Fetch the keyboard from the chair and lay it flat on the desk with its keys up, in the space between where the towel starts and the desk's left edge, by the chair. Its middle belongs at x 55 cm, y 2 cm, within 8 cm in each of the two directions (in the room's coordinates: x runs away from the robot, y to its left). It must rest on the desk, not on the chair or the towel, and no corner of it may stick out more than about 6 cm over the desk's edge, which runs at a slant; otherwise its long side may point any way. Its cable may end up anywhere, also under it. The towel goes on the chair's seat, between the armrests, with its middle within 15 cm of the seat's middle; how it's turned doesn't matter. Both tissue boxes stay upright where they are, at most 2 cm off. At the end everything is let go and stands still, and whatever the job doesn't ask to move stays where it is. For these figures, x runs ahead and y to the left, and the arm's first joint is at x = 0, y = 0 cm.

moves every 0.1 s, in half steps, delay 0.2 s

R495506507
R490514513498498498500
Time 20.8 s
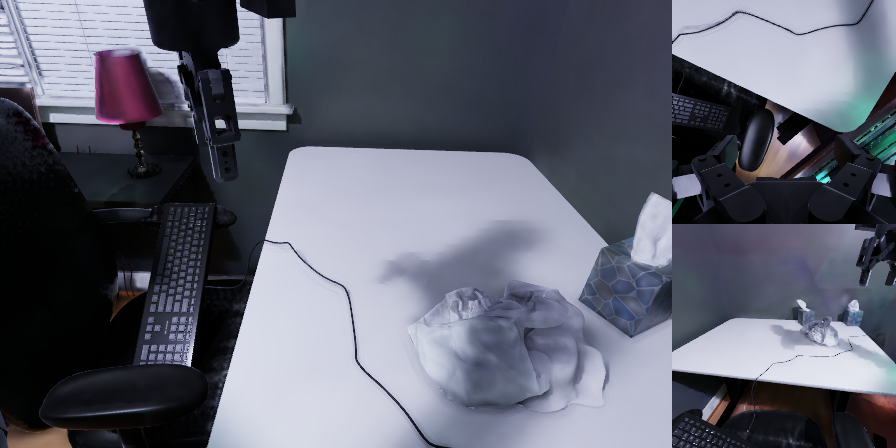C533 R470546351502600502542501409085

R473532530495494495500
R461546543493490495500
R443568566489486492500
R436580577487484490500
R424592588486482488500
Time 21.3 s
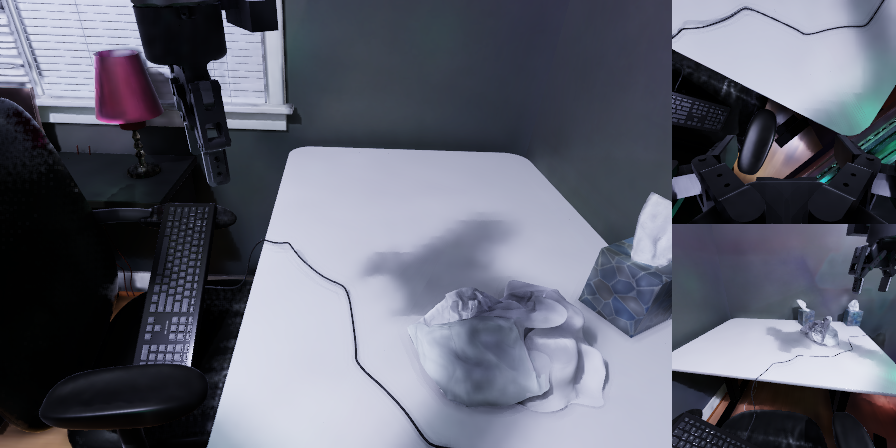C533 R465551357505600500546497411085

R422594587486482488500
R422596589486482488500
R424594590486482488500
R424592590486482488500
R422592589486482488500
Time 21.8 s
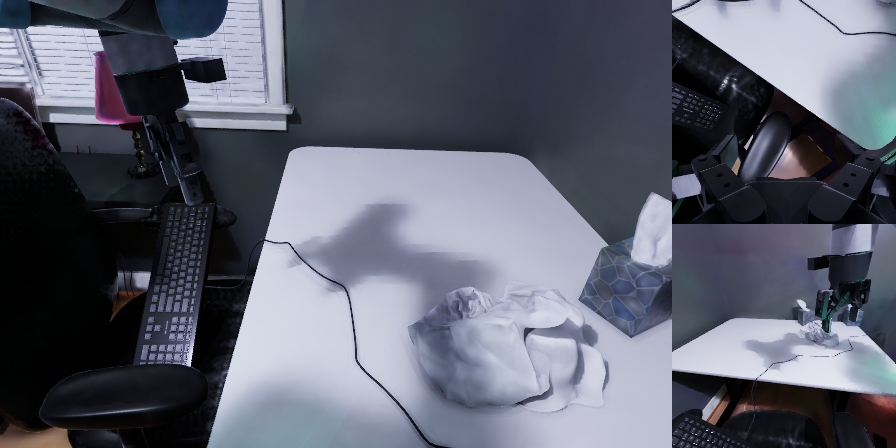C533 R449571377515598491557484419085

R422592589486482488500
R423592592488480488500
R423592592488480488500
R423592592486482488500
R423592592486482488500
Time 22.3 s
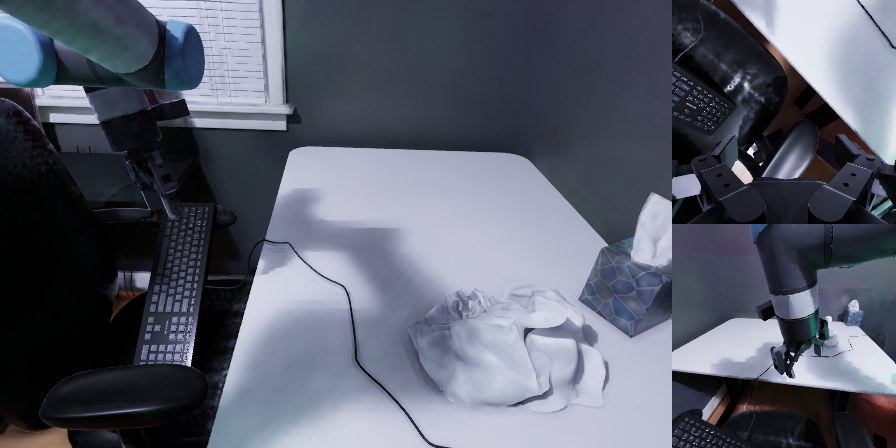C533 R431592398526595484566470431085

R424592590486482488500
R424592590486482488500
R424592590486482488500
R424592590486482488500
R424592588486480488500
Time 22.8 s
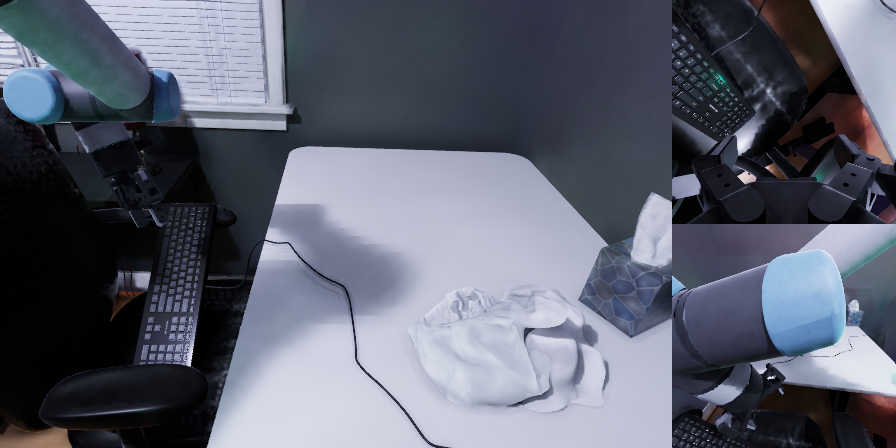C533 R413614422539589478571456446085

R424592586486482488500
R427590584486482488500
R439578570488486488500
R449564559489486490500
R466544535493492493500
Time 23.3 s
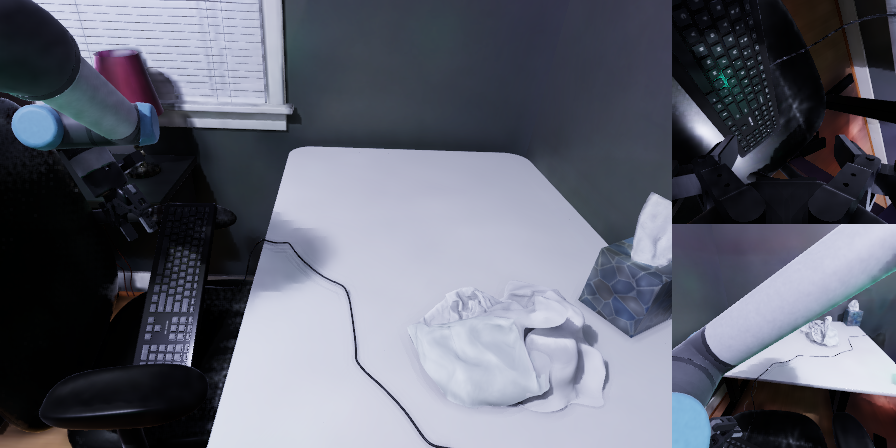C533 R396633442550583476573444461085

R476532525494494497500
R489516506
R494510501
R499506494
R499506494
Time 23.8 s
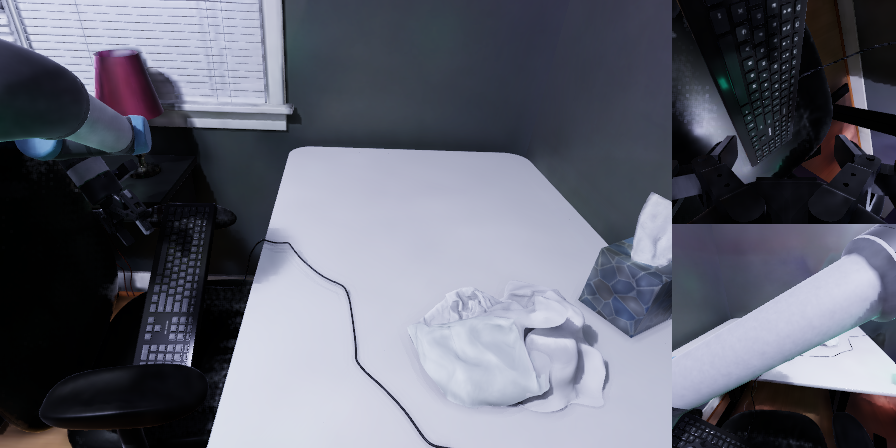C533 R391639448553581475573441466085

R499506494
R499504496
R499504496
R500502498
hold
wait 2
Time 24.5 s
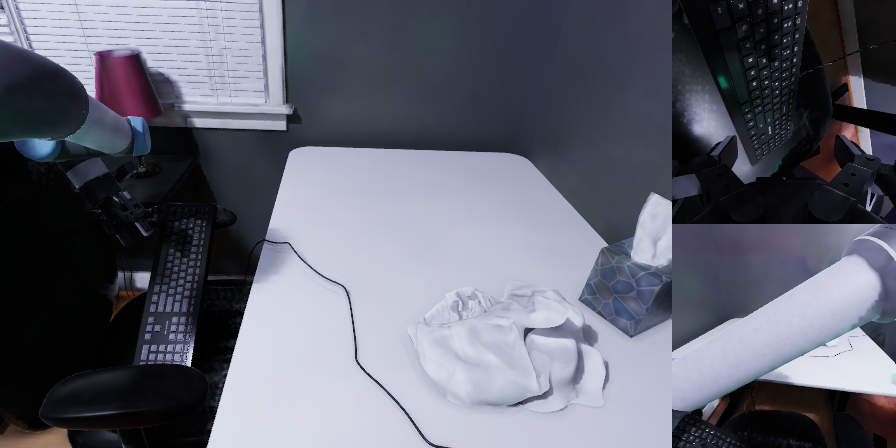C533 R391640448554581475573441466085

R500512500
R500524500502498500500
R502552502504498503500
R501572504504498503500
R503590507503498505500
R503594505503498505500
R507588505503498505500
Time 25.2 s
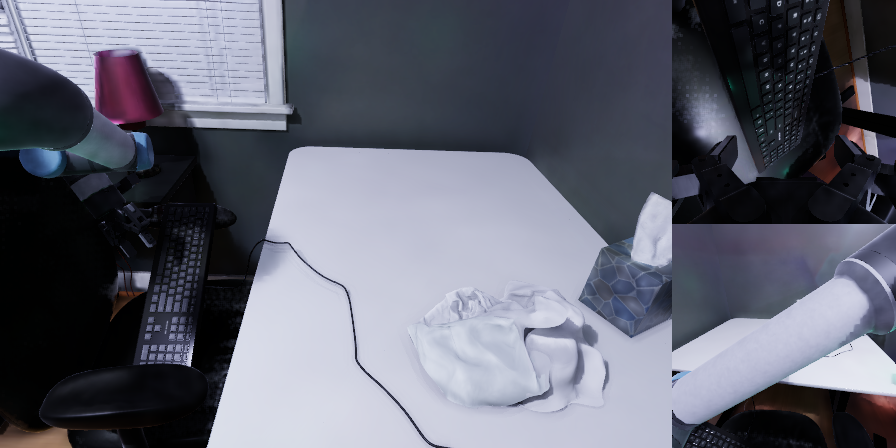C533 R391650448553582477574442466085

R511580506
R519566505502502498500
R523554506501504494500
R532536501501508490500
R536524499500510486500
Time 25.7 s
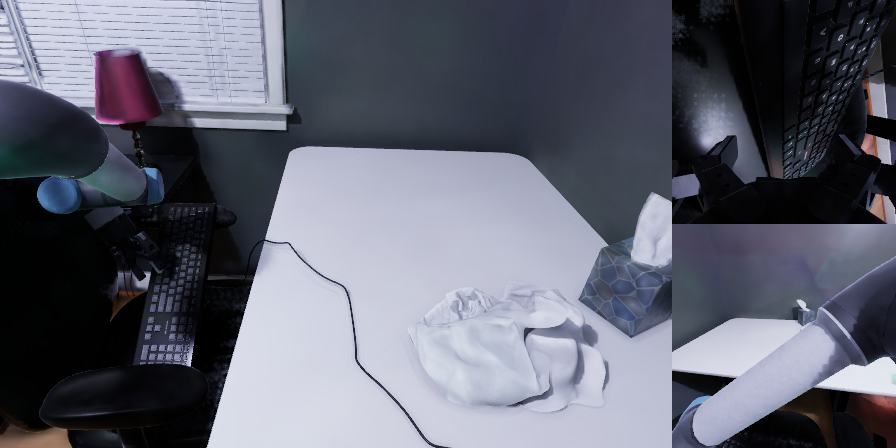C533 R393668449552583479575444466085

R531510497500510486500
R522506499500506490500
R512502500501504496460
R508502501502502498460
R506500501500502500460
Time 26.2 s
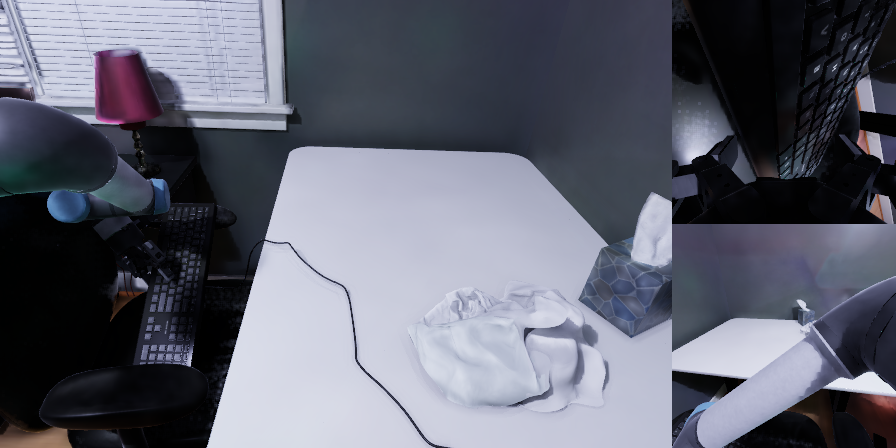C533 R398672448558578476568438462083

R506500503500500500475
R504498503500500500490
R505498497
hold
R503498496
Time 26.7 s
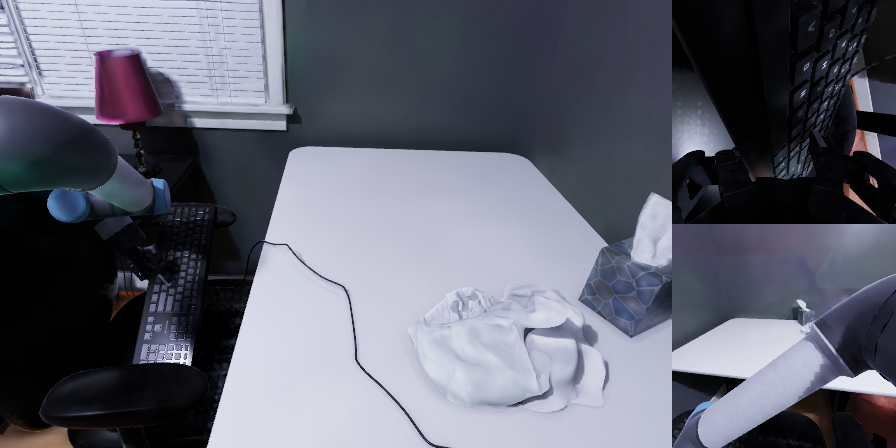C533 R399672448558577476568437461042

hold
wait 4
R502496498500502502492
R501492496500502502492
R502478486500500500485
R501468480500500500488
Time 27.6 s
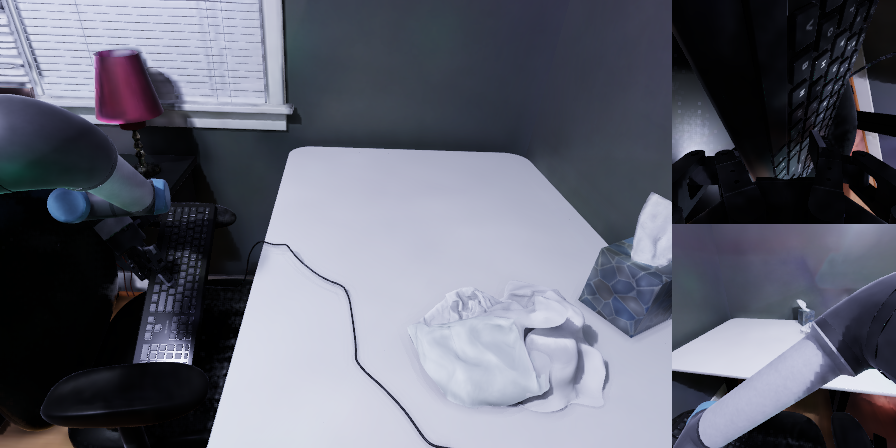C533 R399671448558578476568437461040

R506452471500500502479
R511446467502502502484
R521434465500502500476
R529428468498502500480
R534412475492502497479
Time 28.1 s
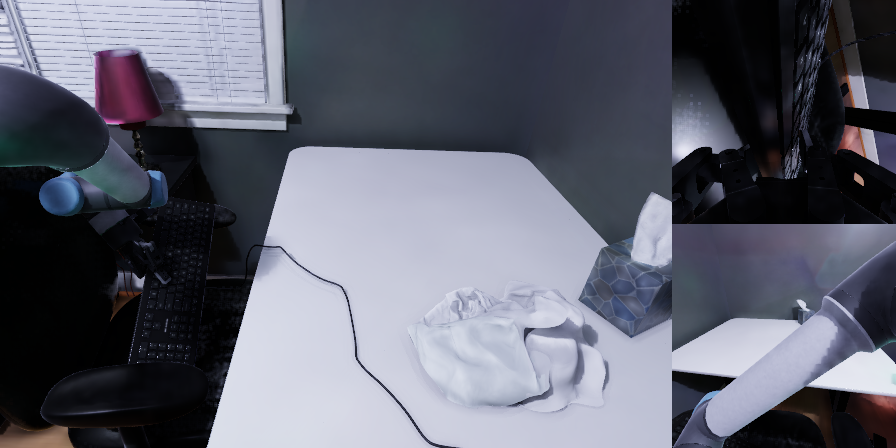C533 R401662441558577476567437461021

R536402479489502494484
R535388485485504490485
R534380489484504487485
R531372493482504485490
R531370493480504485490
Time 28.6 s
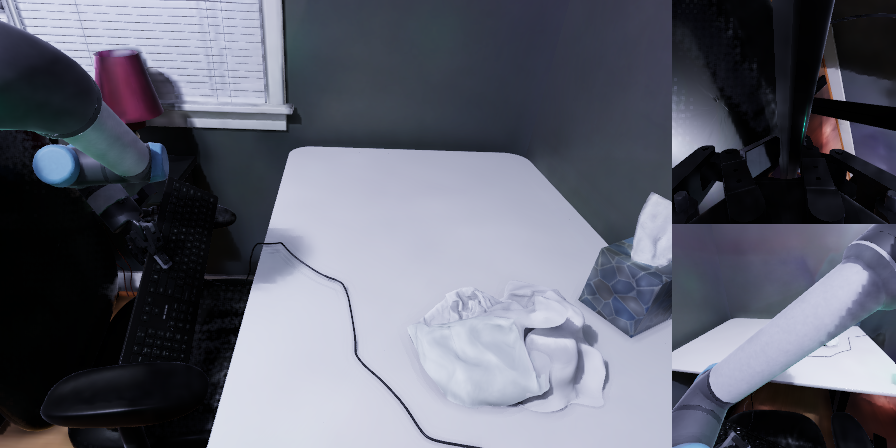C533 R408644435561572467564430467016

R534372491480506487490
R534372491482506487490
R531380493484504487490
R529388494486504488490
R523418497489504492490
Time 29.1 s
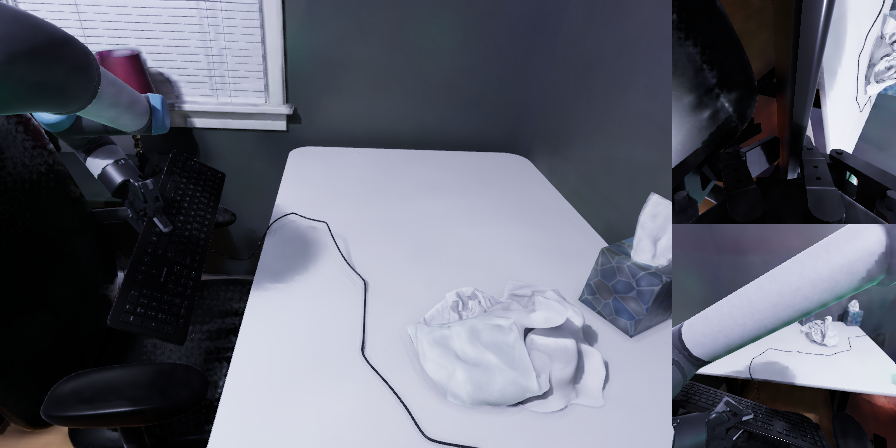C533 R415616431568556453553418479016

R516440500495502495490
R510466503
R506480503
R503486505
R503488505
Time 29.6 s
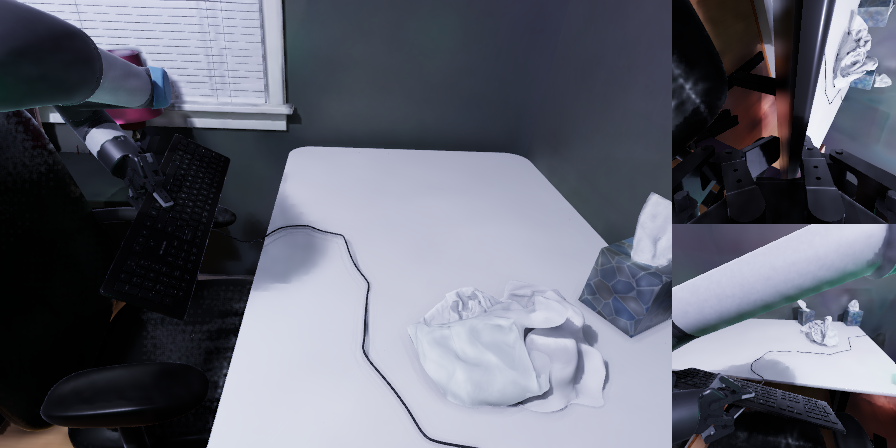C533 R418606430570550449550415484016

R503488505
R504488503
R504492503
R502494500
hold
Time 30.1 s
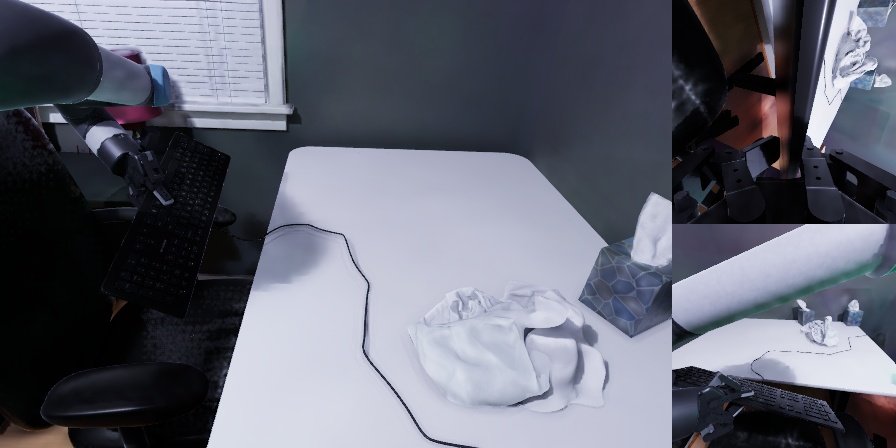C533 R418604431569551449550415483016

hold
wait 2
R511500496498502498490
R522502491
R548506477494502497490
R566510467492500497490
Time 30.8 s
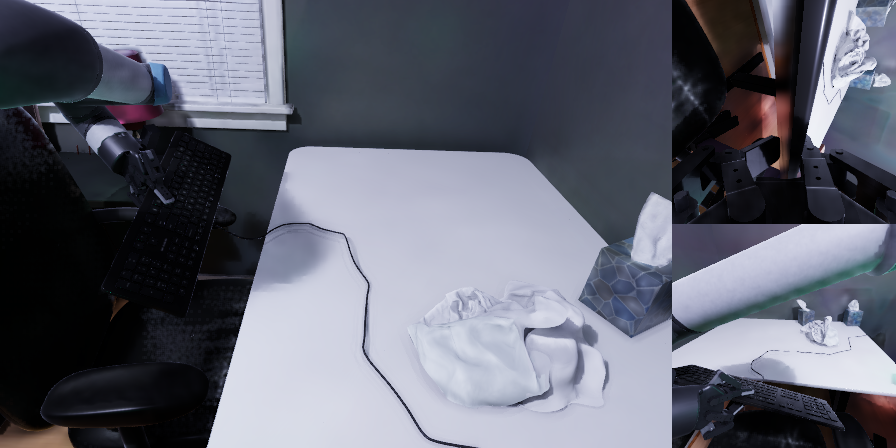C533 R420604430569550448549414483016

R594512454489502494490
R607512447489502492490
R620512441487504492490
R620512441487502492490
R620514439487502492490
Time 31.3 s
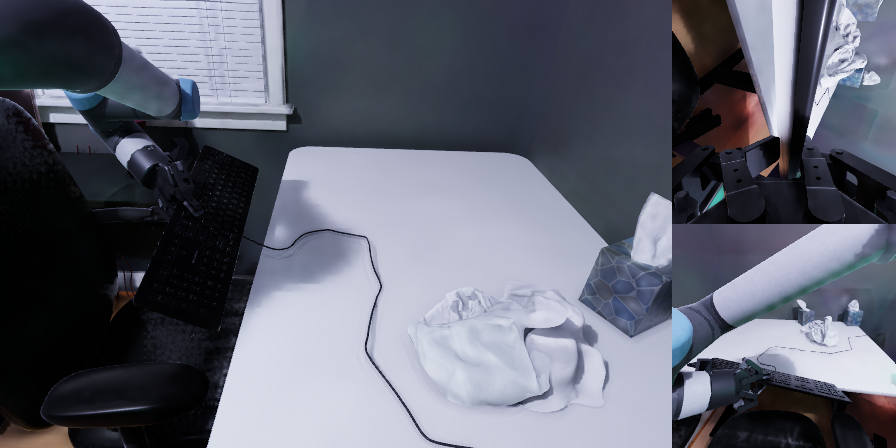C533 R440606420571543444545411489016

R618514439489502492490
R614514442489504494490
R611516446489504494490
R594524455489502494490
R578530463491500495490
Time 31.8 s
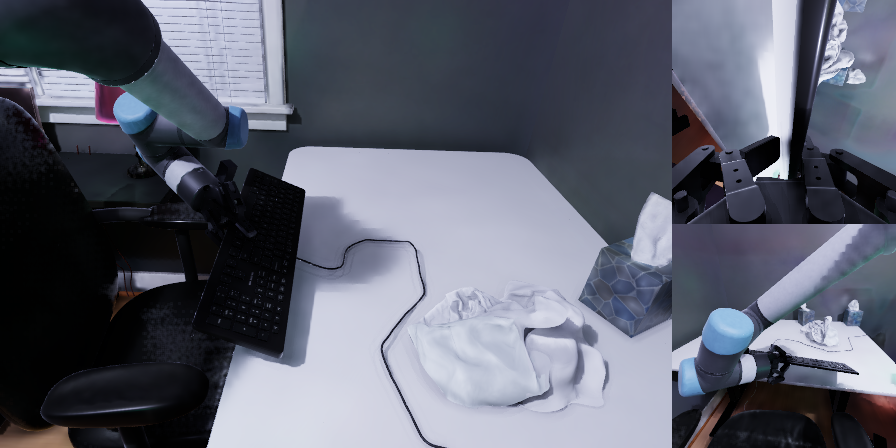C533 R467609407571533439539408496016

R548540479
R532548487
R515548494
R511544494
R505534495
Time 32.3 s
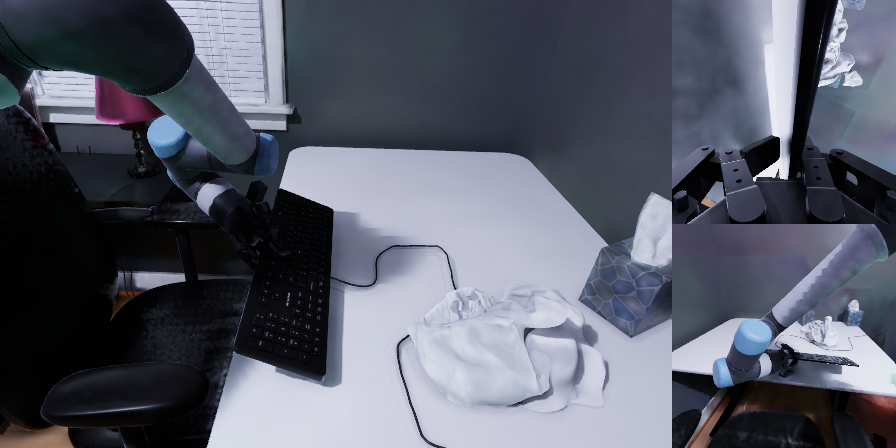C533 R479617402572530438537407499016

R503528496
R501514496497500506536
R501506496499500510536
R499504496499500522536
R498508498499500530524
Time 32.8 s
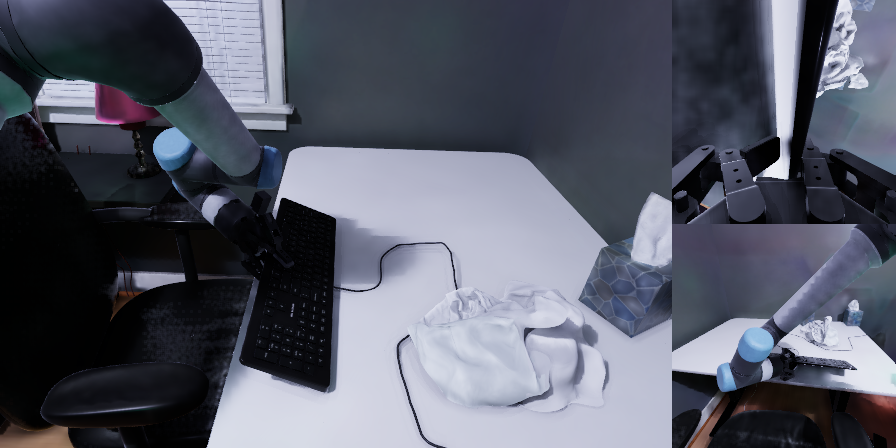C533 R479621402572531438538408499021

R492518497498500538512
R490524499500500540500
R478522499500502542505
R468518497500502542505
R460512498500500540508
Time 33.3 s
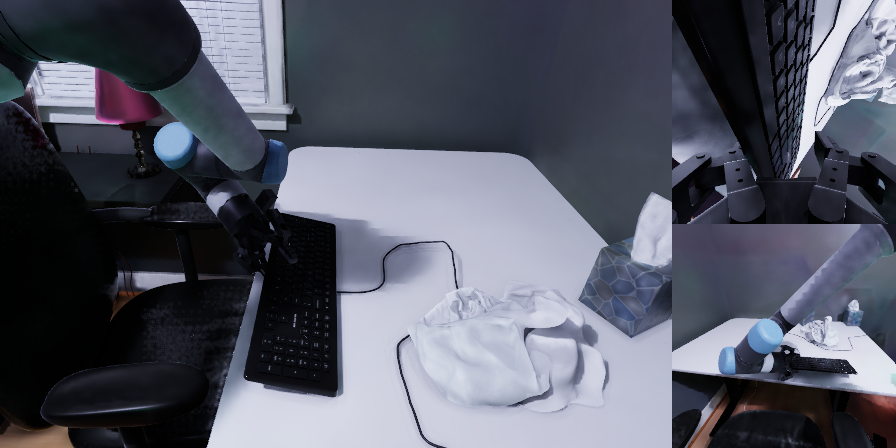C533 R478623402562548438560420499052

R460510498500500538500
R470506499500500528506
R478506499499500520500
R490504499501500508500
R494504499
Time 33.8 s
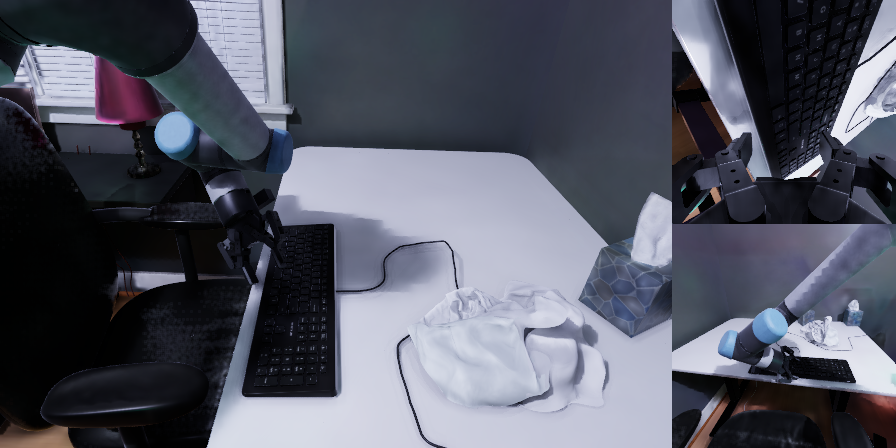C533 R471625402546563437580440498061

R498504498
R498504498
R498504498
R498504498
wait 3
R500494500502502500500
R500486500504504501500
R502466498510510501508
R507450497516516502508
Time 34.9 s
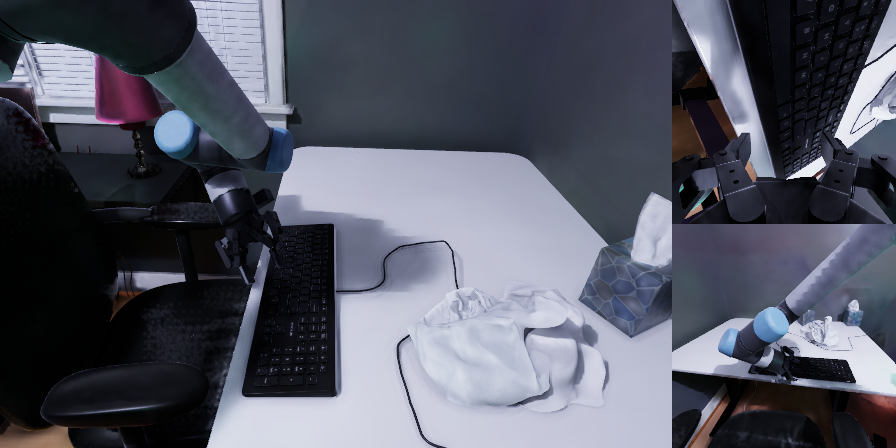C533 R470624402543565438582442497062

R528432488524524504513
R547426483530528504506
R579428471532530505508
R598436466532530505500
R615442459532530505500
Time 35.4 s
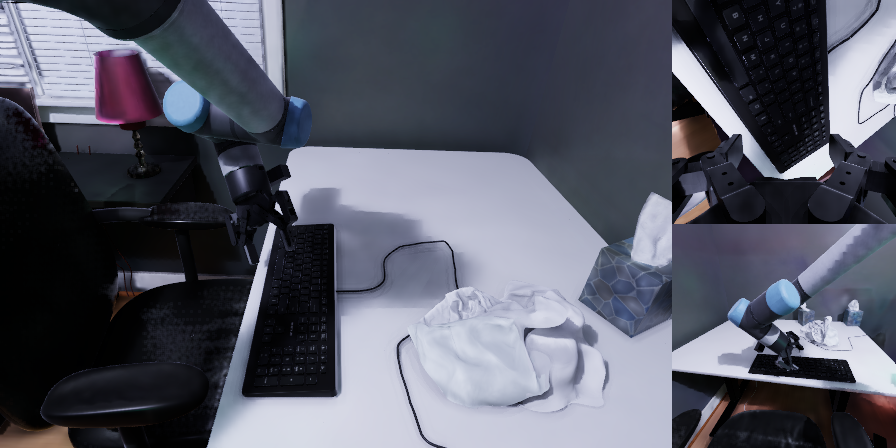C533 R476613400532576443581447475076

R620442457532530505500
R624442456532530505500
R624442456532530505500
R624446456532530505505
R624448454530530504505
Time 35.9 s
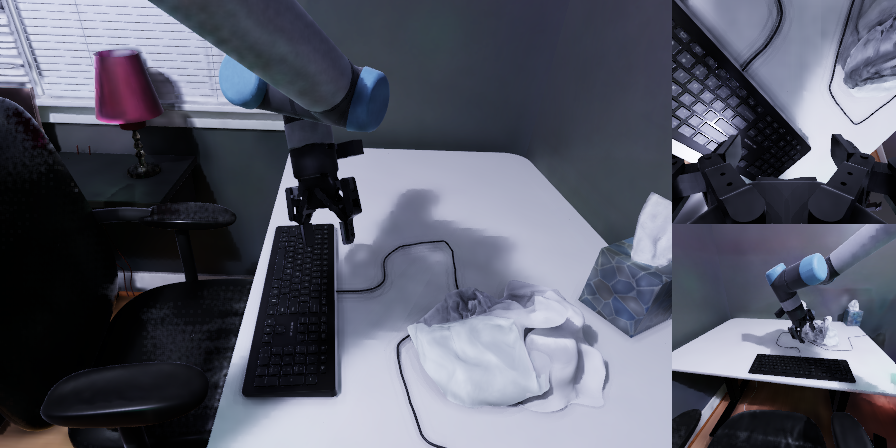C533 R505598390516590460572462442079

R627458452528528504505
R629466451528526502500
R631478449528526502500
R635486448528526502500
R636492446526524504500
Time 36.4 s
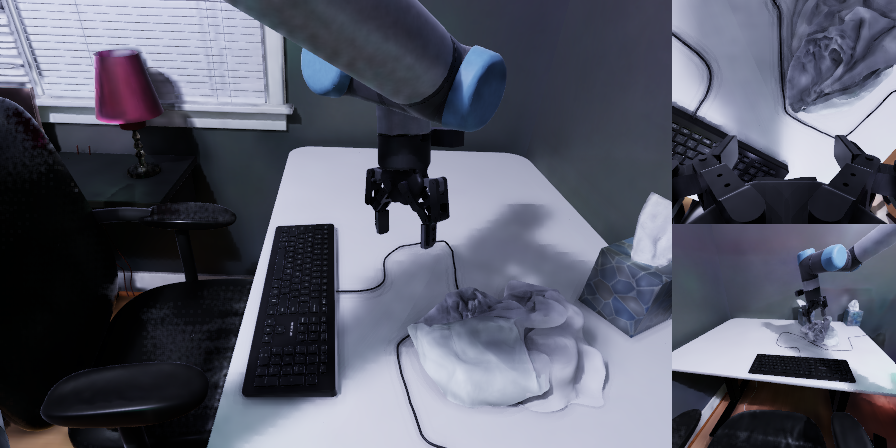C533 R534590379506598479558479421085

R636496446524522504500
R618498453520520503500
R603500459518518503500
R569500474512512502500
R549500481510508501500
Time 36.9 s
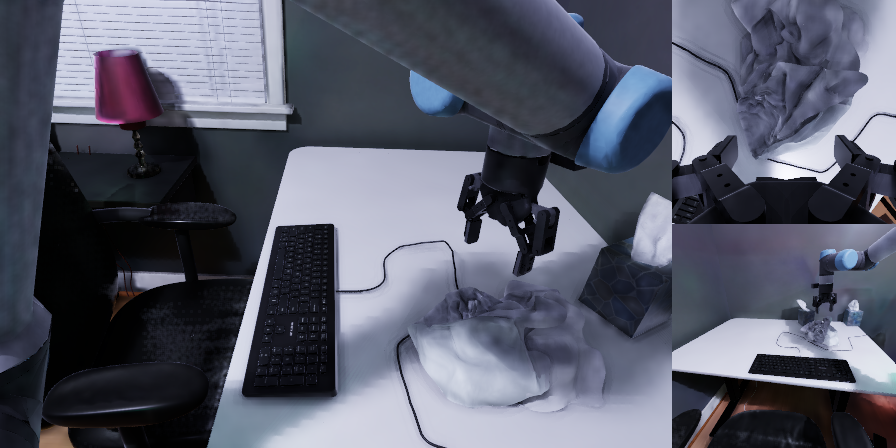C533 R560589368501600495544495410085

R521500493
R510500498
hold
hold
R506514501
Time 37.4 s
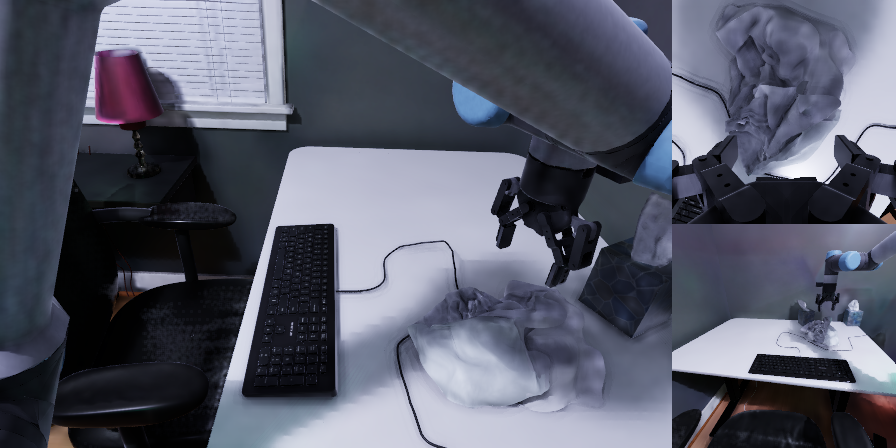C533 R568589365500600500540500408085

R510528501
R520560503498502500500
R526584504498504500500
R532606503
R532610503500506500500
R528602500
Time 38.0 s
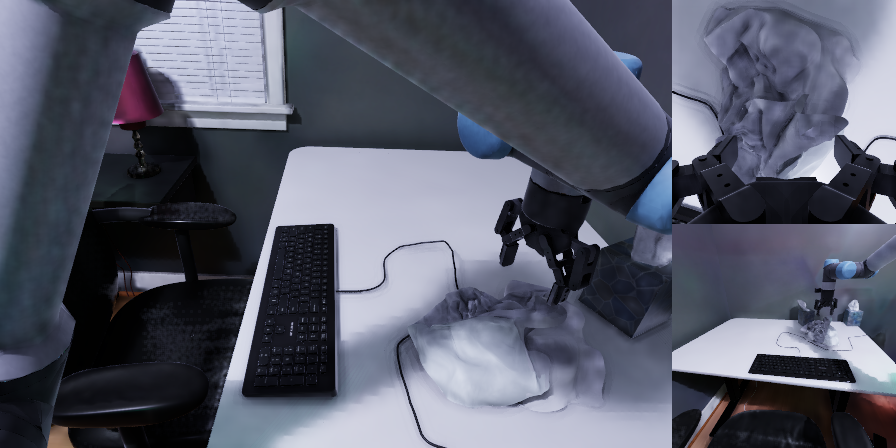C533 R572600365501600500539500408085

R524594500
R512574498
R506560499
R500546498
R500544498
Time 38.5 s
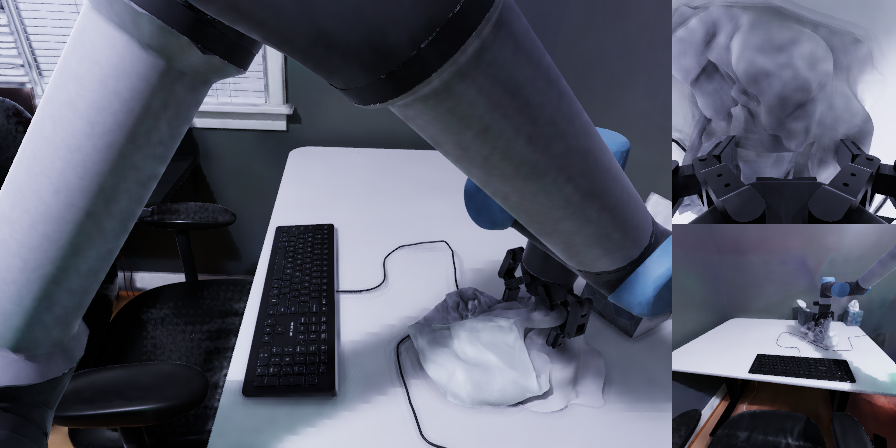C533 R577620366501600500537500407085

R498534498
R498526498
R497516495500502502468
R495510495500502502468
R495508495500502502470
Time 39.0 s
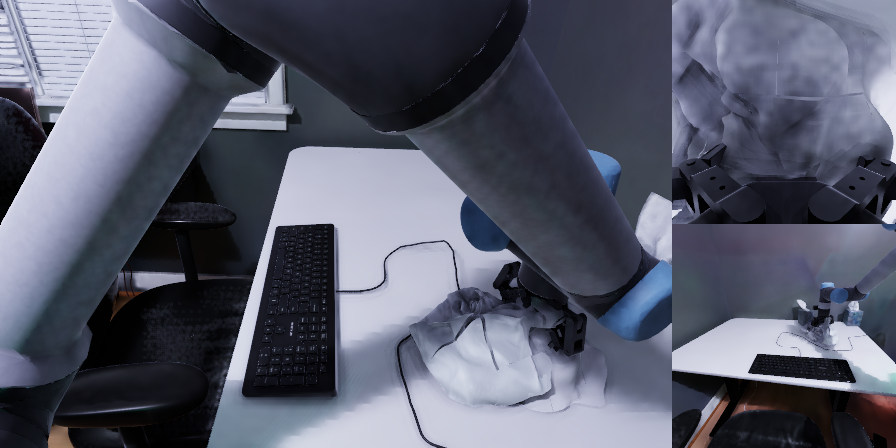C533 R578627366501600500536500407083

R494506497498500502485
R496506497
R496504497
R498504498
hold
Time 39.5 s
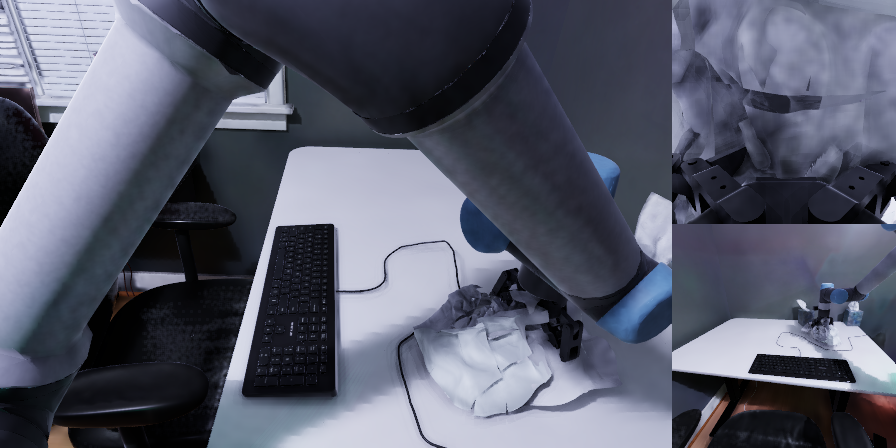C533 R578628366501600499536499407053

hold
hold
hold
R498500500500500500477
R498496500500500500477
R498492500500500500460
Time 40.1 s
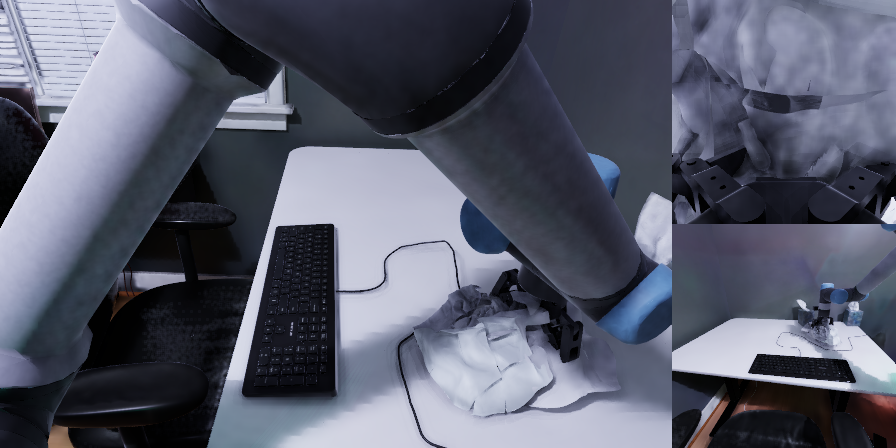C533 R578628366501600499536499407051

R498488500500500502473
R498484500500500500470
R500482500500500500476
R502468500500500498478
R502454502500500500479
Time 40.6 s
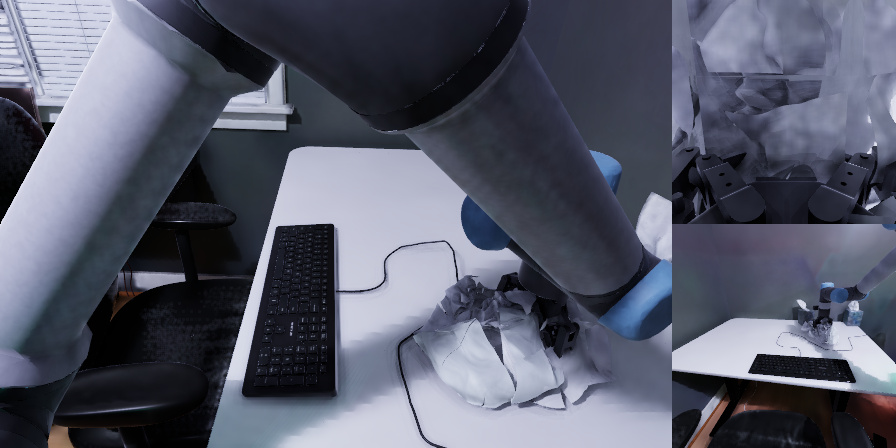C533 R577626366500600499536499407021

R502424502500500498480
R504404503500500498481
R504380503500500498483
R504372503500500498487
R504372503500500498489
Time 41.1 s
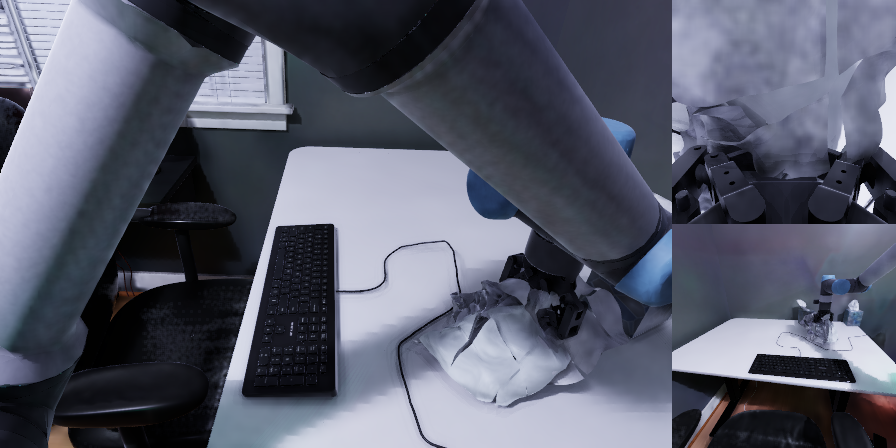C533 R577614365500600499536499407012

R504380503500500498490
R502408502500500498490
R502432502
R502464502
R502478502
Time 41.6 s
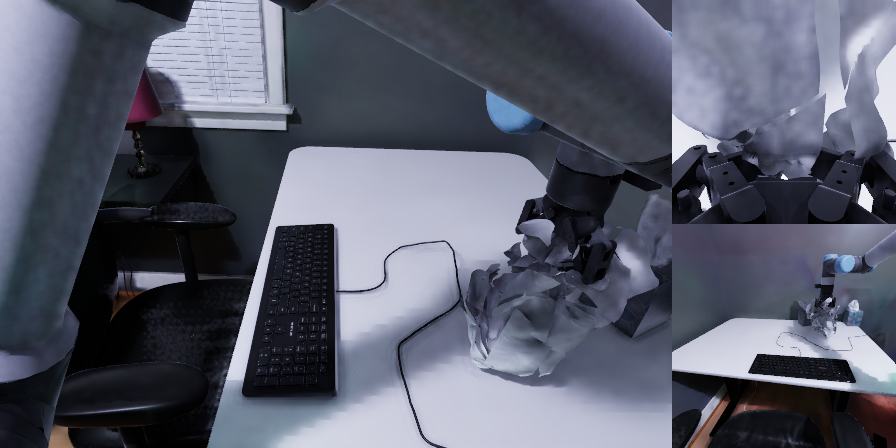C533 R577591366499600499536499407011

R502488502
R502488502
R502490502
R500490502
R500492502
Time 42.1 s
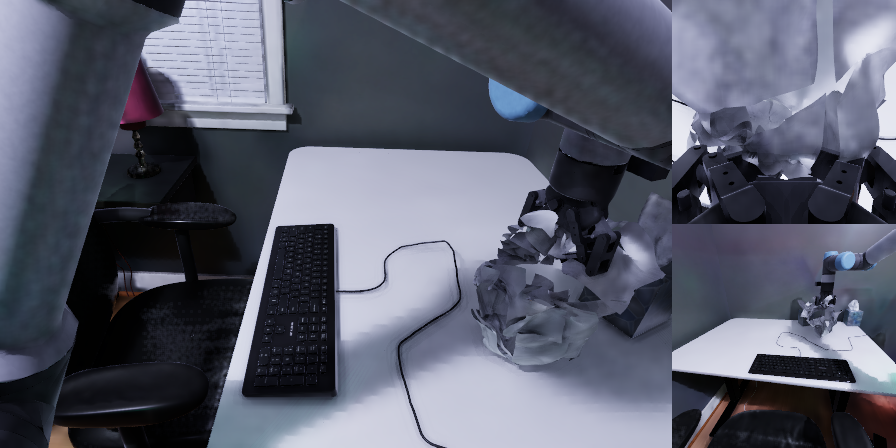C533 R577588366500600499536499407011

R500494502
hold
hold
hold
hold
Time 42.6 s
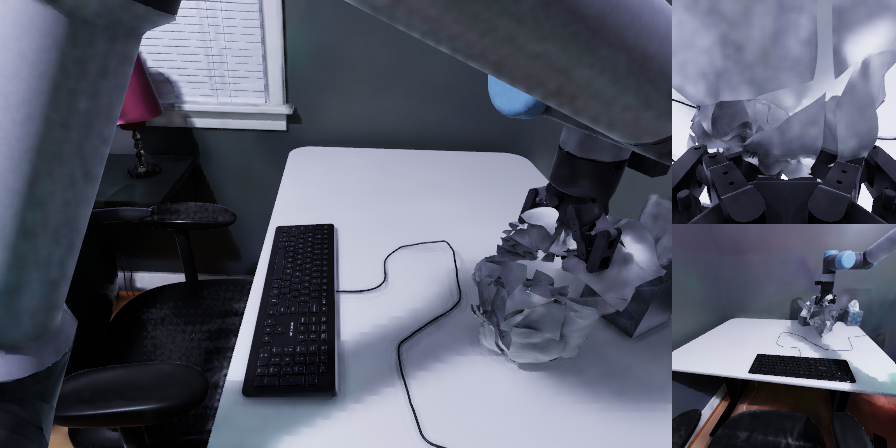C533 R577587366500600499536499407011

hold
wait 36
R493494503
R487486506500498500490
R468468513500494500490
R455456519498490500490
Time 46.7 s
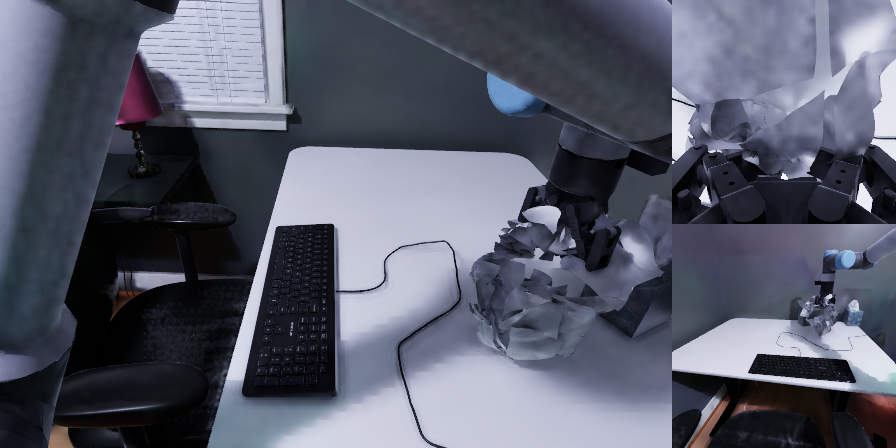C533 R577586366501600499536499407010

R431438530498486500490
R416430536496484499490
R398434543496480497490
R390446548494476497490
R377468552494472497490
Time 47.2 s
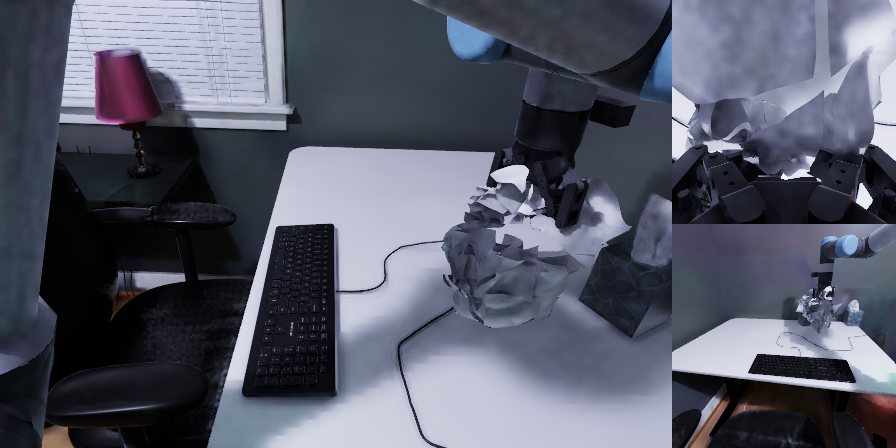C533 R563574372501600498544498410010

R370482555494470497490
R362498558494468497490
R360502560494466497490
R359504562492466497490
R359504562492466497490
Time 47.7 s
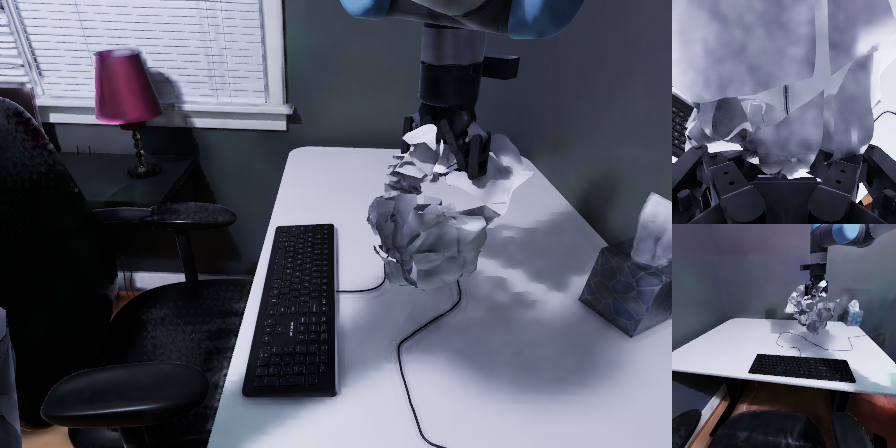C533 R535567385505600495563493423010

R359504562492466497490
R360506560494466497490
R360506560492466497490
R360506560492466497490
R359504562492466497490
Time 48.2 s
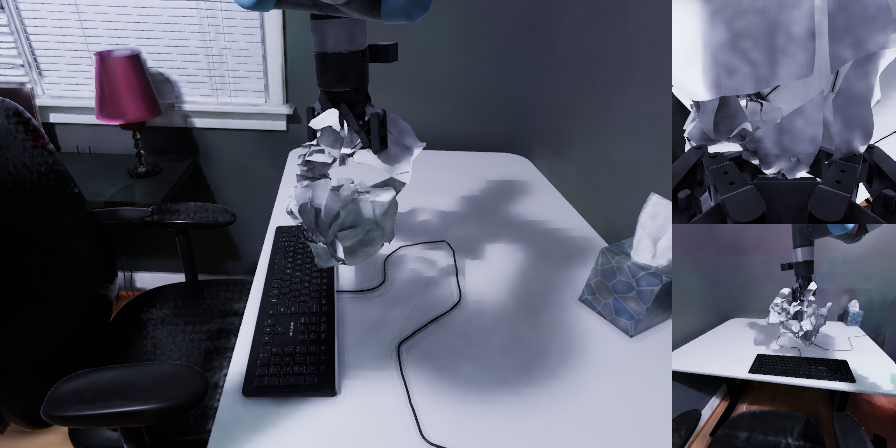C533 R500567401511599492583486445010

R361506562494468497490
R361506562492468497490
R361508562493466495490
R365518561492468497491
R370530559494472497491
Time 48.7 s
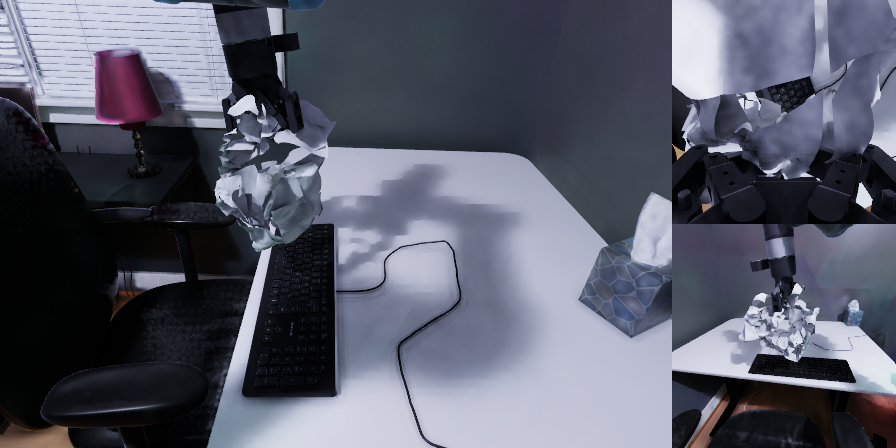C533 R471567414516598490593482467010

R380556555494482499491
R387572552496486497491
R398598545498492500491
R404610544
R409622541
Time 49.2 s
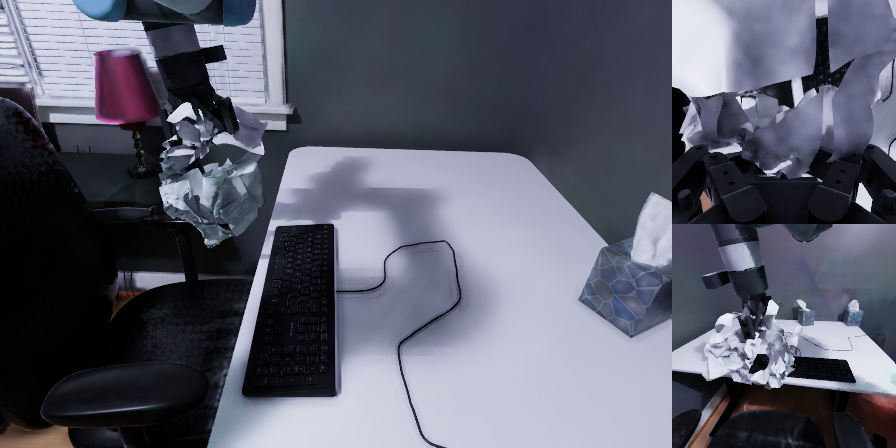C533 R442576426520598490597479484010

R409624541
R420628534
R433630530
R453634519
R466638513
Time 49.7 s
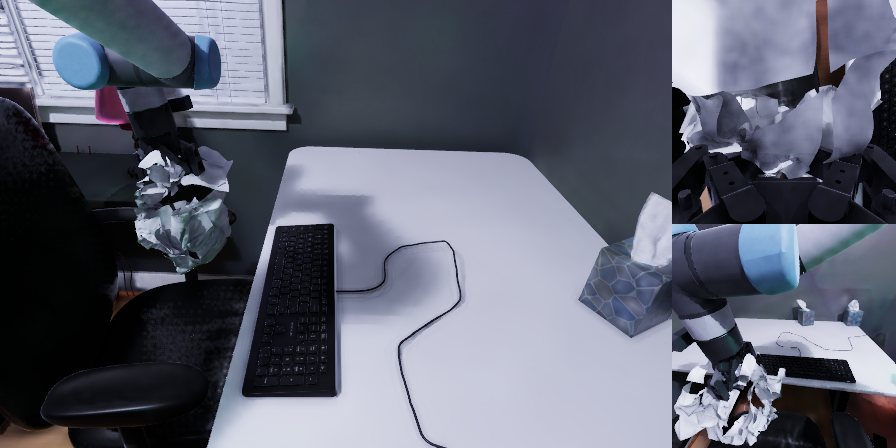C533 R423602435520598490597479485009

R483642504
R494646499
R499648496
R499648494
R501648494
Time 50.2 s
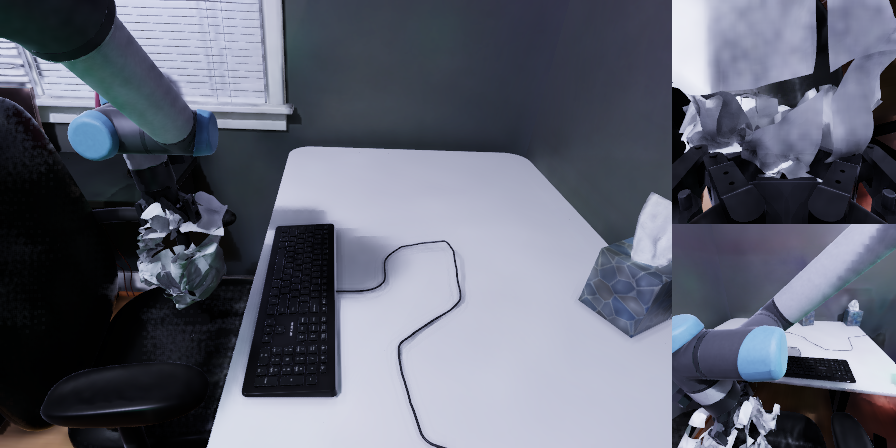C533 R417631438520598491597479485009

R501646492
R501636494
R501622494
R501604494
R502594488
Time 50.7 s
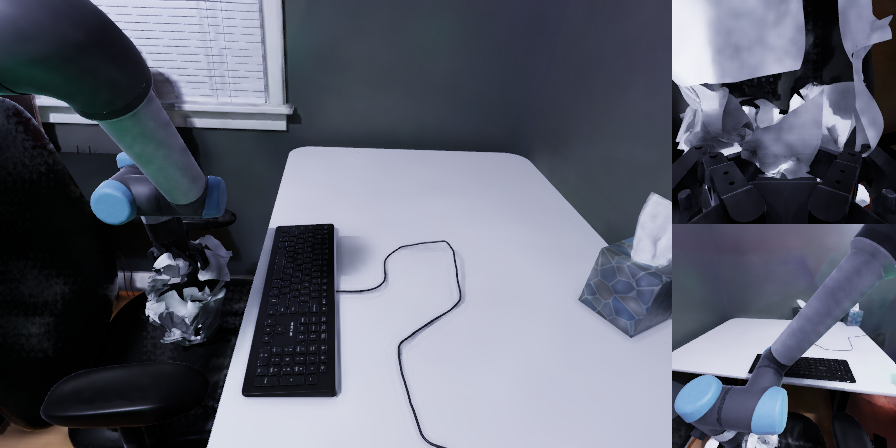C533 R417661439520598491597479485009

R500580484
R502570484
R502558486
R504550486
R504540486
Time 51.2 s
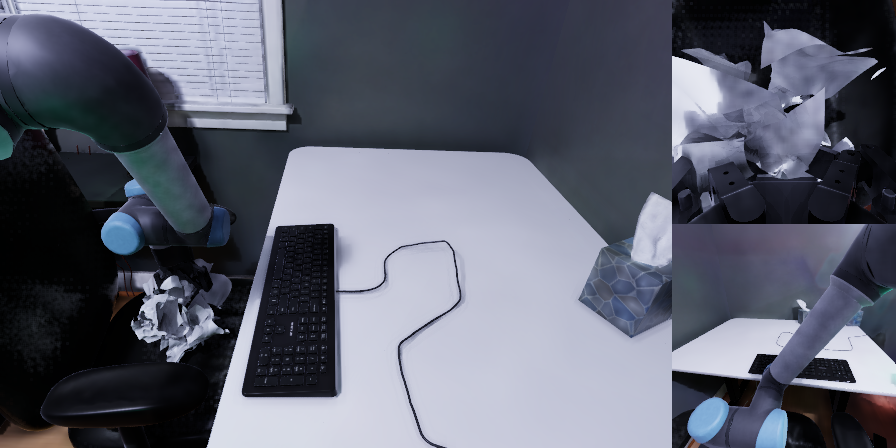C533 R417677439519598492597480485009

R504532486
R500500500500500500491
R500500500
R498476500
R499492492
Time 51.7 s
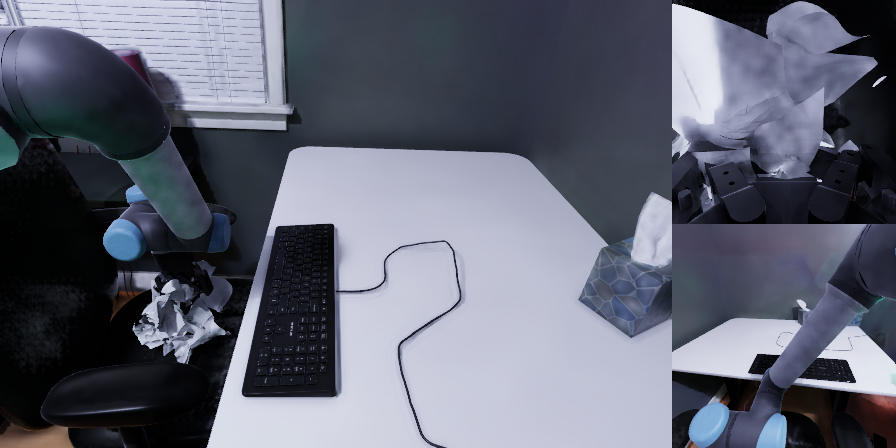C533 R416678441519598493597480485009

R501502490
R501506490
R501506490
R499504492
R499504492
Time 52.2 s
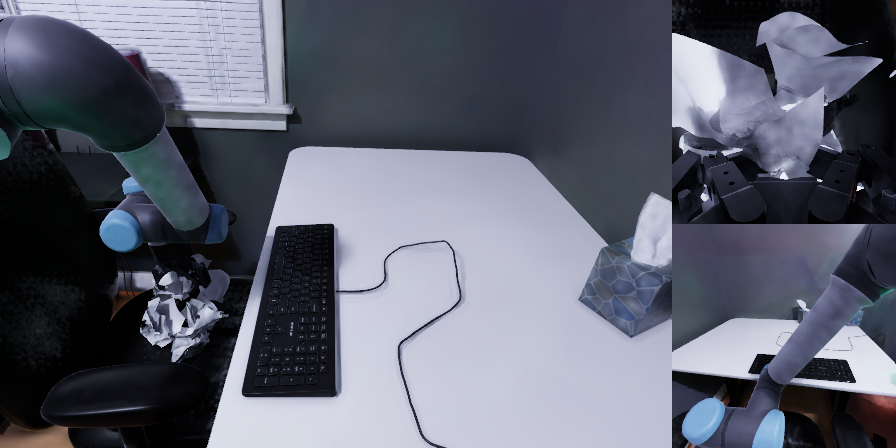C533 R415674441519598493597480485009

R501502492
R501504492
R501504492
R499504492
R499502492
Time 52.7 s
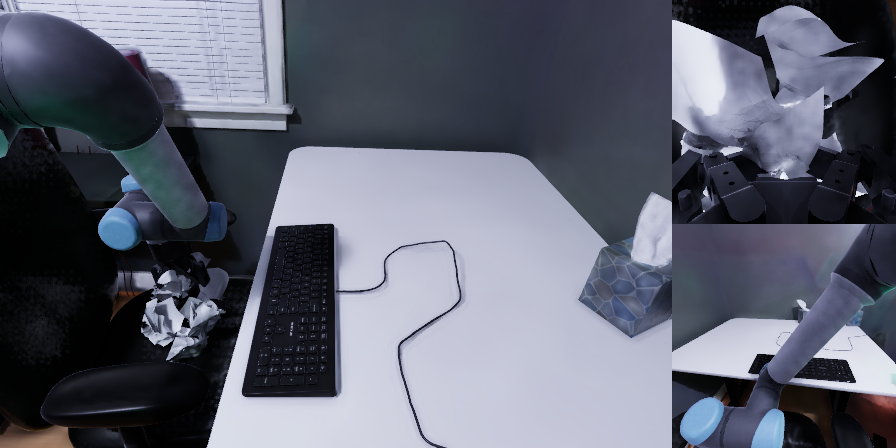C533 R415673441519598493597480485009

R501504492
R503506492
R503508492
R503508492
R503508492500500500516
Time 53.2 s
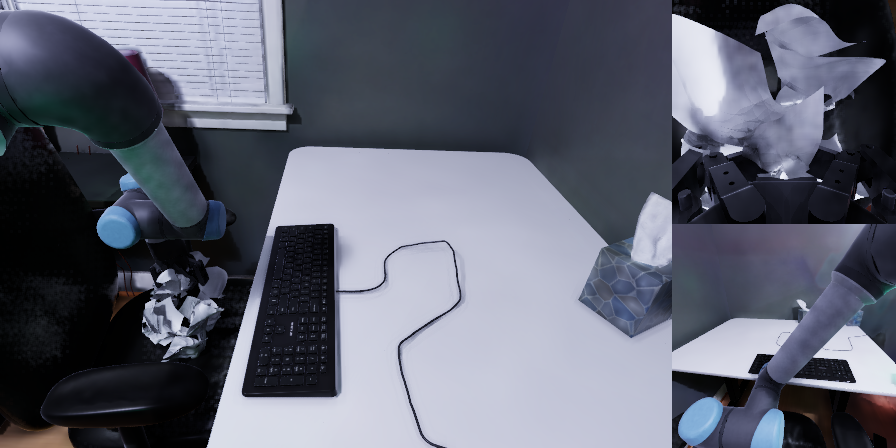C533 R414673441519598493597480485009

R503508492500500500516
R503508492498500500516
R503508492496500499506
R503508492
R501510490
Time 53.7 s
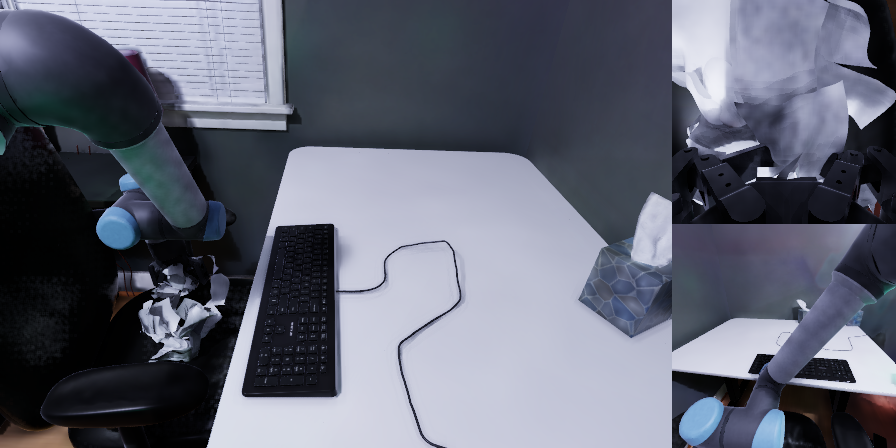C533 R414673442519598494597480485025

R501510490
R501510490
R501510490
R501510490
R501510490
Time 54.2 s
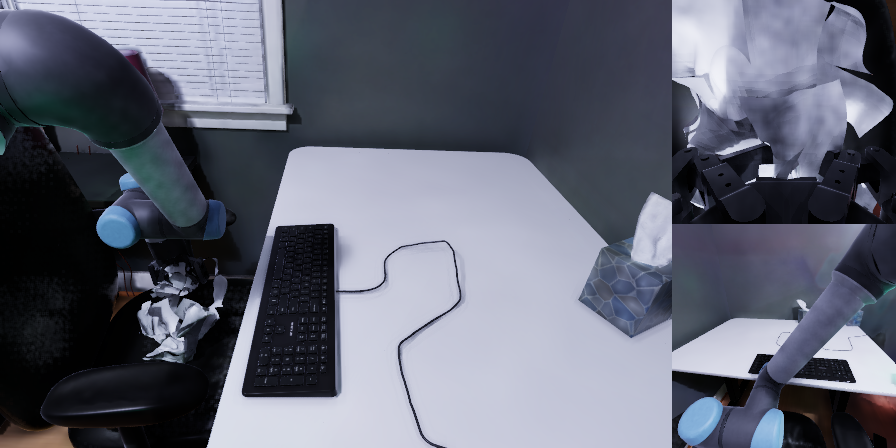C533 R414672442520598493597480485026

R501510490498500500517
R501510490498500500517
R501510490498500500515
R501510490
R501508492
R501508492
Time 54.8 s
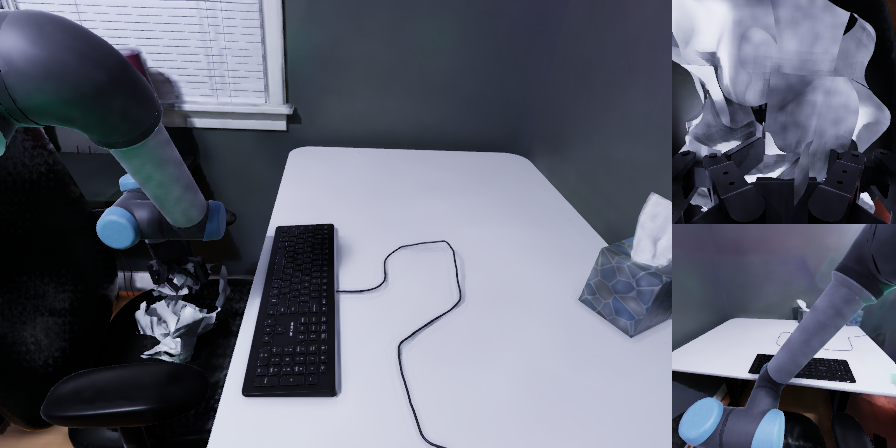C533 R414673441520598493597480485042

R501508494
R501508494
R501508494
R501508492
R501508492
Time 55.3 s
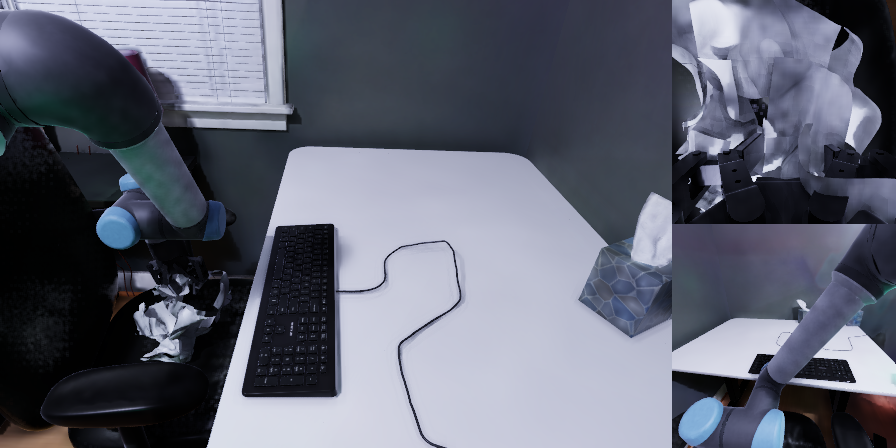C533 R414673441520598493597479485042

R501508492498500502517
R501508494498500502517
R501508494498500500516
R503506494
R503506496
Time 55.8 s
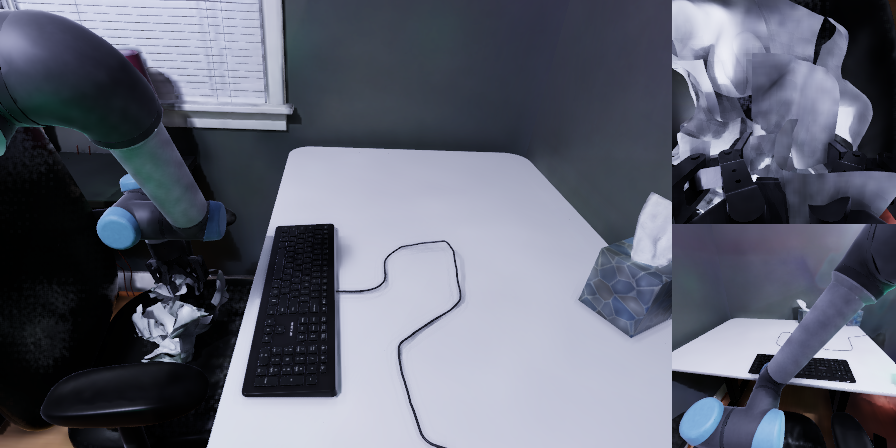C533 R414673441519598493597480485059

R501504496
R500504498
R501504496
R500504498
R500504498
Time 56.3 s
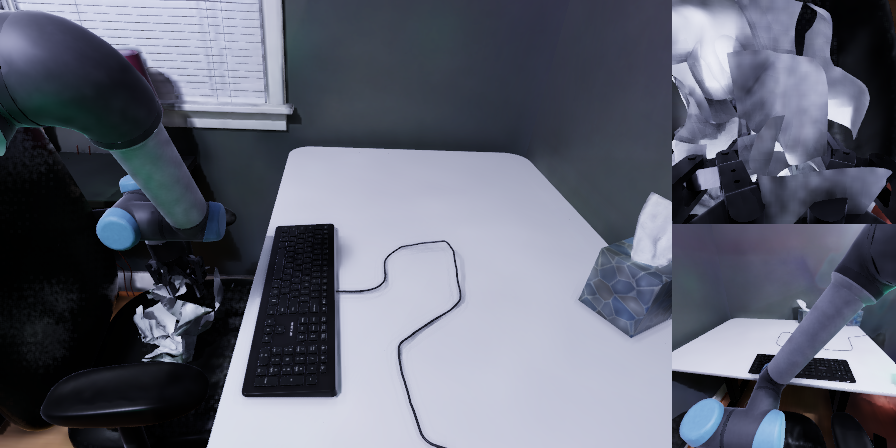C533 R414673441520598493597479485059

hold
R500504498500500502517
R500504498500500502517
R500502498500500500515
hold
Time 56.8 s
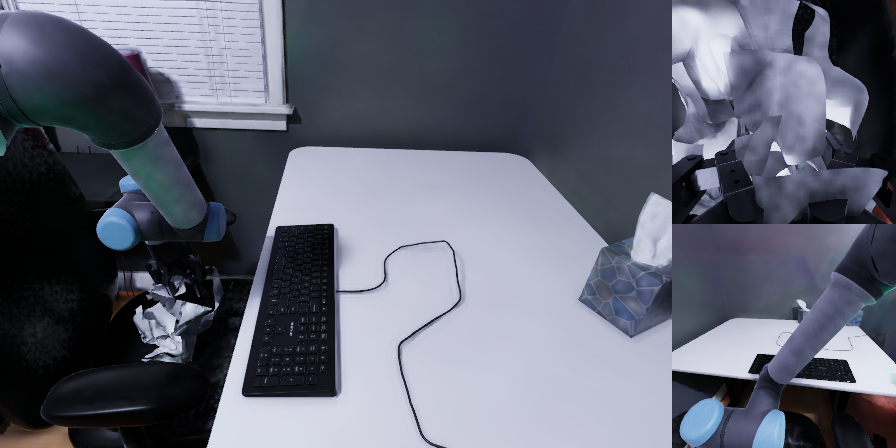C533 R414673441519598493597480486068

hold
hold
hold
hold
hold
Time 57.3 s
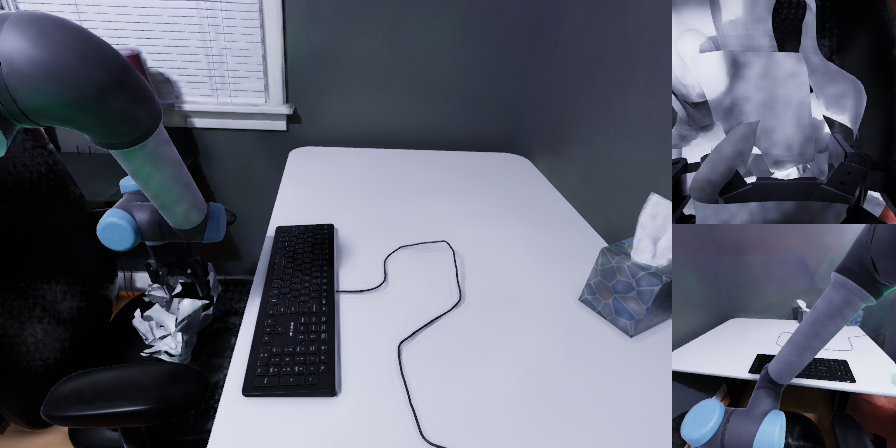C533 R414674441520598493597479485076

hold
hold
R500500500500500500509
R500500500500500500509
R500500500500500500508
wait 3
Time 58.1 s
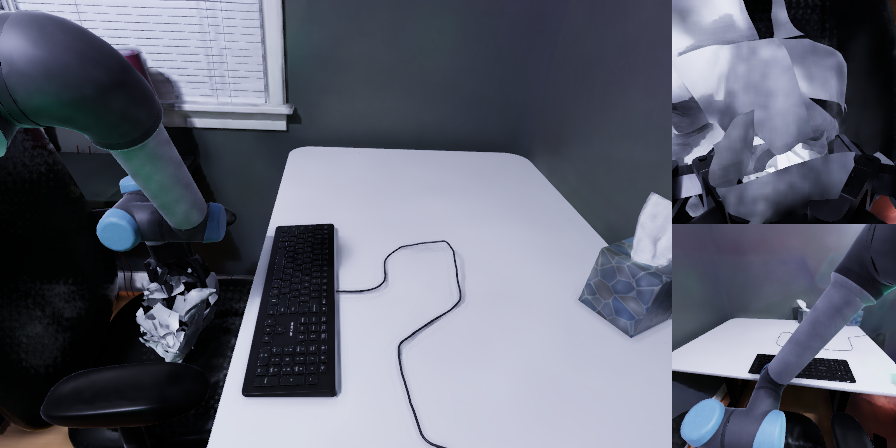C533 R414674441520598493597479485085

hold
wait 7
R500494500
R500488500
R500466500
R500446502
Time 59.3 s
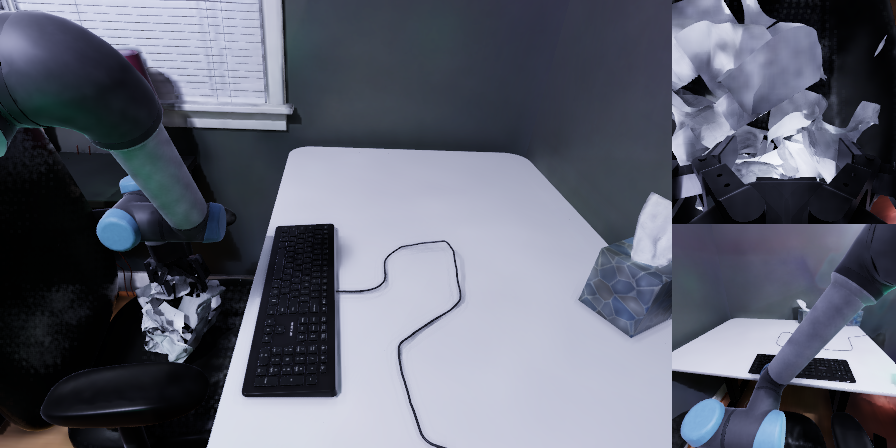C533 R414673440520598493597479486085

R502412502
R501392504
R501368504
R501360504
R502354502
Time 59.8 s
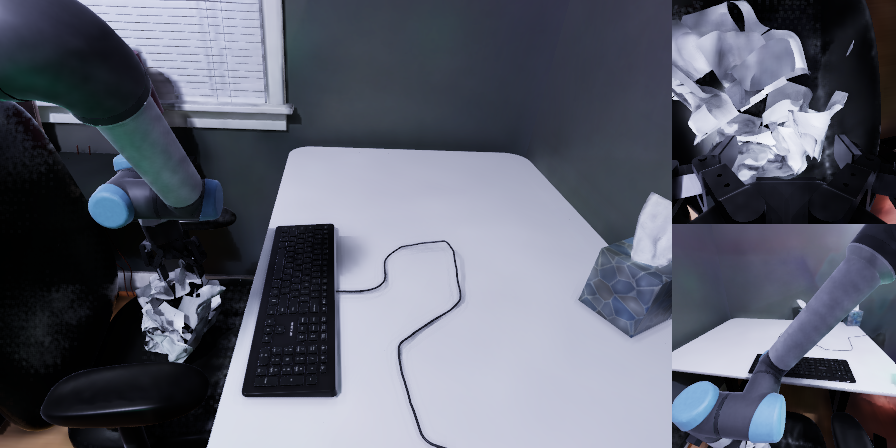C533 R414658440520598492597479486085

R502354502
R502368502
R501380504
R501414504
R501438506
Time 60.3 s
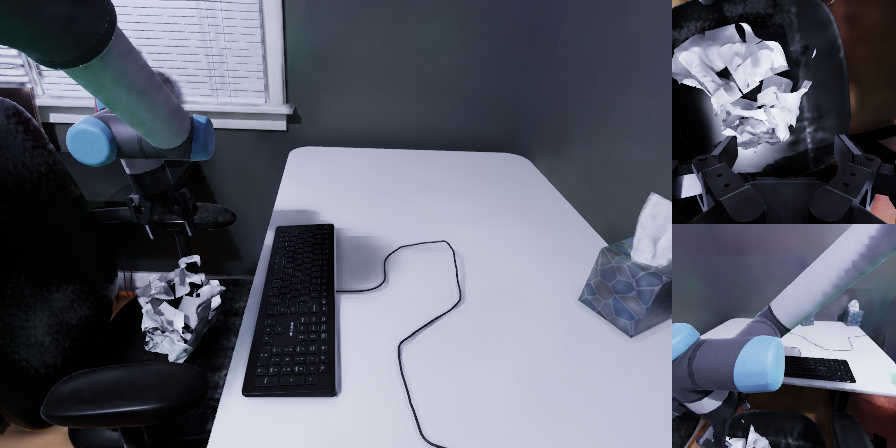C533 R414627440520598492597479486085

R501468504
R501480504
R501488504
R501490504
R501490504
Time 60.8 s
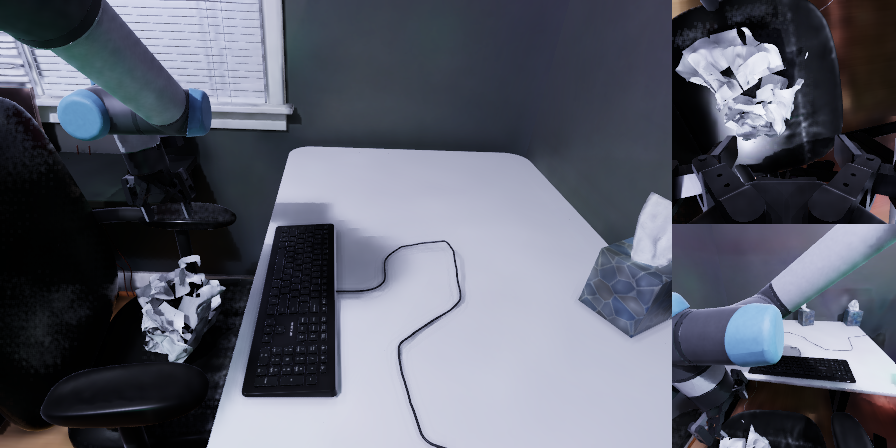C533 R415620440520598492597479486085

R502494502
R502496502
hold
hold
hold
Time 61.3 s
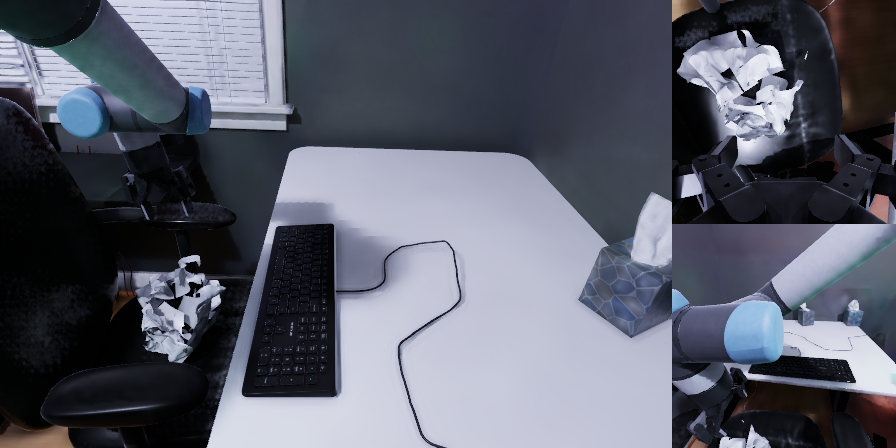C533 R415619441520598493597479486085

hold
hold
hold
hold
hold
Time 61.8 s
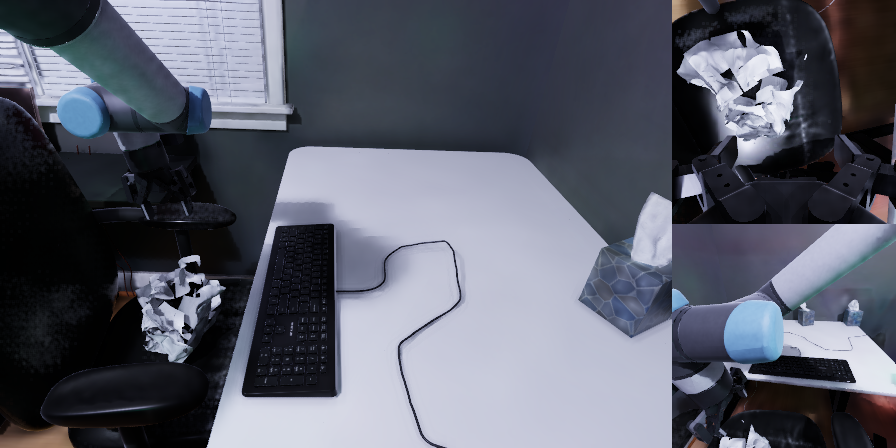C533 R415619441520598493597479486085

hold
hold
hold
hold
hold
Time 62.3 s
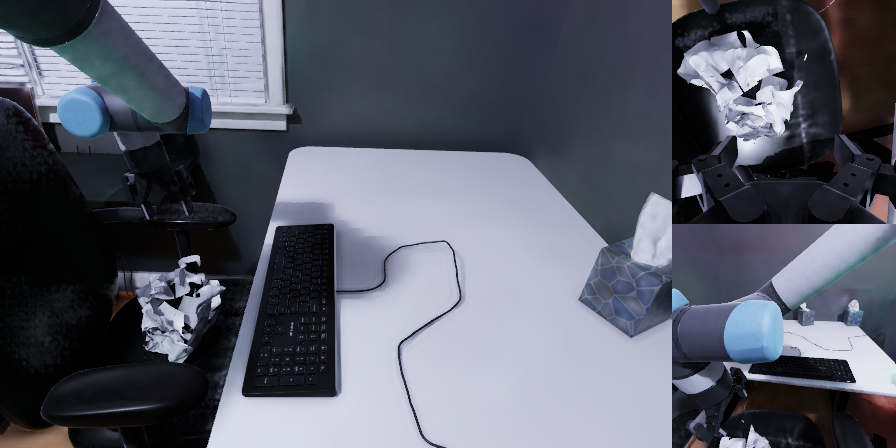C533 R415619441520598493597479485085

done
